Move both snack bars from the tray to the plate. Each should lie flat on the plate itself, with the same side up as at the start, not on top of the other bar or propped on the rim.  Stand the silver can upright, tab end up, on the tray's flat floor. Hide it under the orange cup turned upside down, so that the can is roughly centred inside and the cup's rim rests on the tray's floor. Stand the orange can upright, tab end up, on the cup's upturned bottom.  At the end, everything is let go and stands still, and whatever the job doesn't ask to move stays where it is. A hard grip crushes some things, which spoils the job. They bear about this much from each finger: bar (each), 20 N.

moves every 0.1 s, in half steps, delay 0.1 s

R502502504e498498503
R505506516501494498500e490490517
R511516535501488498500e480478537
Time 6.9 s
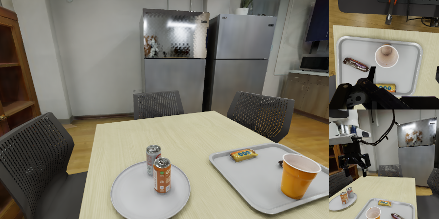C518 R604517336502600495408500462086e619426223

R522526558501478496500e467466565
R533540581500470493500e455454596
R546556600499462492500e447448627
R554574616497454490500e444448655
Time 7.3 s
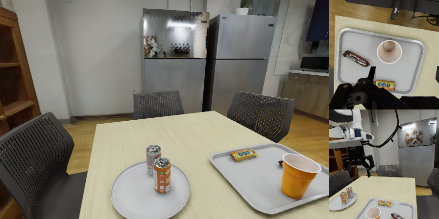C518 R606520342503600497412501453086e617423229

R561594624497448490500e447454681
R564614629494442491500e456466703
R568632627493438492500e468484717
R569650622491436496500e485504727
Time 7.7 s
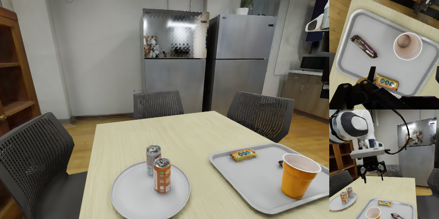C518 R613533358507600499427504432086e610417250

R569666615491434499500e501524729
R566678603492434501500e515544724
R563686590495434504500e528564712
R554688575495438506500e541578694
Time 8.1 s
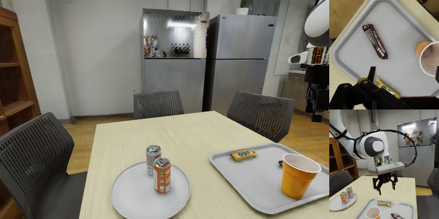C518 R622556372508600498452502412086e610419280

R546682559499442509500e552588672
R537670547500446510500e556592647
R528652536502452511500e556590623
R522628528503460510500e551582597
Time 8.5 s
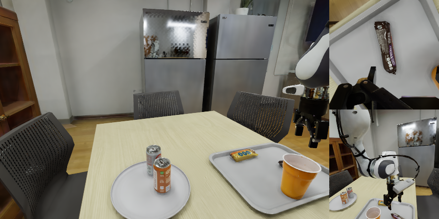C518 R629582378504600498478499402086e615430304

R515600523504470508500e544568572
R509566519504478505500e533548546
R505536516504486505500e521528525
R505514514503490502500
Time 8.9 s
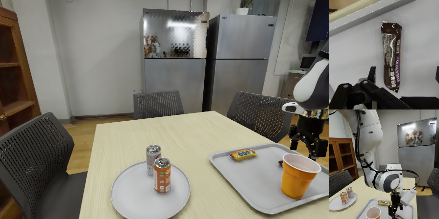C518 R630597380501600498492498400086e621439315

R503502512503494502500
R503498510
R502498507
R502498504
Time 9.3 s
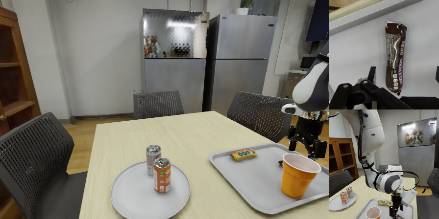C518 R631598381501600499495499400086e621441316

hold
hold
hold
hold
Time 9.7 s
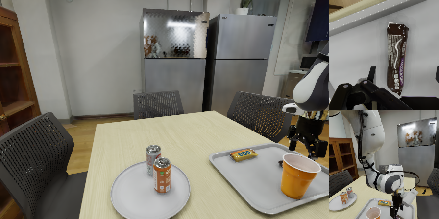C518 R631598381500600500495500400086e622441316

hold
hold
R497512508500504500463
R498520516500506500463
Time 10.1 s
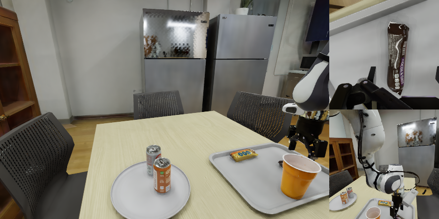C518 R631598382500600500495500400085e622441316

R499524519500506500466
R498528516501506498475
R498528513500504497485
R497526508500504497493
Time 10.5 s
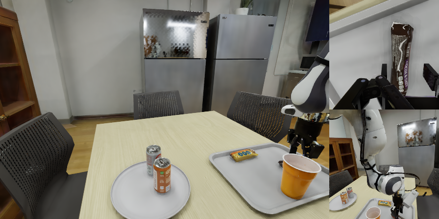C518 R631601383499600500494500400052e623443318

R498524506
R501522506
R501522506
R502518504
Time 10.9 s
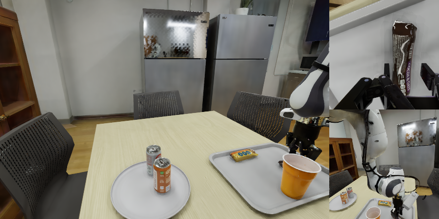C518 R630604383499600500494500400049e623445320

R502512504
R504508505498504496500
R504504505498504496500
R504502505498504496500
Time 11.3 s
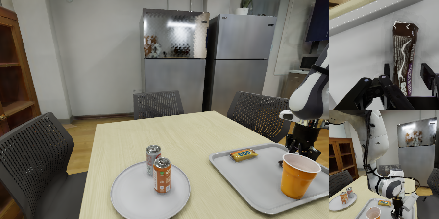C518 R630606384499600500494500400049e623447321

hold
hold
hold
R501500496
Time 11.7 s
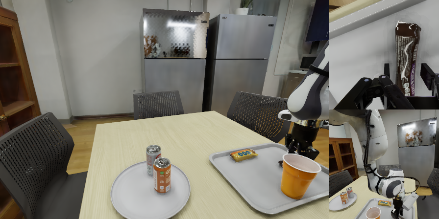C518 R630606384500600501493501400049e622447322

R504500495
R504498495
R501498496
hold
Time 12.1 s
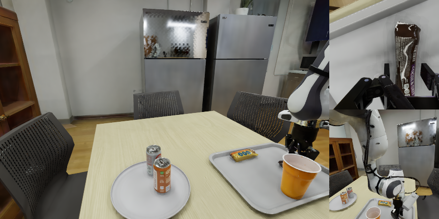C518 R631606384500600500492500400049e622447322

hold
hold
hold
R500498500502500501479
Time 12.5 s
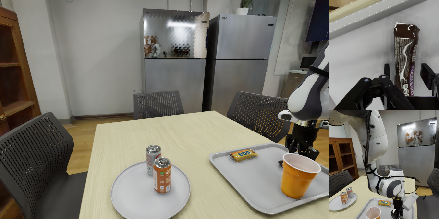C518 R631606384500600499493500400049e622447322

R500498500502500501479
R500498500502500501481
R500498500502500501491
hold
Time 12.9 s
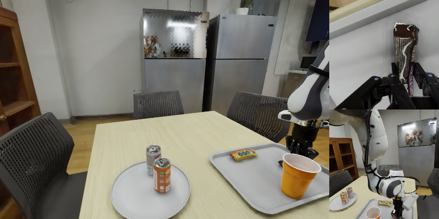C518 R631606384500600499493500400028e622447322

hold
hold
hold
hold
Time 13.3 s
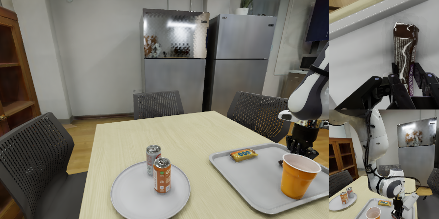C518 R631606384500600500492500400028e622447322

hold
hold
R496468499
R496438499
R469414492500508500500
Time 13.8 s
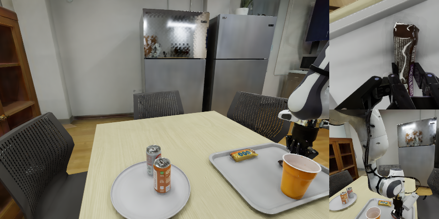C518 R631605385500600500492500400028e622446321

R443400480498514499500
R420408471497522500500
R405422468496524499500
R410442467494524501500
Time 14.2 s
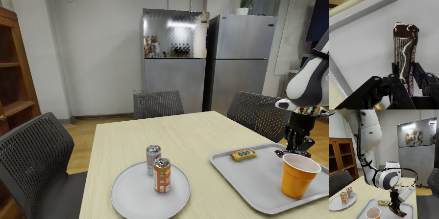C518 R624594385500600502488502401028e618439315

R412450468494526501500
R421454469496526499500
R428458472497524500500
R448466477497518500500
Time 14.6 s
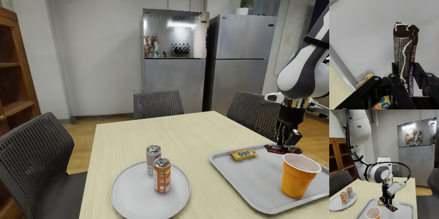C518 R611587383500600501478501403028e612433309

R458470479497518500500
R464472481496516499500
R465474484496516499500
R466476485496514499500
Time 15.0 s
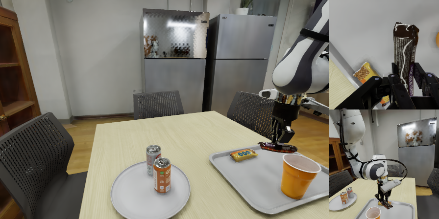C518 R604584381500600502472502404028e609431306

R471478486497512500500
R475480487497512500500
R478482486497510500500
R479482487497510500500
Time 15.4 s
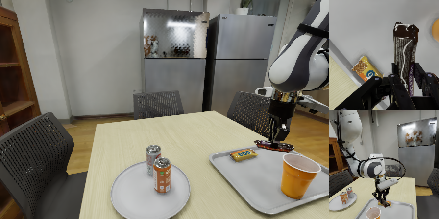C518 R601582380500600502469502405028e607429304

R478482486497510500500
R481484489496510499500
R485486489496508499500
R490490490497508500500
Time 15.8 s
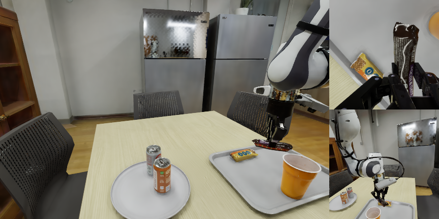C518 R598580380500600502466502406028e606429303

R494490491497506500500
R496492492497506500500
R496492492497506500500
R496492495
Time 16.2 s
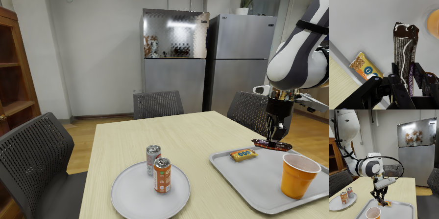C518 R598580379500600501465501406028e606428303

R496494495
R498496496
hold
hold
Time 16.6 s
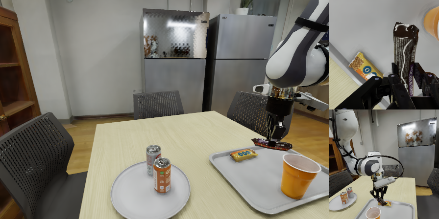C518 R597579379500600500464500407028e605428302

hold
hold
R474490498500506500500
R445478494500512500500
R432470492500516500500
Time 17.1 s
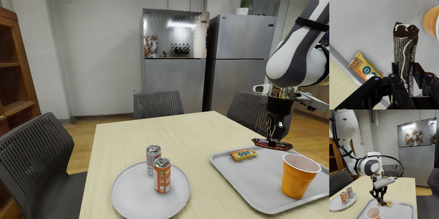C518 R596579378500600500462500408028e604427301

R418466490500518500500
R413464486500520500500
R422470485500518500500
R419474485500520500500
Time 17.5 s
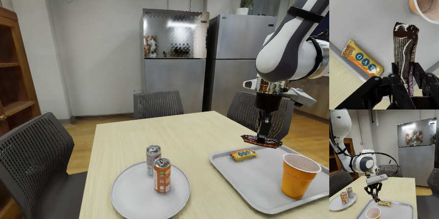C518 R584574377501600500454500411028e601426298

R415478485500522500500
R421484487500520500500
R416488486500520500500
R414492489500520500500
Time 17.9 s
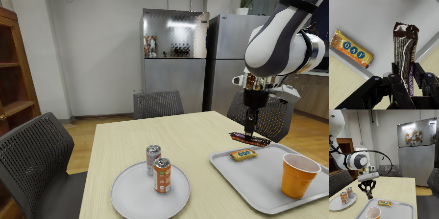C518 R572571374501600500445500417028e598424295

R420494494500520500500
R414496496500520500500
R410498498500520500500
R416502500500518500500
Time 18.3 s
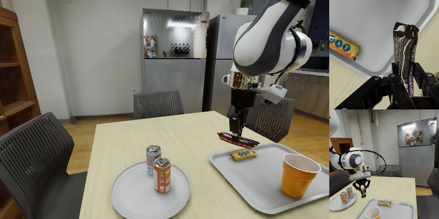C518 R560570371500600500436500423028e594424293

R410506501500518500500
R407510501498520499500
R412514505498518499500
R408516504498520499500
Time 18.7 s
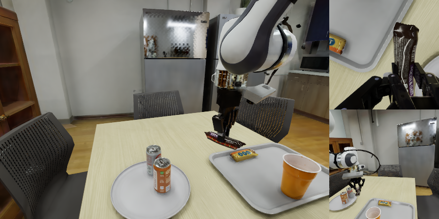C518 R547568368500600500429500430028e591425293

R405516505498520499500
R412516505498518499500
R408516504498518499500
R405516505500520497500
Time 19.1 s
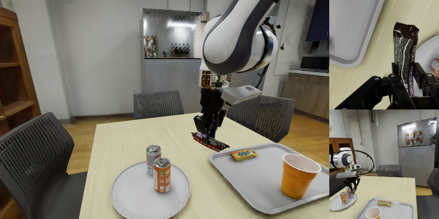C518 R534568366499600500422499438028e587426294

R411518507500518497500
R406518506500518497500
R404520506500518497500
R411520507500518497500
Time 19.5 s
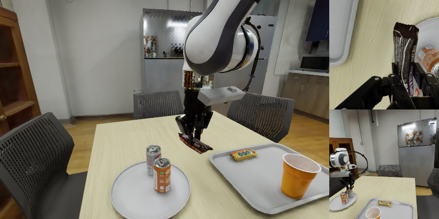C518 R522568364499600500416499446028e582428295

R406520506500518497500
R404520506500520497500
R411520507500518497500
R408522507500518497500
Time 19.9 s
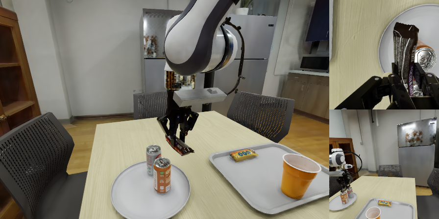C518 R509568362499600500411499455028e576431296

R405524508501520496500
R412524508501518496500
R408532507501520496500
R407538509501522496500
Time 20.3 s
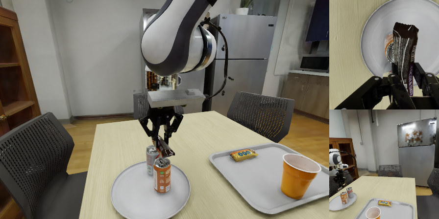C518 R496568359499600499407498465028e571435297

R415542512501520496500
R417560511501522496500
R422576512501524496500
R432580512501522496500
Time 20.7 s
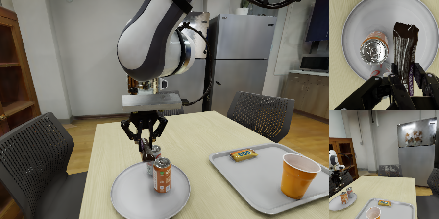C518 R484571357499600499403499475028e564440299

R442594515501522496500
R449604515502522497500
R458602516501520498500
R463608517503518500500
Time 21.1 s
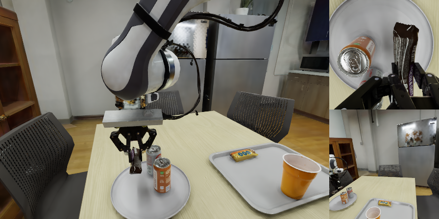C518 R477581356501600499401500487028e556448301

R463606517503516502500
R464600518503514502500
R468588516503512502500
R473578517502508504500
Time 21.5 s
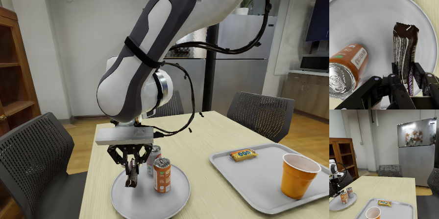C518 R474592356502600499400502494028e551456303

R478568516502506504500
R481560516
R484556515
R485552514
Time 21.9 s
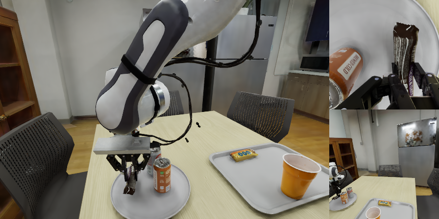C518 R473598356502600498400502497028e549461304

R486550512
R487550511
R487550511
R487546511
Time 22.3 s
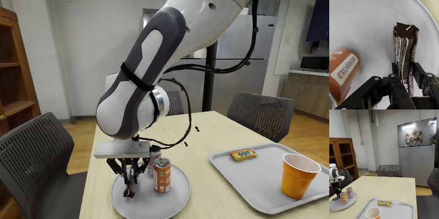C518 R472601357502600498400502497028e548463305

R489540512
R489534512
R490530510
R490530510
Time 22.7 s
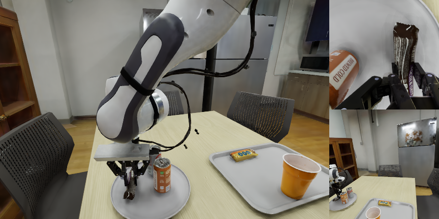C518 R472603357502600499400502497028e547465305

R491530509
R492528507
R494522505
R495510504
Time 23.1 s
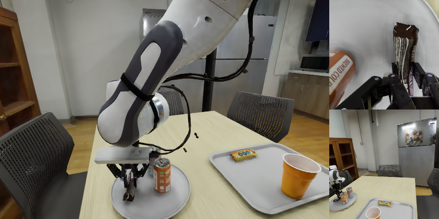C518 R471606358501600499400501497028e546466306

R496502502
hold
hold
hold
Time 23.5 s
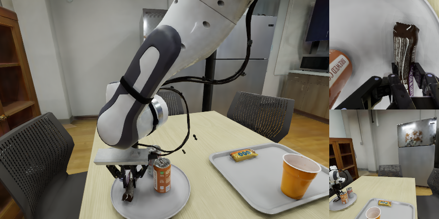C518 R470607358500600500400500498028e546468306

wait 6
R504500498500500500518
R504500498500500500518
R502500497500500500515
R501496498500500500506
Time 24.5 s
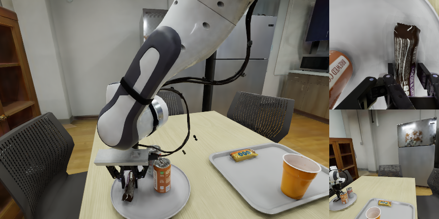C518 R471607358500600499400500498043e546468306

R500494500
R500494500
R502494501
R502494501
R502494501
R502494501
R501494498
R501466498
R503440500
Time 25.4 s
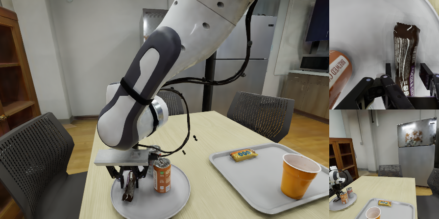C518 R470607358500600500400500498045e546467306

R513410502498496499500
R526388504498490496500
R545382510496482495500
R559380518496472495500
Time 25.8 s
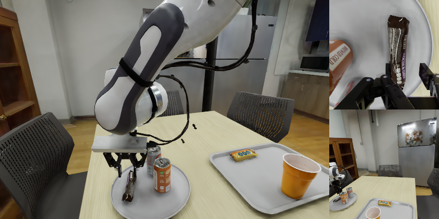C518 R469595361498600502400498497045e549461304

R574390527496468495500
R582398533495464494500
R586428535494464495500
R579456531494468495500
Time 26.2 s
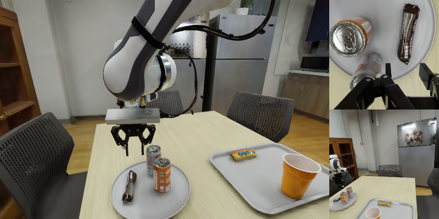C518 R476579367499600502401499485045e556451303

R570478526495472496500
R555492516496476495500
R545502510496478495500
R534506508498480496500
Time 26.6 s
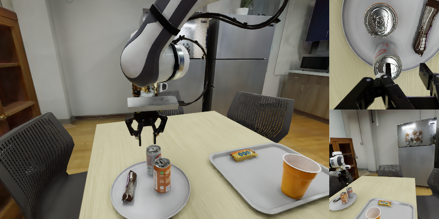C518 R485575373499600501403499475045e561447305

R530508507497482498500
R526508509497484498500
R525508511498486499500
R521508513498486499500
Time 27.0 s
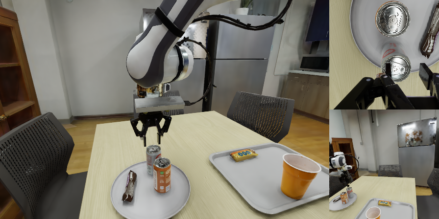C518 R489576374500600500405500470045e563446306

R519508511498486499500
R516510512500486500500
R511508508500488500500
R508508506500490500500
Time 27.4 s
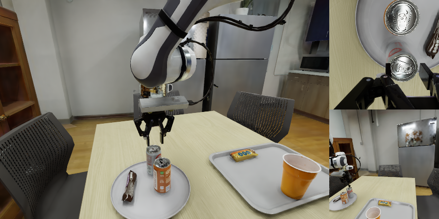C518 R492577376500600500405500468045e563446307

R504506505500490500500
R502506504500490500500
R502506504500492500500
R502506504500494500500
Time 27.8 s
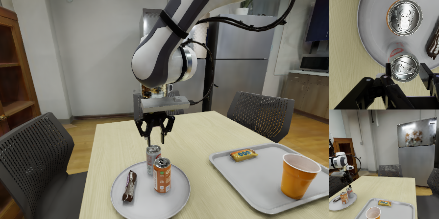C518 R492577376500600499406500466045e564446307

R502506504
R500504503
R496504502
R496502502
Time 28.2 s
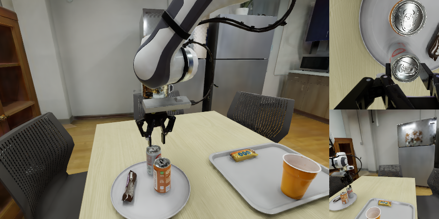C518 R493577376500600499407500464045e565447308

R496500502
R496500502
R498500503
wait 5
R492516511500500500540
R486532519500500500540
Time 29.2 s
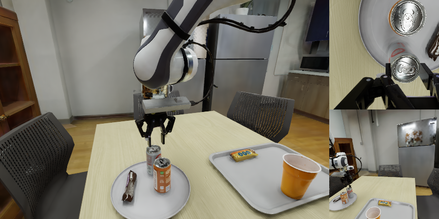C518 R492578376500600499407500464047e564447308

R486550519501500498538
R488558516501500498529
R492556511501500498521
R496546509501500498512
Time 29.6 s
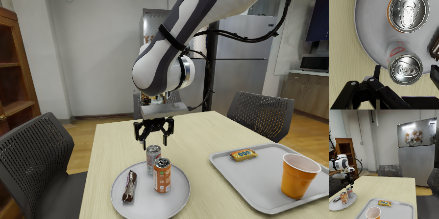C518 R491584378500600499407500464078e562451311

R497534508
R497524508
R498520506
R499518504
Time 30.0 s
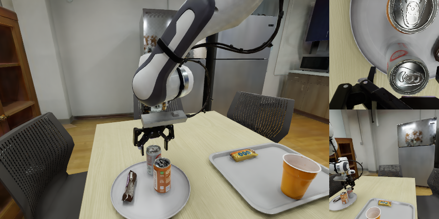C518 R490589378500600499407499464086e561455313

R499518504
R500520503
R500514503
R500510503
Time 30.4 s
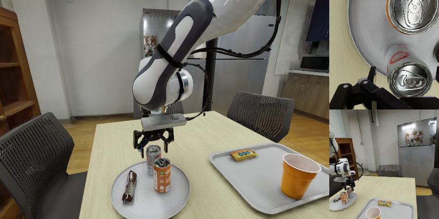C518 R490592378500600499407499464086e560457313

R499504504
R499500504
R500498503
hold
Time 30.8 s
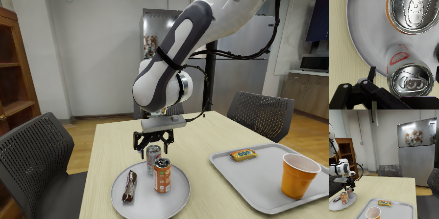C518 R490593378500600499407499464086e560458314

hold
hold
hold
hold
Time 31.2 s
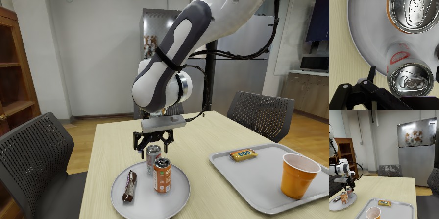C518 R490593379500600500407500463086e559458313

R502500501500502500460
R502500501500502500460
R500500500500502500460
R501500498500502500460
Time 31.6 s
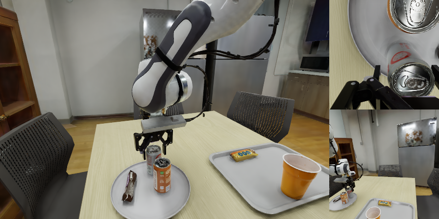C518 R490593379501600500407501463070e559458313

R500500497500502500460
R501500498500500500460
R501500498500500500460
R501500498500500500460
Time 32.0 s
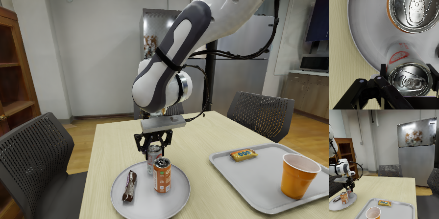C518 R490593379501600500407501464059e559458313

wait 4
R510472500
R520444503
R548434505500496500490
R575428506499494502490
R589434503497492500490
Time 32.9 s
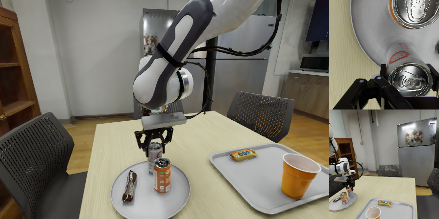C518 R492590380500600501407501464059e561455312

R600440502497490500490
R603446498497488500490
R592450496497488500490
R592450496499488502490
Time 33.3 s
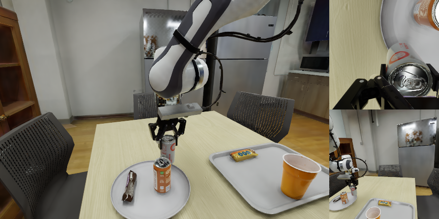C518 R505584383502600500407502463059e567448312

R592448496499488504490
R587450497499488504490
R590452499499488504490
R592452500499488504490
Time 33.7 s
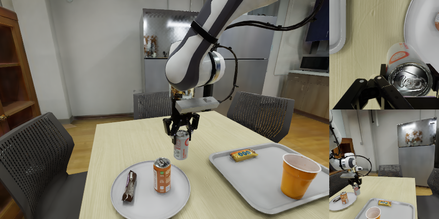C518 R518580385502600500409502460059e574443310

R583456499499488504490
R587458499499488504490
R590458499499488504490
R583462499501488506490
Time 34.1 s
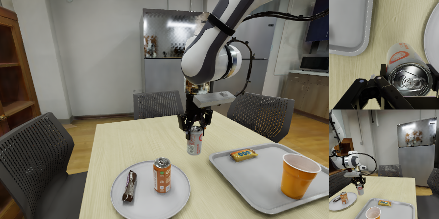C518 R531576386503600500410502456059e580438309

R586464501501488506490
R590468502501488506490
R583470501501488506490
R586474504501490506490
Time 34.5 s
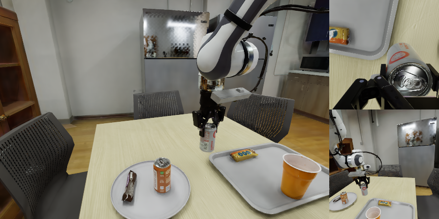C518 R544574388503600500412502453059e585435307

R589476503501490506490
R582476503500490507490
R584478504500488507490
R587478507501488506490
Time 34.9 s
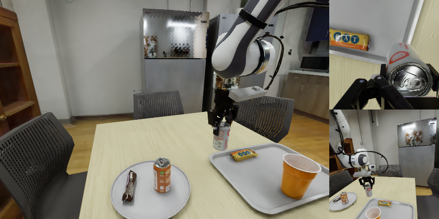C518 R557574390503600499413502450059e590433307

R580478506501490506490
R582480506501490506490
R584482507502490507490
R578484508502490507490
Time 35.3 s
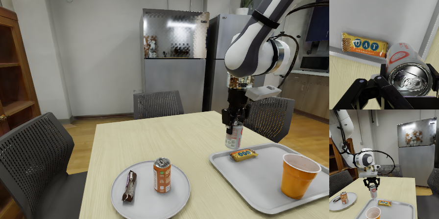C518 R570573391503600499415502448059e595432307

R583488509502488507490
R586492508501488506490
R578494508502490507490
R579498511504490505490
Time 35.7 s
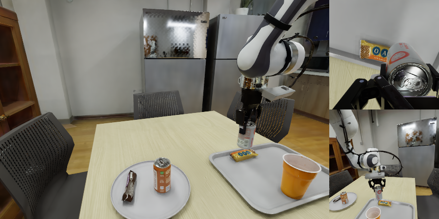C518 R583574393503600498417501445059e599432307

R581504512504490505490
R575506513502490504490
R578514515501488506490
R581518517502488507490
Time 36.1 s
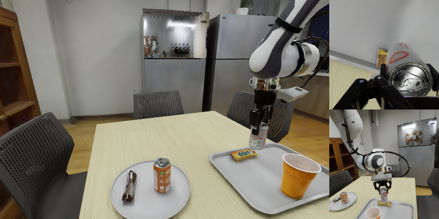C518 R596576394503600499418501442059e603432308

R575520520504490505490
R578520525504490505490
R580522526502490504490
R573520529502490504490
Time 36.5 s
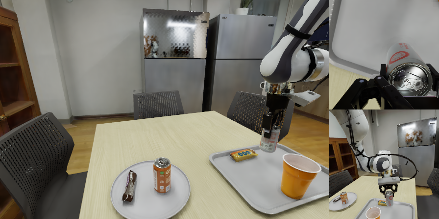C518 R608580394502600499420501439059e607434310

R575522533504490505490
R571522532504490505490
R564522532504490505490
R553518529504492505490
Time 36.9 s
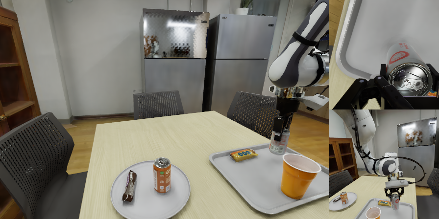C518 R620584395502600498422501437059e611437314

R534522528504492505490
R519524524504494505490
R508524523504494505490
R505520521504496505490
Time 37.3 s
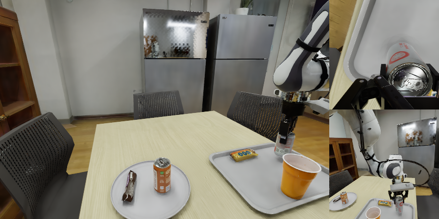C518 R625588396502600498423501436059e614439316

R506518522504496505490
R506514522504496505490
R509512521504496505490
R507512520504496505490
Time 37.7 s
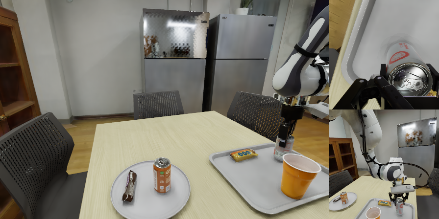C518 R626591397502600498424500435059e614442318

R506508519504496505490
R503504520504496505490
R503498520504496505490
R503498520504496505490
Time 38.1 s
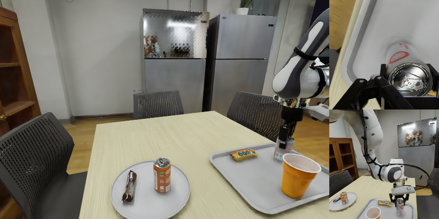C518 R626593397502600498424500435059e615443320

R503498517504496505490
R503498517504496505490
R501498516
R500498510
R498498506
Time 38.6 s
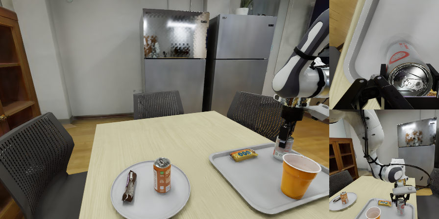C518 R627593399500600499425500434059e615443320

hold
hold
hold
hold
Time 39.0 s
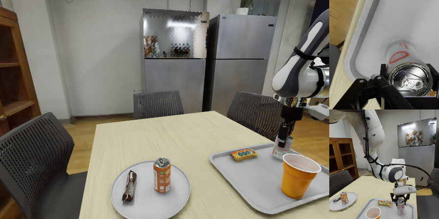C518 R627593399500600500425500434059e616444320

hold
hold
R501498498498502499527
R501498498498502499527
R501498498498502499527
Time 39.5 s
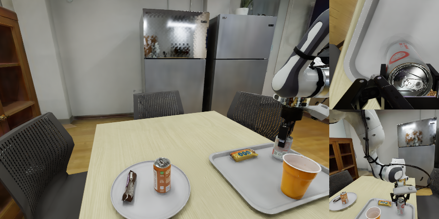C518 R627593400500600500425500434062e616444320

R500498497498502499521
R499500494498502499513
R500500493
R500500493
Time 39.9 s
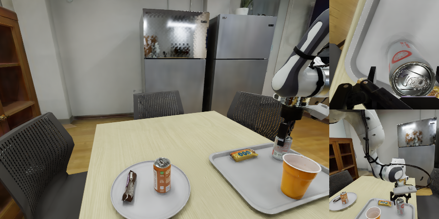C518 R627593400500600500425500434086e616444320

R500500493
R499500494
R498500493
R498500493
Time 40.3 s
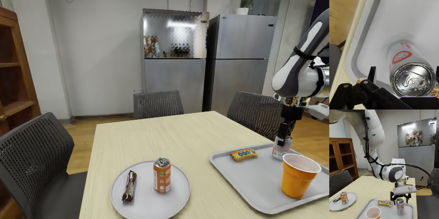C518 R627593400500600500425500434086e616444320

R499500494
R499500494
R501472496
R501444496
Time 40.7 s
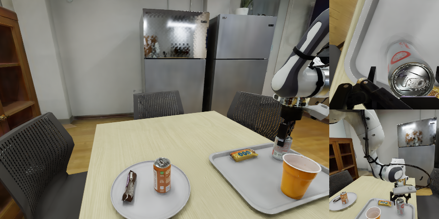C518 R627593400500600500425500434086e615443320

R489418485495496494500
R477402471489492487500
R458420449479488477500
R444446434474486471500
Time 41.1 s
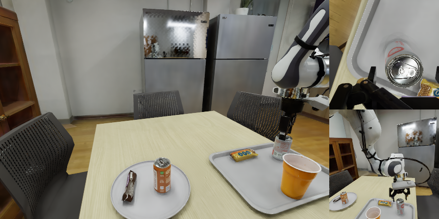C518 R625583398503600496426499433086e612439316

R440468426469484468500
R442482427469484465500
R448484429470484463500
R453480436470482463500
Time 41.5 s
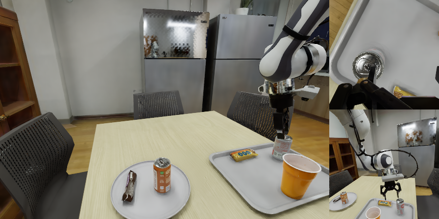C518 R614578385522595478432499427086e602435311

R454478441471482462500
R453476449472482460500
R456488455474482461500
R454502461475482459500
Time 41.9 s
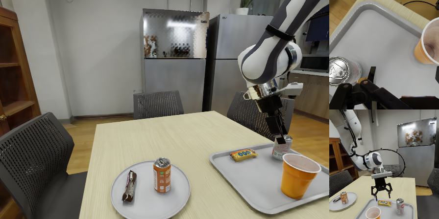C518 R607575374539586467437499422086e595435311

R454524464475482459500
R454540469475482459500
R466540485482488470500
R470544493484488474500
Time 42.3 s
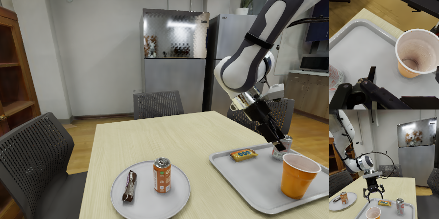C518 R599575365558572461444500417086e586439312

R476540499485490477500
R477536501487490478500
R476534502490492480500
R476532502490492483500
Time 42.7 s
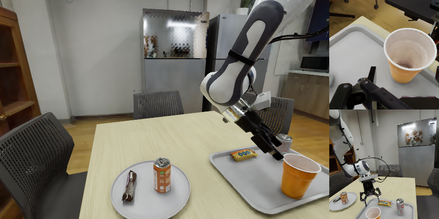C518 R596579361567561458447500415086e579446316

R479530505492492487500
R482528507494494488500
R484526508494494491500
R482526507494494491500
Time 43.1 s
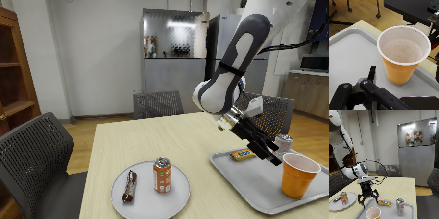C518 R594581359572555458450500414086e575450319

R484526505494494491500
R485524507496494492500
R487520511496496495500
R491518513
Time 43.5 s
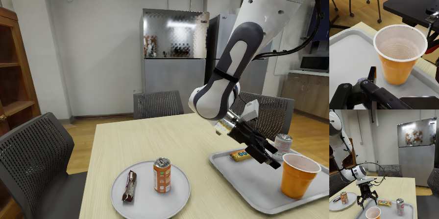C518 R593583357575551458451500413086e573453320

R492514514
R492514514
R493514512
R495514511
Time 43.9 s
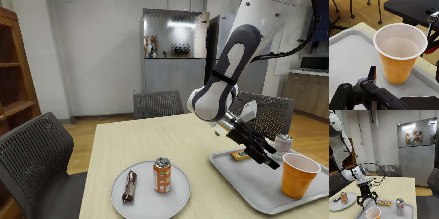C518 R592583358576550458452500413086e572455320

R497512508
R499508504
hold
hold
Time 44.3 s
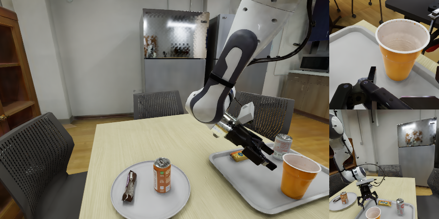C518 R591585359576549458452500412086e572457321

hold
R500496497
R500496497
R500496497
R500496497
R501496498
R501496498
R501496498
R518516489
R534538480
R551554471
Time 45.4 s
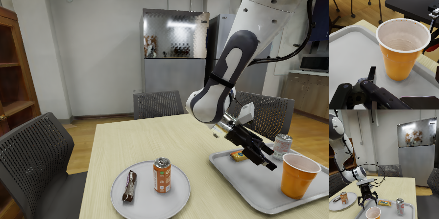C518 R592586359576549458452499412086e572457322

R557564470
R554564473
R545556479
R536546484
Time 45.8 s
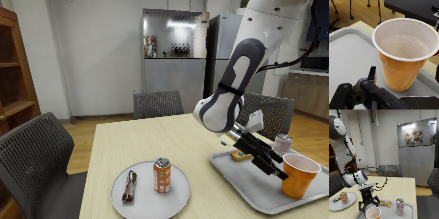C518 R599591354577548457452499413086e573458323

R528540488505498504500
R524534491505498504500
R521532491505498504500
R520532493504500505500
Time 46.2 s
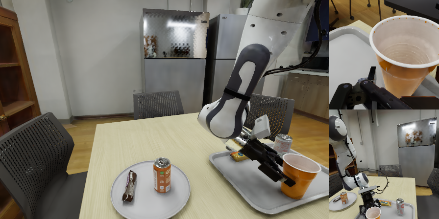C518 R603595352577547457452500412086e574459324

R520532493
R522530494
R521530495
R517526497
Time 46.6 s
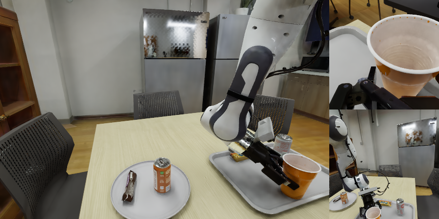C518 R605596351577548457452499413086e575459324

R511524498
R507522500
R506520502
R506520502
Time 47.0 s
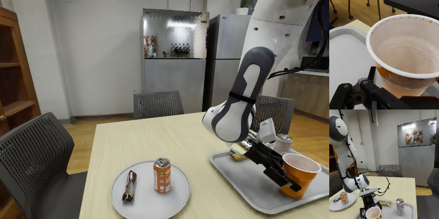C518 R606598351576548457451499413086e575460325

R506516502
R504510501
R503506500
hold
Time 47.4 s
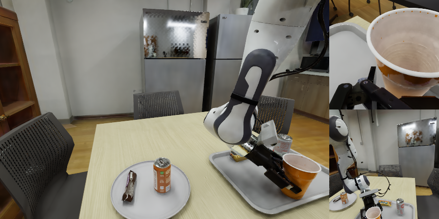C518 R607600351576550458452500412086e575460325

hold
hold
hold
R499498502501498498460
R499498502501498498460
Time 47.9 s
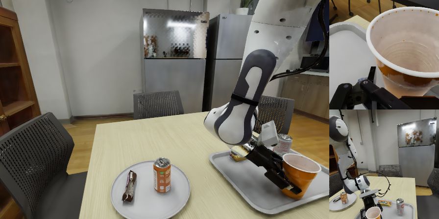C518 R607600351576550458452500412083e575460325

R497498500500500500460
R498498499500500500460
R498498499500500500460
R498498499500500500460
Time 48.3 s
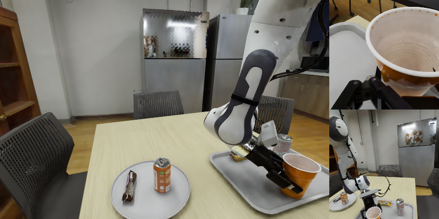C518 R607600351576550458452500412070e575460325

R498498499500500500460
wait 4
R498484499505500511490
R497468500510500520490
R494466508518500533490
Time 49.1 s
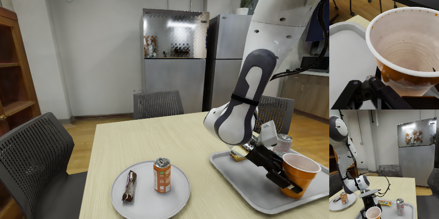C518 R607600351576551459452500412070e575459324

R492464514521500543490
R494470518523500547490
R496476519522500548490
R497482520521498550490
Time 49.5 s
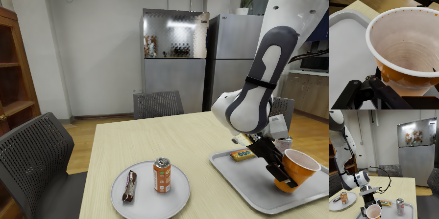C518 R604597354564569466451502413070e581448320

R495486521522496551490
R492490521522496551490
R492490521523496549490
R490492520522496548490
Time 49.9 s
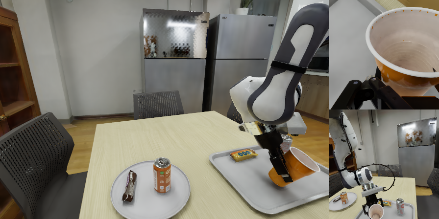C518 R603597359545586476451502413070e590440315

R487494521522496548490
R486496519522496548490
R486500522523496549490
R488502523523496549490
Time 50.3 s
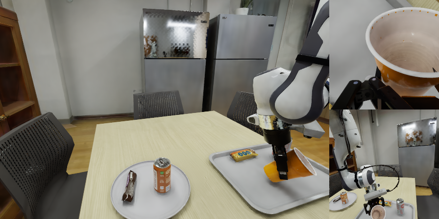C518 R601598362524597488451502413070e599436313

R489502525523496549490
R491504526525496548490
R493506527525496548490
R492512529524496545490
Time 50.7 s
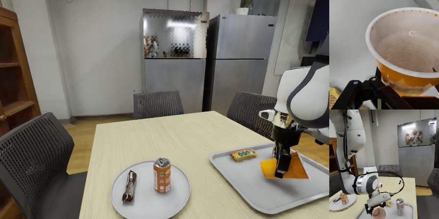C518 R598599365499600501450500413070e611436313

R492516529524496542490
R493518527520496534490
R492520524516496529490
R491522523512496524490
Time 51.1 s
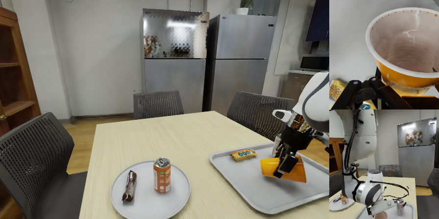C518 R598600367480597511450500413070e628441314

R489522522513496522490
R493520522513496519490
R496516522511496515490
R499512524507496510490
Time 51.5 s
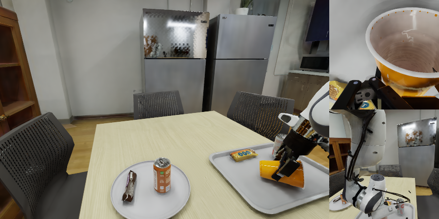C518 R596603367471595515450499413070e638446314

R501506526506494505490
R502502528506494502490
R503500527506494502490
R504500525506496502490
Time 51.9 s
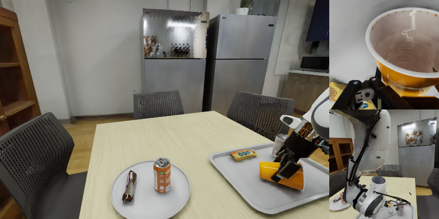C518 R596604367469594516450499413070e642449315

R505502521
R503504512
R502504504
hold
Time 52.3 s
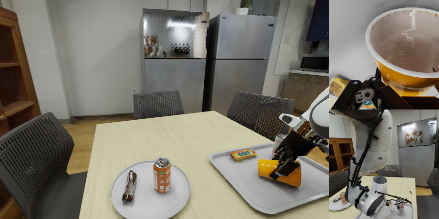C518 R597604370468593518452500413070e643450315

hold
hold
hold
R500498497500500500517
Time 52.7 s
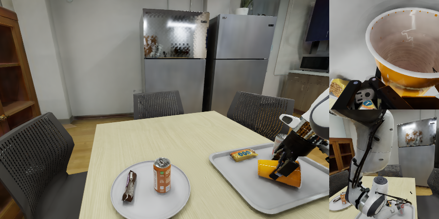C518 R596604370468593518452500412070e644450315

R501498498500500500517
R501498498500500500517
R501500498500500500511
hold
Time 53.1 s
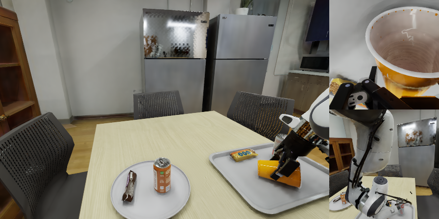C518 R596604370468593518452500412085e643450315

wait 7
R500500497494500491500
R500500497489500482500
R501500498482500467500
R502494501476502458500
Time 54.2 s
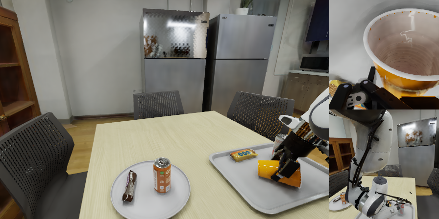C518 R597605369470594516453500412086e640450316

R500484510474502451500
R501480513473504448500
R504476515473506448500
R505476514475508449500
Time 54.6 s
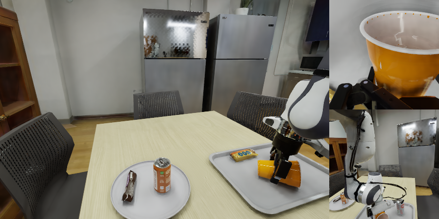C518 R596607368490599504455499411086e617444320

R506478512475508449500
R507482510475508449500
R509484511478508449500
R507486515478506449500
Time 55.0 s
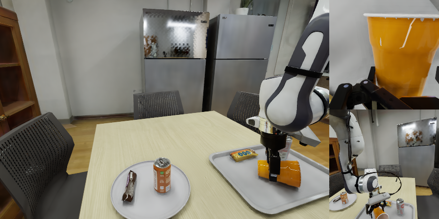C518 R596605367514599491455498411086e597442318

R507492515478506449500
R505496516478506449500
R504500518479504447500
R503500520479504447500
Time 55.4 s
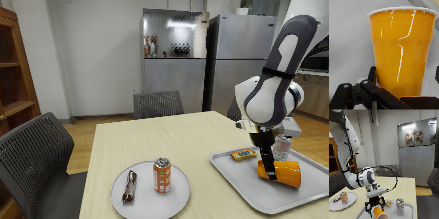C518 R597603367535591479454497411086e587445319

R502500521479504445500
R499498522479504445500
R498498523480502446500
R496498522480502446500
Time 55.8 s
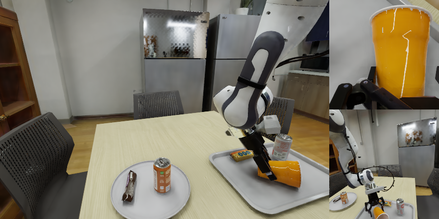C518 R598603366555577467453496412086e578454322

R495496521482502450500
R492496521487502453500
R490496520493502465500
R490496520498502476500
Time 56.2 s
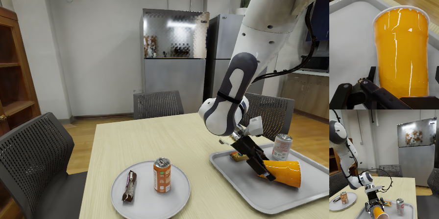C518 R599604367569560460453496412086e570465325

R491492516502502484500
R491486513504502488500
R490484510504502491500
R487482508504502491500
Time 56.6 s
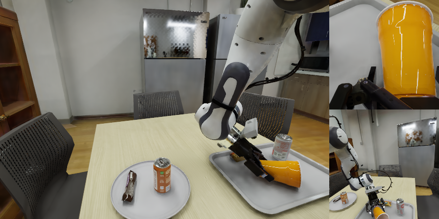C518 R599605368572556459453497412086e568470326

R488486506503502492500
R490492503502500494500
R496500499
R500504497
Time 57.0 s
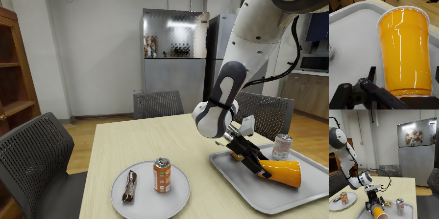C518 R597602369574554460453500412086e567470326

R502504497
R504502498
hold
hold
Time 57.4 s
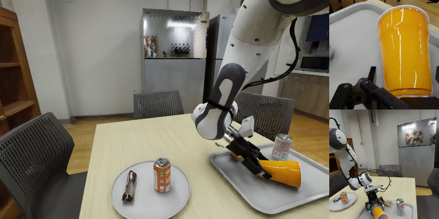C518 R598603369575553460453500412086e566471326

hold
hold
R498500499500502503460
R498500499500502503460
R498500499500502503460
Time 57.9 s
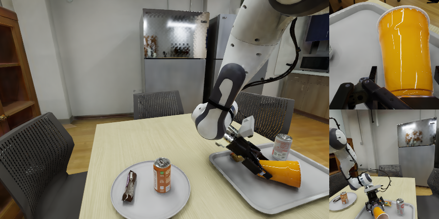C518 R598603369575553460453500412079e566471326

R498500499500502503460
R498500499500502503460
R497500498500502503460
R497500498500500503460
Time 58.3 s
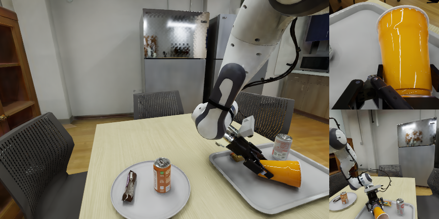C518 R598603369574553460452500412066e566471326

hold
hold
hold
hold
R498484499505500511490
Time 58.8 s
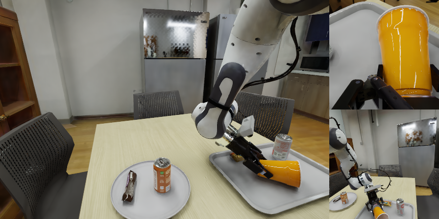C518 R597603369574554460452500412066e567470326

R500466500512500521490
R503444500517500535490
R505426496521500543490
R513414492523500547490
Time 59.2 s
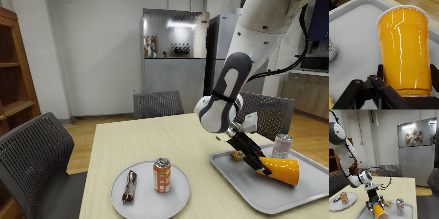C518 R597600371568563463452501412066e570463324

R517412487523498549490
R522418487523498549490
R527424487523496549490
R530430490523496549490
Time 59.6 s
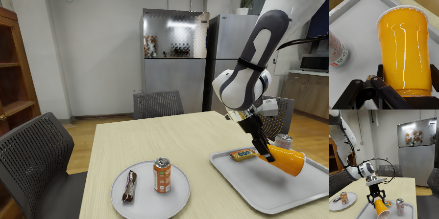C518 R599589374551581473451502413066e582444316

R530432492523496549490
R531434495523496549490
R530434497525496548490
R528438498525494548490
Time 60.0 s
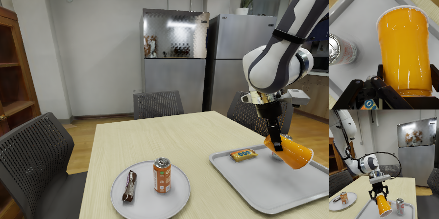C518 R603579375529594484450501413066e594431305

R526442502525494548490
R525448503526494546490
R525452506526494546490
R525458506527494544490
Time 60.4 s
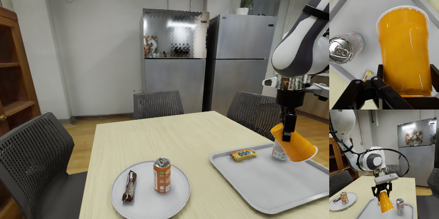C518 R608571377504600496449499414066e604424296

R524462508528492543490
R526468509528492543490
R525472511528492543490
R522474514528492543490
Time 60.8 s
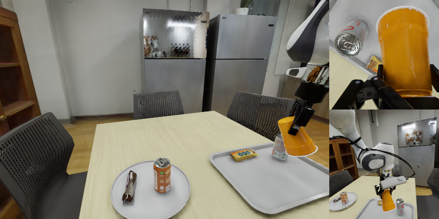C518 R612566378480597510449499414066e609422290

R519476514527492544490
R514474515526492546490
R512470524527492547490
R510470530527492544490
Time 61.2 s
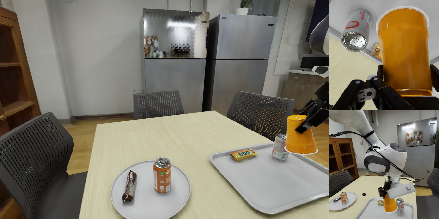C518 R616563378460589523448499414066e613422288

R512474531526492542490
R507484528519492529490
R501494526513492517490
R495500524506492509490
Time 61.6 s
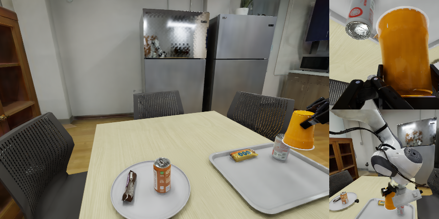C518 R619560379446578532449499414066e616422288

R489502522505492506490
R490502520504492505490
R491502519504492505490
R495504516502494504490
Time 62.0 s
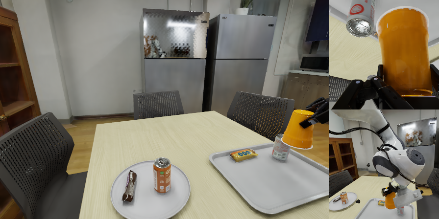C518 R618559380444576532450500413066e617422289

R499504512
R501504506
hold
hold
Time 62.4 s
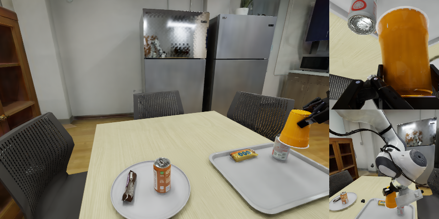C518 R618560382442575531452500412066e618423292

hold
R500496497
R500496497
R500496497
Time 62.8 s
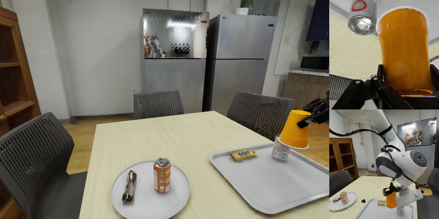C518 R618560382442575531452500412066e618424292

R500496497
R500496497
R500496497
R500496497
R508498523
R516498546
R526502573
R533510591498502499490
R531518580
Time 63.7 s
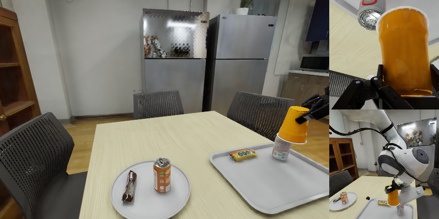C518 R620558388442575534452502412066e618424293

R526548569493500500490
R523572559491498499490
R516598542490498500490
R512614528491498499490
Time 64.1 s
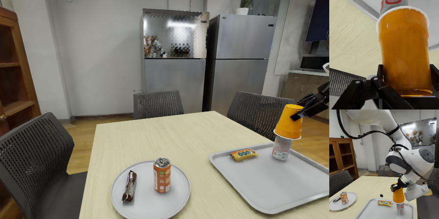C518 R623561397443575534451503413066e620429301

R507604518493498500490
R505600516
R505590516
R508584516
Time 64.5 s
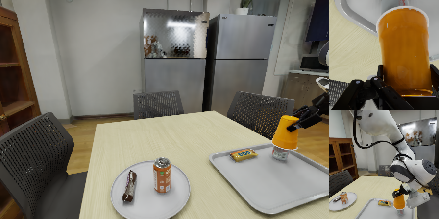C518 R623573398442575531452499412066e623435310

R509570514
R511562513
R509556511
R507552510
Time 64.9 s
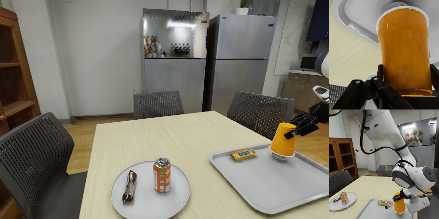C518 R624581399442575530453499412066e624440314

R507548510
R507546508
R507544508
R507544508
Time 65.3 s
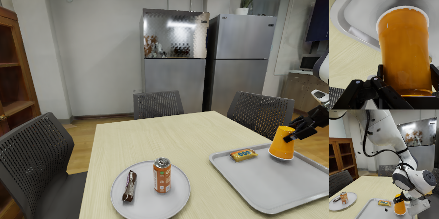C518 R624584399442575530453499412066e625442317

R507544508
R505540506
R505534506
R506528505
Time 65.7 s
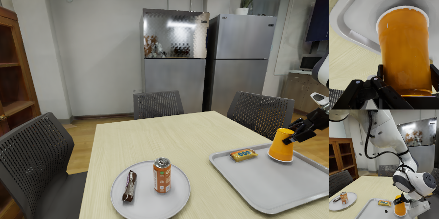C518 R624587400442575531453499412066e626444318

R506524505
R506522505
R505520504
R503514502
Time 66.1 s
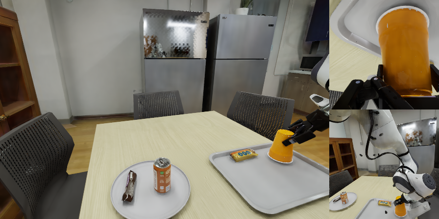C518 R624589400442576531452499412066e627445319

R502508504
hold
hold
hold
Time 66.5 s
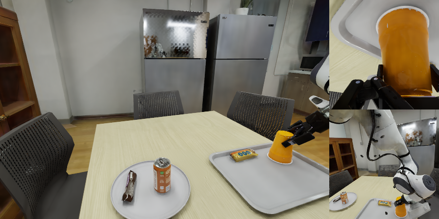C518 R624590400443576531452500412066e627446319

hold
R501502498500500500521
R501502498500500500521
R501502498500500500521
R498500499500500500514
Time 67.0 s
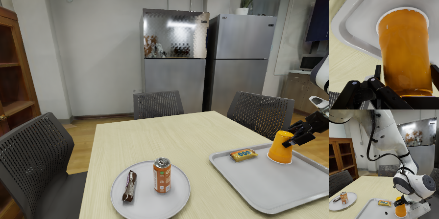C518 R625590400443576531452500412076e628446319

R498496499500500500506
R497496500
R497496500
R498496499
R498496499
R498496499
R498496499
R498496499
R510468493
R521440485
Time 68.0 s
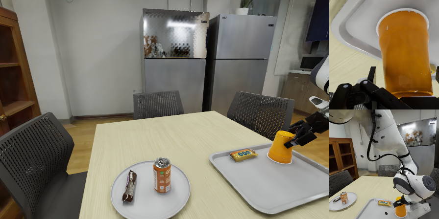C518 R625591400443576531452500412086e627446319

R516410475498502499500
R506390458497502498500
R466408445491504496500
R432436438488506493500
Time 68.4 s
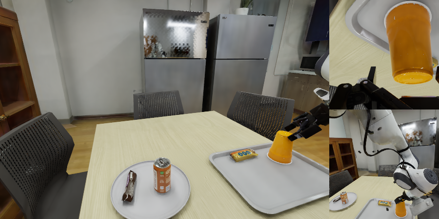C518 R628581401445577534451503413086e626441315

R416466439486506492500
R407486441485506489500
R405492448485508489500
R417492454488510489500
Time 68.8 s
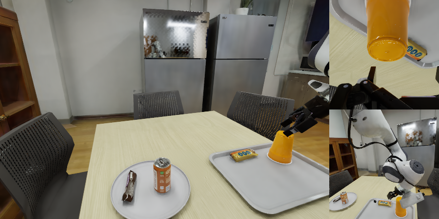C518 R616575396449580531450502413086e619433308

R419488455488510489500
R417486457488512489500
R424486459490510490500
R421488459490512490500
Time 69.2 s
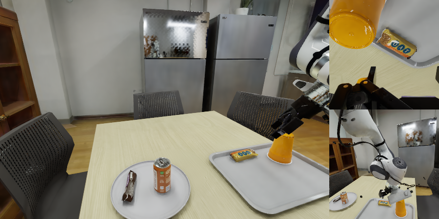C518 R603575391454584529448501415086e613430305

R418488460489512487500
R424490462491512489500
R420490461491510489500
R417492461490510490500
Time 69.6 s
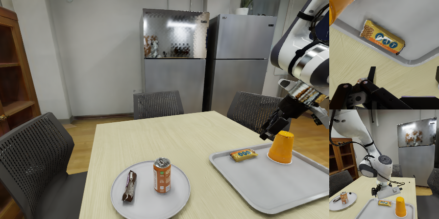C518 R591575387460588527445501417086e607428303

R427494464490510490500
R424496464490512490500
R422498465489512487500
R428498467491510489500
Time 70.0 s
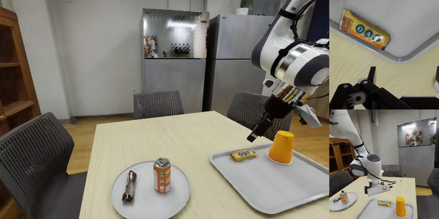C518 R578575383465590525442500419086e601428301

R423500466491508489500
R420502467490510490500
R428504470490510490500
R424506469489510487500
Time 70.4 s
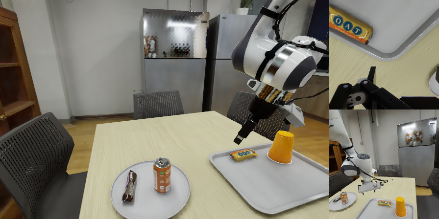C518 R565575379471593522439500421086e595427300

R424510469489510487500
R430512471489510487500
R428514470491510489500
R427516471489512487500
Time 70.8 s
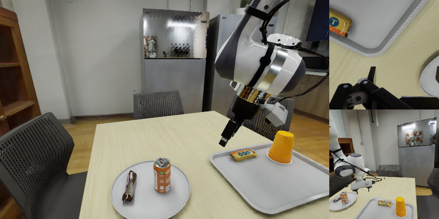C518 R552576375476595519437499422086e588428298

R434516474491512489500
R427516474489512487500
R422516475489510487500
R425516480488510489500
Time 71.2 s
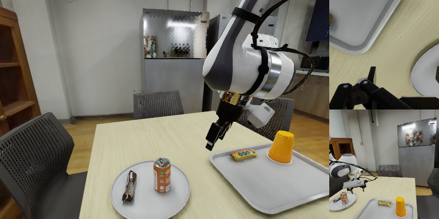C518 R541577371482597517434501425086e581428295

R423516481487510488500
R423518481485510487500
R429516485487510488500
R425516484487510488500
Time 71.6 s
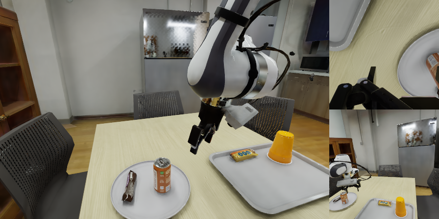C518 R528577366486598513432500427086e573430291

R423518483486510485500
R429518485486510485500
R429516485486510485500
R432516488489510485500
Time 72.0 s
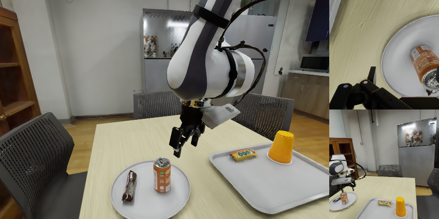C518 R515578363490599508430499429086e566433289

R440516491489510485500
R455516494491508486500
R465514497492508487500
R476514499493508485500
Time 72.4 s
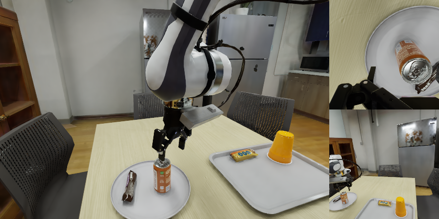C518 R505579360493600504428498431086e561436288

R482512501495506486500
R484510501495506486500
R488510499495506489500
R490508500495506489500
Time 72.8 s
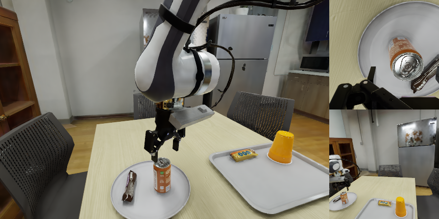C518 R500580359495600502427498432086e558438288

R493508500495504489500
R493508500495504489500
R497508500497504488500
R502508501497504488500
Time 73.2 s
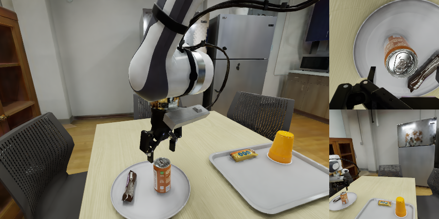C518 R497580358496600501426497433086e557439288

R506508502498504489500
R510508503497504490500
R513508502497504490500
R513508502497504490500
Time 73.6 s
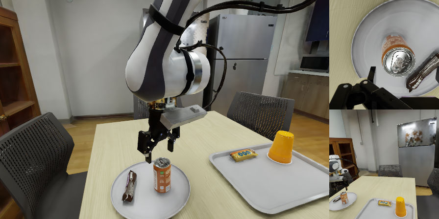C518 R496580358497600501426498433086e556440288

R509506504499504492500
R505504504
hold
hold
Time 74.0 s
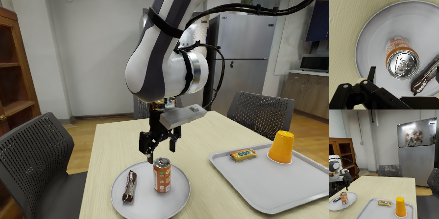C518 R498581359500600500425500434086e555441288

hold
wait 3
R500518497
R500532497
R498544499
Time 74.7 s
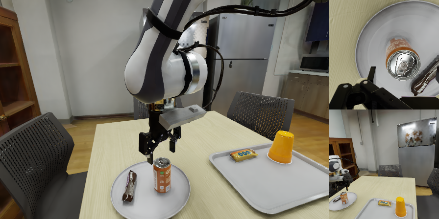C518 R498582358501600500425501434086e555441289

R496538499
R490536503
R488532506502500507500
R487530508502500507500
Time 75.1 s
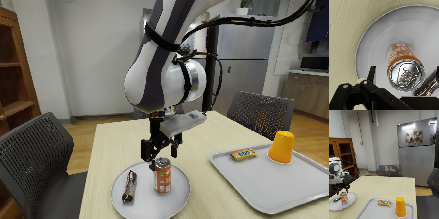C518 R499586357504600499425502434086e552444289

R487528508501500508500
R485528507501500508500
R484526508501500508500
R487526508503500510500
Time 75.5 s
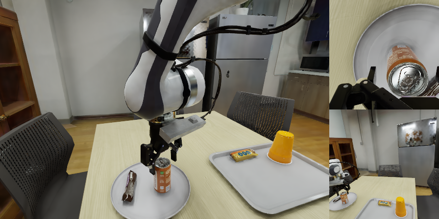C518 R499590357505600499425503434086e551446290

R487522508503500510500
R488516506501500508500
R488510506501500508500
R487506508500500510500
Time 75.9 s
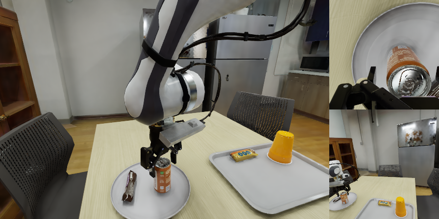C518 R499592358505600500425503434086e550447291

R488506506500500510500
R488506506500500510500
R492506504500500507500
R496504502
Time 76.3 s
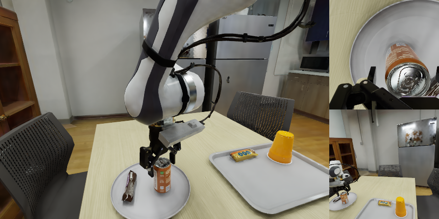C518 R498592358502600499424501435086e550447292

hold
hold
hold
hold
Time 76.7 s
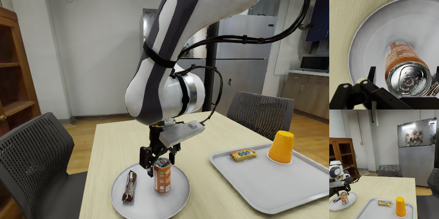C518 R497593358500600499425500434086e551448292

hold
R503500500501500498460
R503500500501500498460
R503500500501500498460
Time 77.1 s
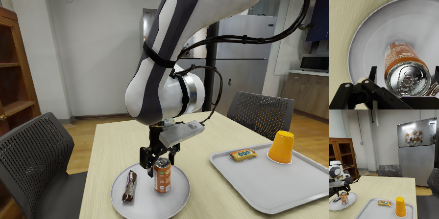C518 R497593358500600499425500434079e551448292

R503500500501500498460
R503500500501500498460
R503500500501500498460
R503500500501500498460
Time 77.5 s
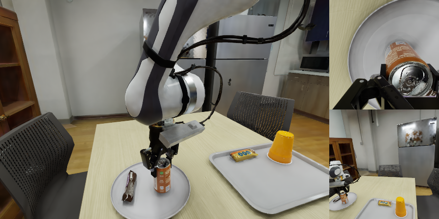C518 R497593358500600499425500434059e551448292

R503500500501500498460
hold
hold
hold
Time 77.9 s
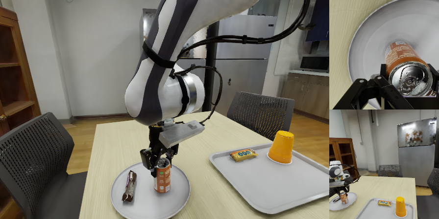C518 R497593358500600500425500434059e550448292

hold
R510474503
R519448504
R545440513
R567432514
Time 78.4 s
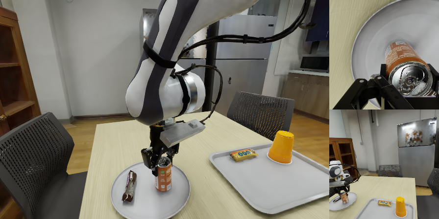C518 R499592360501600501425502434059e551447292

R570438509
R580442509
R585446510495496504490
R577452509495496504490
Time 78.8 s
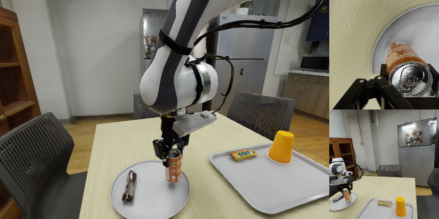C518 R508586363502600502424503435059e555442291

R581452512496496505490
R583450516496496505490
R572454513498496506490
R574452517498496506490
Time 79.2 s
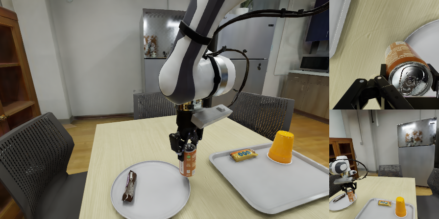C518 R521583367503600500424502435059e561438293

R579450518499496504490
R570452516499496504490
R571450518499496504490
R576450518498496506490
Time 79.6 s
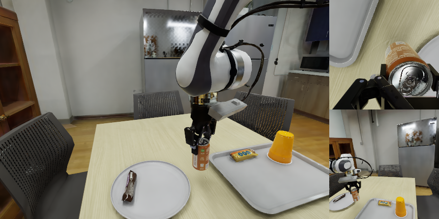C518 R532580370503600500424502435059e567434293

R568452515498496506490
R574450517498496506490
R577448517498496506490
R568450515498496506490
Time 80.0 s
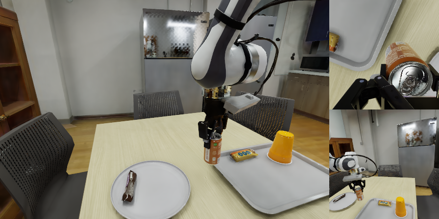C518 R543576374503600500424502435059e573431294

R573448516498496506490
R575446516498496506490
R568448512496496505490
R572446513496496505490
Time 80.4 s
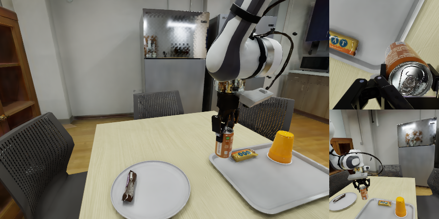C518 R555573378502600501424503435059e578429294

R575446513496496505490
R566448511496496505490
R573448512496496505490
R577448514496496505490
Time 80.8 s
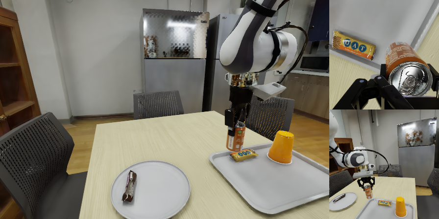C518 R566569381502600502424503435059e583427294

R568450512496496505490
R574452514496496505490
R577452517496496505490
R569456514496496505490
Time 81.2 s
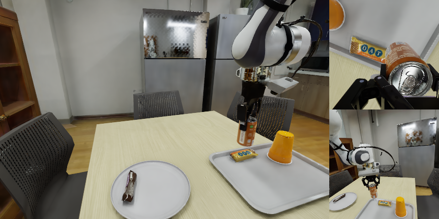C518 R577565384503600502424503435059e588425293

R574456517496496505490
R578456522496496505490
R569460524496496505490
R574460527496496505490
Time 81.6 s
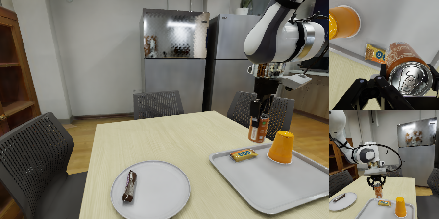C518 R589563387502600501424503435059e592425294

R576462531496496505490
R568466530496496505490
R574468532496496505490
R578472535496496505490
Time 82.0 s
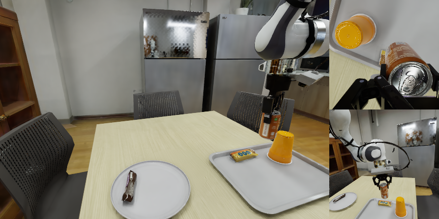C518 R601561390502600501424502435059e595425295

R570476534
R570478536
R564480537
R558482535
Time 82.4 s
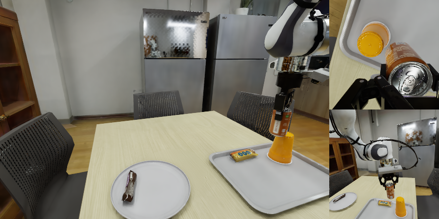C518 R613559392502600501424502435059e597425297

R548482533
R539484531
R530482527
R526482526
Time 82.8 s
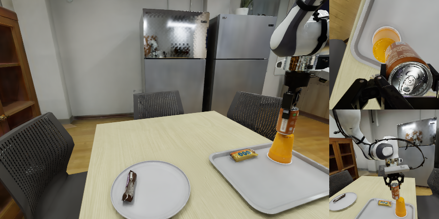C518 R621559395503600500424502435059e599427299

R521482523498498506490
R519482521498498506490
R517482520498498506490
R516482519498498506490
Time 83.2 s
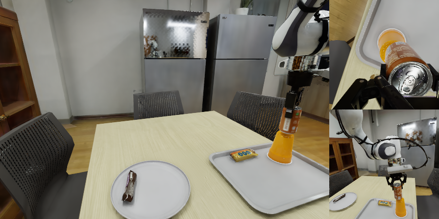C518 R624559396503600500424502435059e599427301

R515482521498498506490
R510482517498498506490
R505484516500498507490
R501484516500498507490
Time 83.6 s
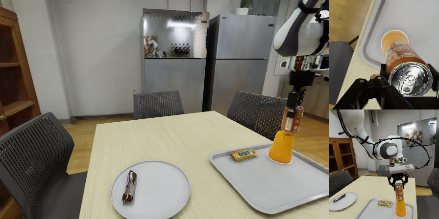C518 R627559397503600500424503435059e599428302

R499484514500498507490
R499482514498498506490
R499482514498498506490
R498484513
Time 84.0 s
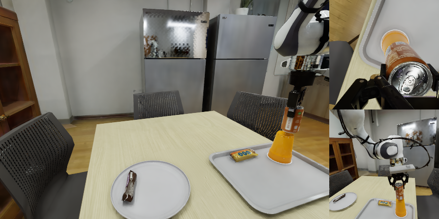C518 R627558398502600500424502434059e600428302

R497490510
R496498505
R497502500
R497504498
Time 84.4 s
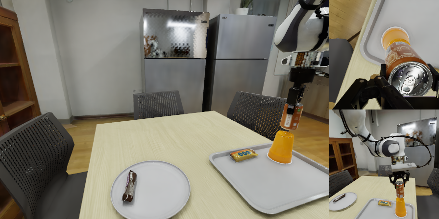C518 R627556399500600500425500434059e600428302

R500502497
R500500497
hold
hold
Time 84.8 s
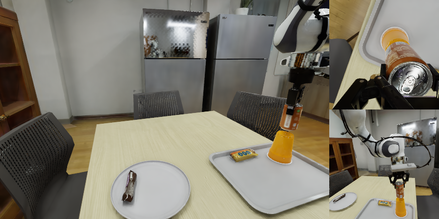C518 R627557399500600499425500434059e600428303

R498508499
R498514499
R498520499
R500520500
R500522503
R502522504
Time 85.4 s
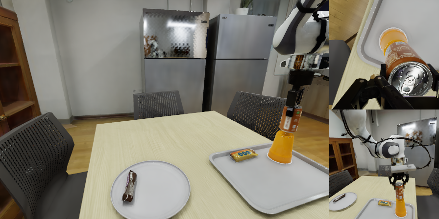C518 R626559399500600498425498434059e600429303

R502522507
R504516508
R505512511507500498490
R505506511507500498490
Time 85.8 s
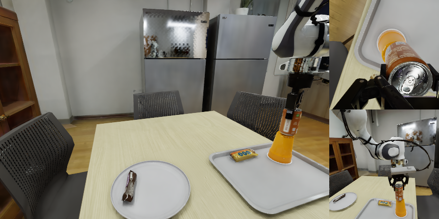C518 R626561398499600497425497434059e599430305

R505504511507500498490
R503504510507498498490
R503504510507498498490
R504504505
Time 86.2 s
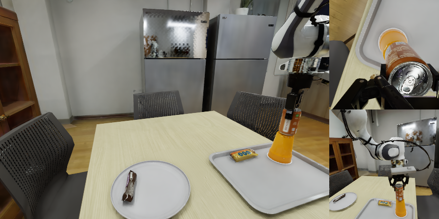C518 R626562399500600498425499434059e599430305

R503504500
R501504496
R499502494
R498500496
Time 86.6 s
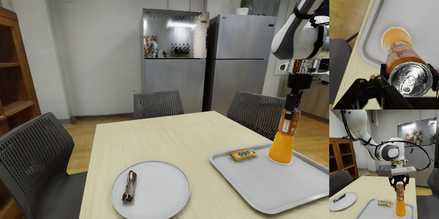C518 R627562400501600500425500434059e599430305

R498498496
R498496499
R498496499
R498496499
R498496499
R498496499
R498496499500500500528
R498496499500500500528
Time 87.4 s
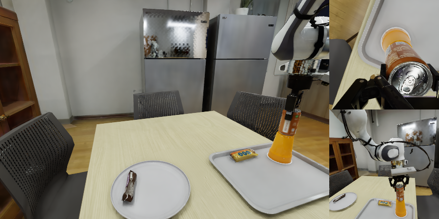C518 R627563399501600500425500434059e599430305

R498498499500500500528
R500500497499500502521
R499504494497500500513
R500506493
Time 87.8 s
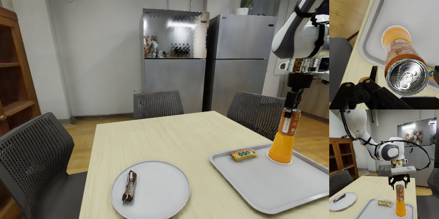C518 R626561400500600501425501434084e599430305

R501506496
R501506496
R501504498
hold
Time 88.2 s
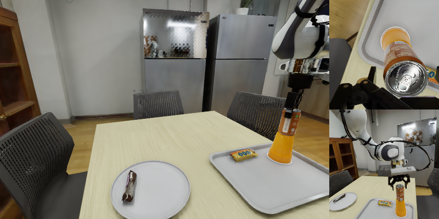C518 R626562399500600500425500434086e599430305

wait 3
R502472501
R500442503
R492414494501512498500
R483392483501522498500
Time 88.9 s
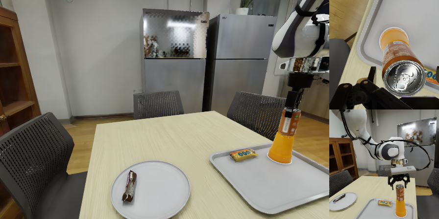C518 R626560399500600499425499433086e600429303

R467404464501538498500
R453424449501548498500
R446454438500554500500
R444474434500556500500
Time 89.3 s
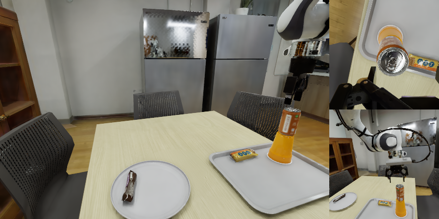C518 R623547397500600500416500446086e602424295

R447490441500556500500
R449498448501558498500
R451512459501558498500
R451522469502558497500
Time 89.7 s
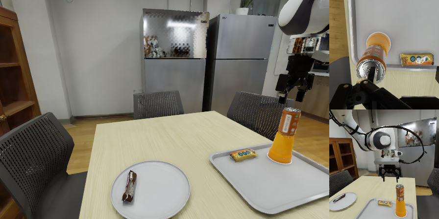C518 R615546389499600498404499471086e604421288

R453536483505558496500
R453548493505558496500
R454556501505558496500
R457564508505558496500
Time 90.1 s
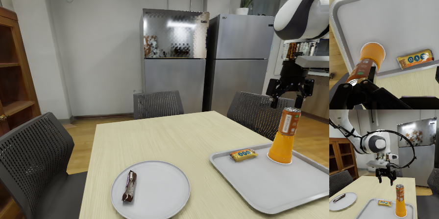C518 R608551385499600497400499497086e603421287

R459570515505558496500
R463574520505560496500
R468574524505560496500
R470574528506560495500
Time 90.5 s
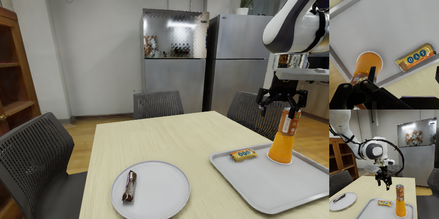C518 R602560385498600497403499524086e598423293

R474574533505558494500
R476574537505558494500
R476574542505558494500
R477574545505560494500
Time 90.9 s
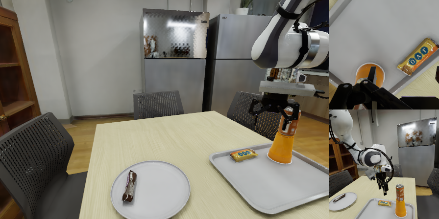C518 R597570387498600497413500550086e592428300

R479574546505560494500
R479576546505560494500
R479576546505558494500
R480574545505556494500
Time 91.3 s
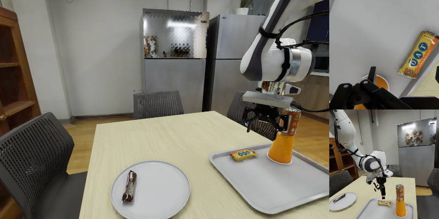C518 R594580390498600497430501572086e586435307

R486556539505542494500
R488548536506538495500
R490542535506536495500
R489536532506534495500
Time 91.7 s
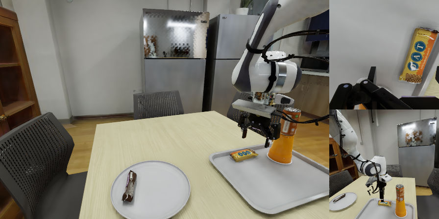C518 R591589393498600497446502584086e581441313

R490534530506530495500
R492530529506526495500
R493526527506522495500
R494524525506522495500
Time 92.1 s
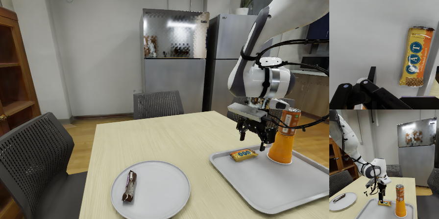C518 R590593394498600497457502590086e579445316

R495522524506520495500
R493522522506520495500
R495518521506516495500
R496512519505512496500
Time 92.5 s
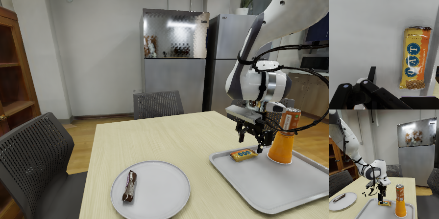C518 R589596395498600497464502593086e578447317

R499508519505510496500
R500504517505508496500
R499502514505506496500
R499502514504506495500
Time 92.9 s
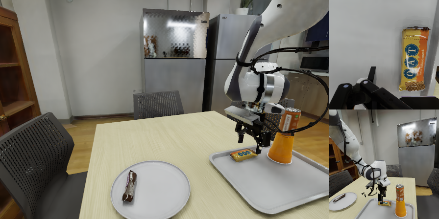C518 R589597396498600498466501594086e577448318

R501502513504504495500
R501502508504504495500
R504502505
R504500501
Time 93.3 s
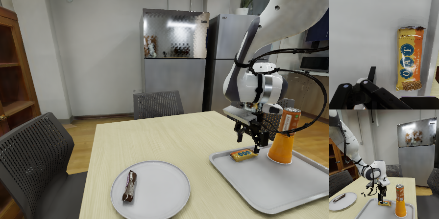C518 R588598398499600499469500595086e576449318

R504500498
R503498500
hold
hold
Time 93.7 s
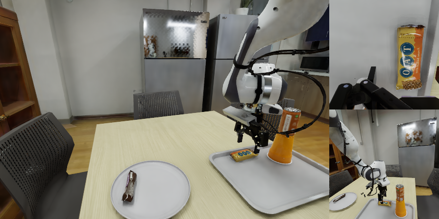C518 R589598398500600500469500595086e575450318

hold
hold
hold
R495514506499498502469
R495526514499496502469
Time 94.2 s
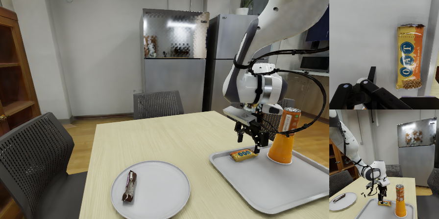C518 R589598398500600500469500595085e575450318

R494532518499496502471
R495540514499496502480
R497540510499498502490
R499536509
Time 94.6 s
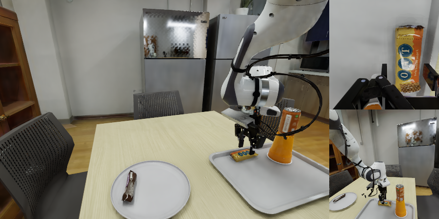C518 R588601399501600499468501595055e574452319

R499532509
R499528509
R498528506
R499530504
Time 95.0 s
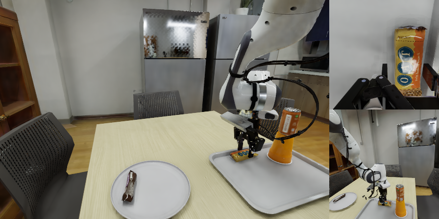C518 R588604399502600499468501595055e574455321

R499524504
R498518506
R498512506
R498508506501496506500
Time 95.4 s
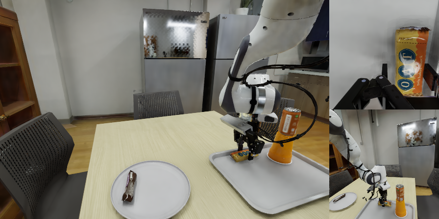C518 R588607399502600499469502595055e573457322

R498506506501496506500
R498506506501496506500
R499504504
hold
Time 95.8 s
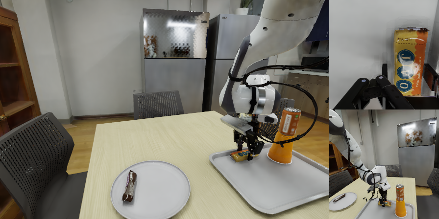C518 R588608400500600499468501595055e574457323

hold
hold
hold
hold
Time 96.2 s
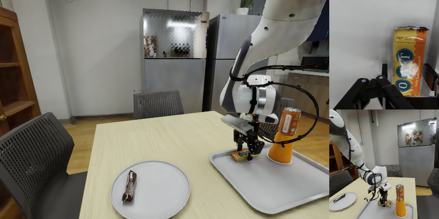C518 R588608400500600499467500594055e575457324

R501500498501502498488
R501500498501502498487
R501500498501500498490
hold
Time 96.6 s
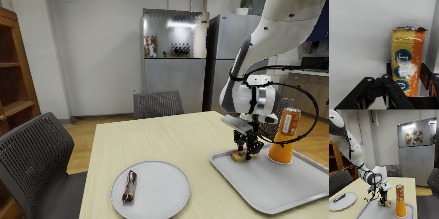C518 R588608400500600500467500594043e575457324

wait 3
R501500496
R501500496
R502500494
R499470494
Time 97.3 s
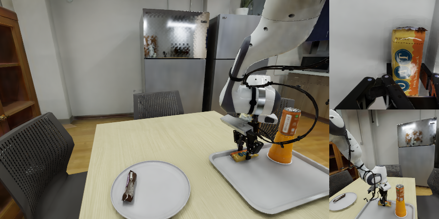C518 R588608401500600500467500594043e575457323

R498440493
R487436488
R475440479496500502500
R468452472495500504500
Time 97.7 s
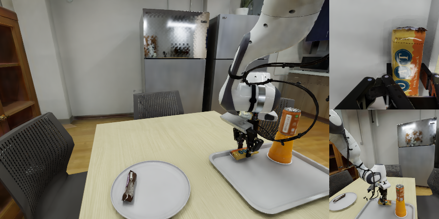C518 R587604401501600502466498594043e574456322

R472462470493500502500
R480470470493500502500
R484472474493500502500
R485472477494500501500
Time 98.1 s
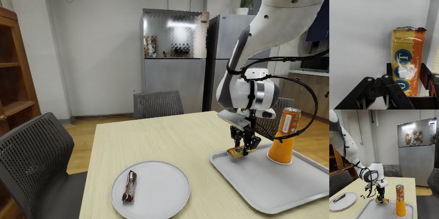C518 R583601399501600502464498593043e572453319

R485472479494502501500
R484470481
R489472485
R495474486
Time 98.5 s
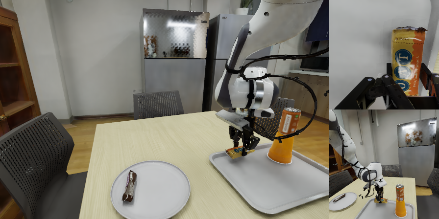C518 R581601397501600502463498593043e572452317

R500476490
R503478490
R501478491
R500480490
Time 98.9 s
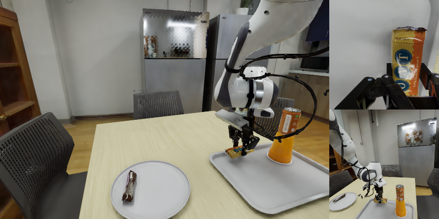C518 R580600397501600502464499593043e571451317

R497480490
R498486493
R499492494
hold
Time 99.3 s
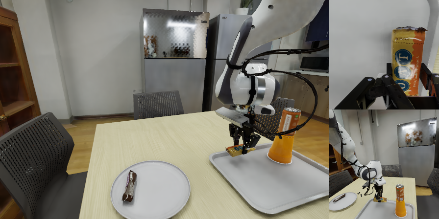C518 R580597396500600500465500594043e572449316

hold
R502504501
R500504503
R499504504
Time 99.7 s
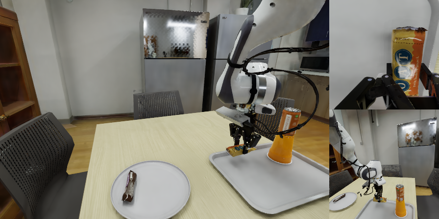C518 R580597395500600500465500594043e573448315

R499504504
R499504504
R499504504
R499504504
R499504504
R474504491500496500500
R448506477500492500500
R435506470500490500500
R424504462501490498500
R420500454501490498500
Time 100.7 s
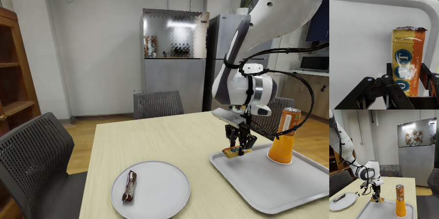C518 R574598393499600498462501592043e571448314

R430498456504492498500
R429496455504492498500
R429494455506492499500
R436490458506492499500
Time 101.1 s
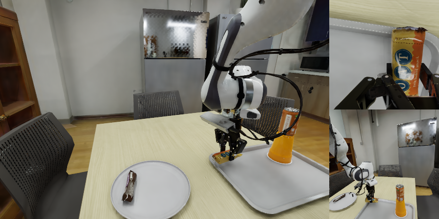C518 R562599387500600497457503590043e566448311

R432490458506492499500
R429490455506490499500
R436490458507492500500
R430490456507492500500
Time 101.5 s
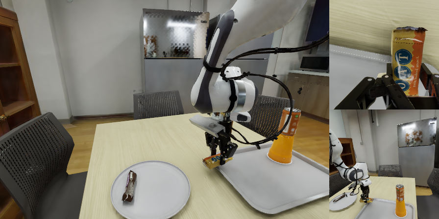C518 R550600381500600497453503588043e562448307

R430490454507492500500
R436490458506492499500
R432490458506492499500
R430490456506490499500
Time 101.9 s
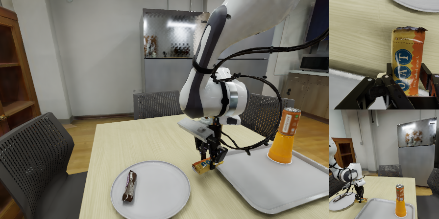C518 R539600374500600497449503586043e559447303

R435492460506492502500
R431492459506492502500
R426492458506492502500
R433492466504492501500
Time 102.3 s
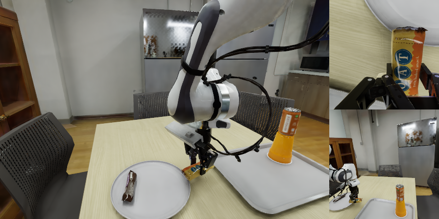C518 R529600368500600497445503584043e555447299

R426492466506490502500
R422492465506490502500
R426494468504492501500
R423496466504492501500
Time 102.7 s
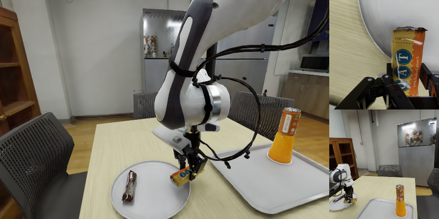C518 R518599361500600498441502581043e552447295

R419500465504492501500
R426502468503492500500
R426510468503492500500
R432518470501492498500
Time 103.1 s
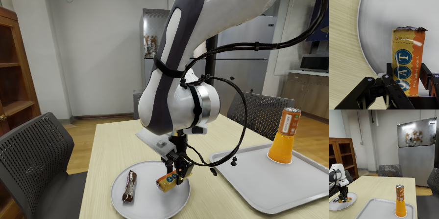C518 R505598355499600499437500578043e549448290

R438522472501492498500
R450520481501494498500
R465528490
R478532496
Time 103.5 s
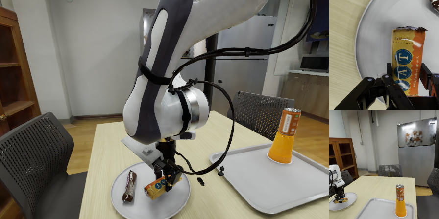C518 R498600350499600500434500575043e546450288

R487536501
R490534503
R490532503
R488530503
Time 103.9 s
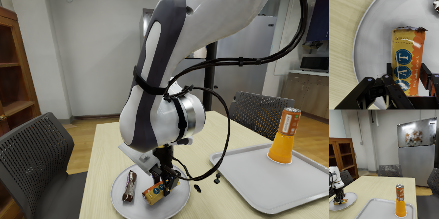C518 R497604350501600499434501575043e544453289

R486528505
R486528505
R488522506
R488518506
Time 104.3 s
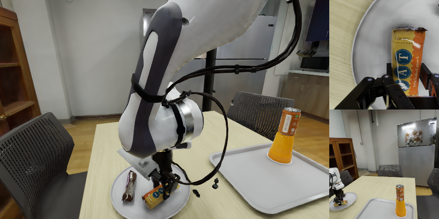C518 R497606349502600499433502575043e543455289

R489512509
R487510508
R488508506
R488508506
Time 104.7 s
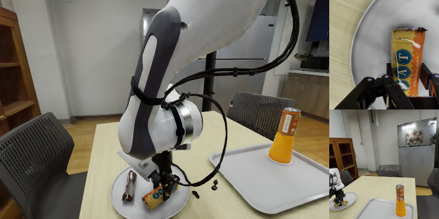C518 R497607349502600499433502575043e543456289

R491508506
R494508505
R498506503
hold
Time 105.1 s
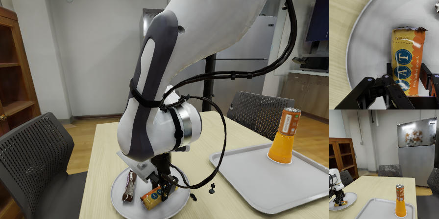C518 R496608350500600500434500576043e542457290

hold
hold
R500502500500498500540
R500502500500498500540
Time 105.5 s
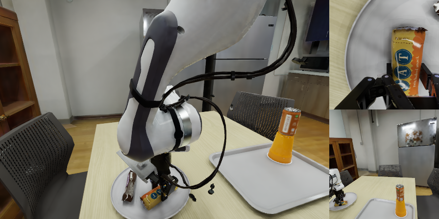C518 R496608350500600500435500576044e542457290

R500502500500498500540
R500498500500498500533
R500496500500498500524
R500494500500498500516
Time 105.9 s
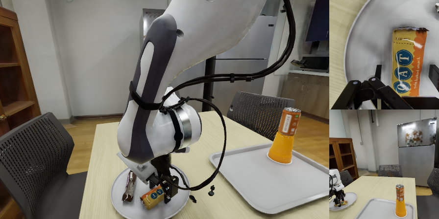C518 R496609350500600500434500575075e542457290

R501494498500500500507
R503496500
R503496500
R503496500
R503496500
R503496500
R503496500
R503496500
R501470498
R502444497
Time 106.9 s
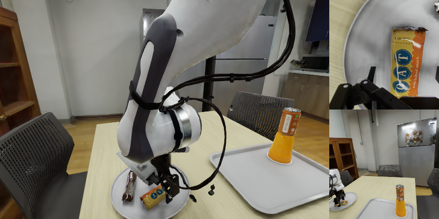C518 R496609351500600500434500575086e542457290

R504412495
R507390488
R513378479496498495500
R515374476495500494500
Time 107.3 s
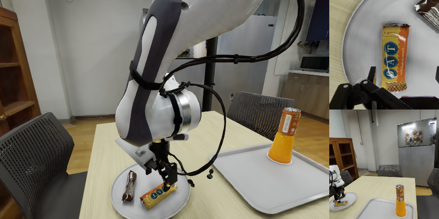C518 R494598353498600502434497575086e545451287

R519384474495502494500
R521396475495502494500
R521432475498502493500
R521464478498504493500
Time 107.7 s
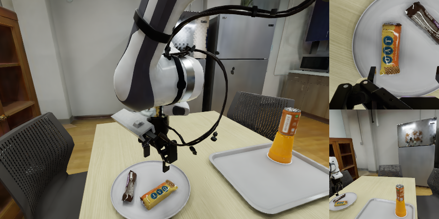C518 R493581353497600501433498574086e552442283

R521488478498504493500
R519500481499504492500
R516502485499502492500
R512500487499502492500
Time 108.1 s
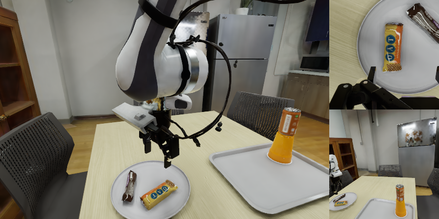C518 R494579352497600500433498574086e554439282

R508498489499502494500
R505496494
R502496497
R503496500
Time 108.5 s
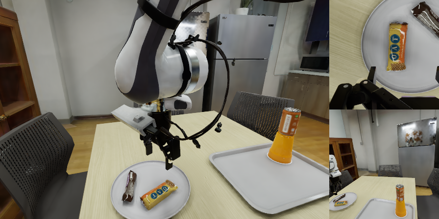C518 R495579350500600500434500575086e554439281

hold
hold
hold
hold
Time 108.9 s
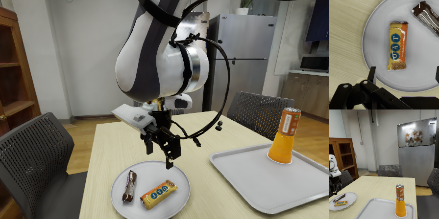C518 R496578350500600500434500575086e554438281

hold
hold
hold
hold
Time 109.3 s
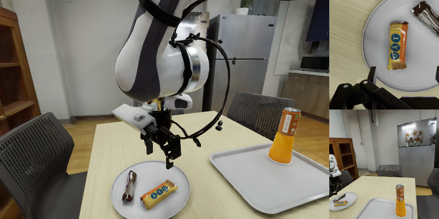C518 R496578350500600500434500575086e554438281

hold
hold
hold
hold
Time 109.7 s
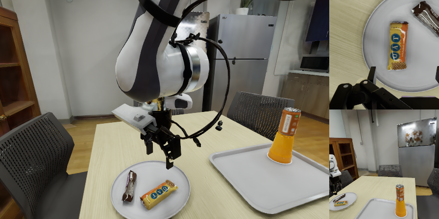C518 R496578350500600500434500575086e554438281

hold
hold
hold
hold
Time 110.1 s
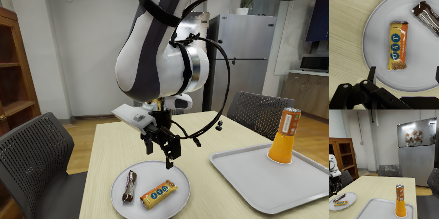C518 R496578350500600500434500575086e554438281

done
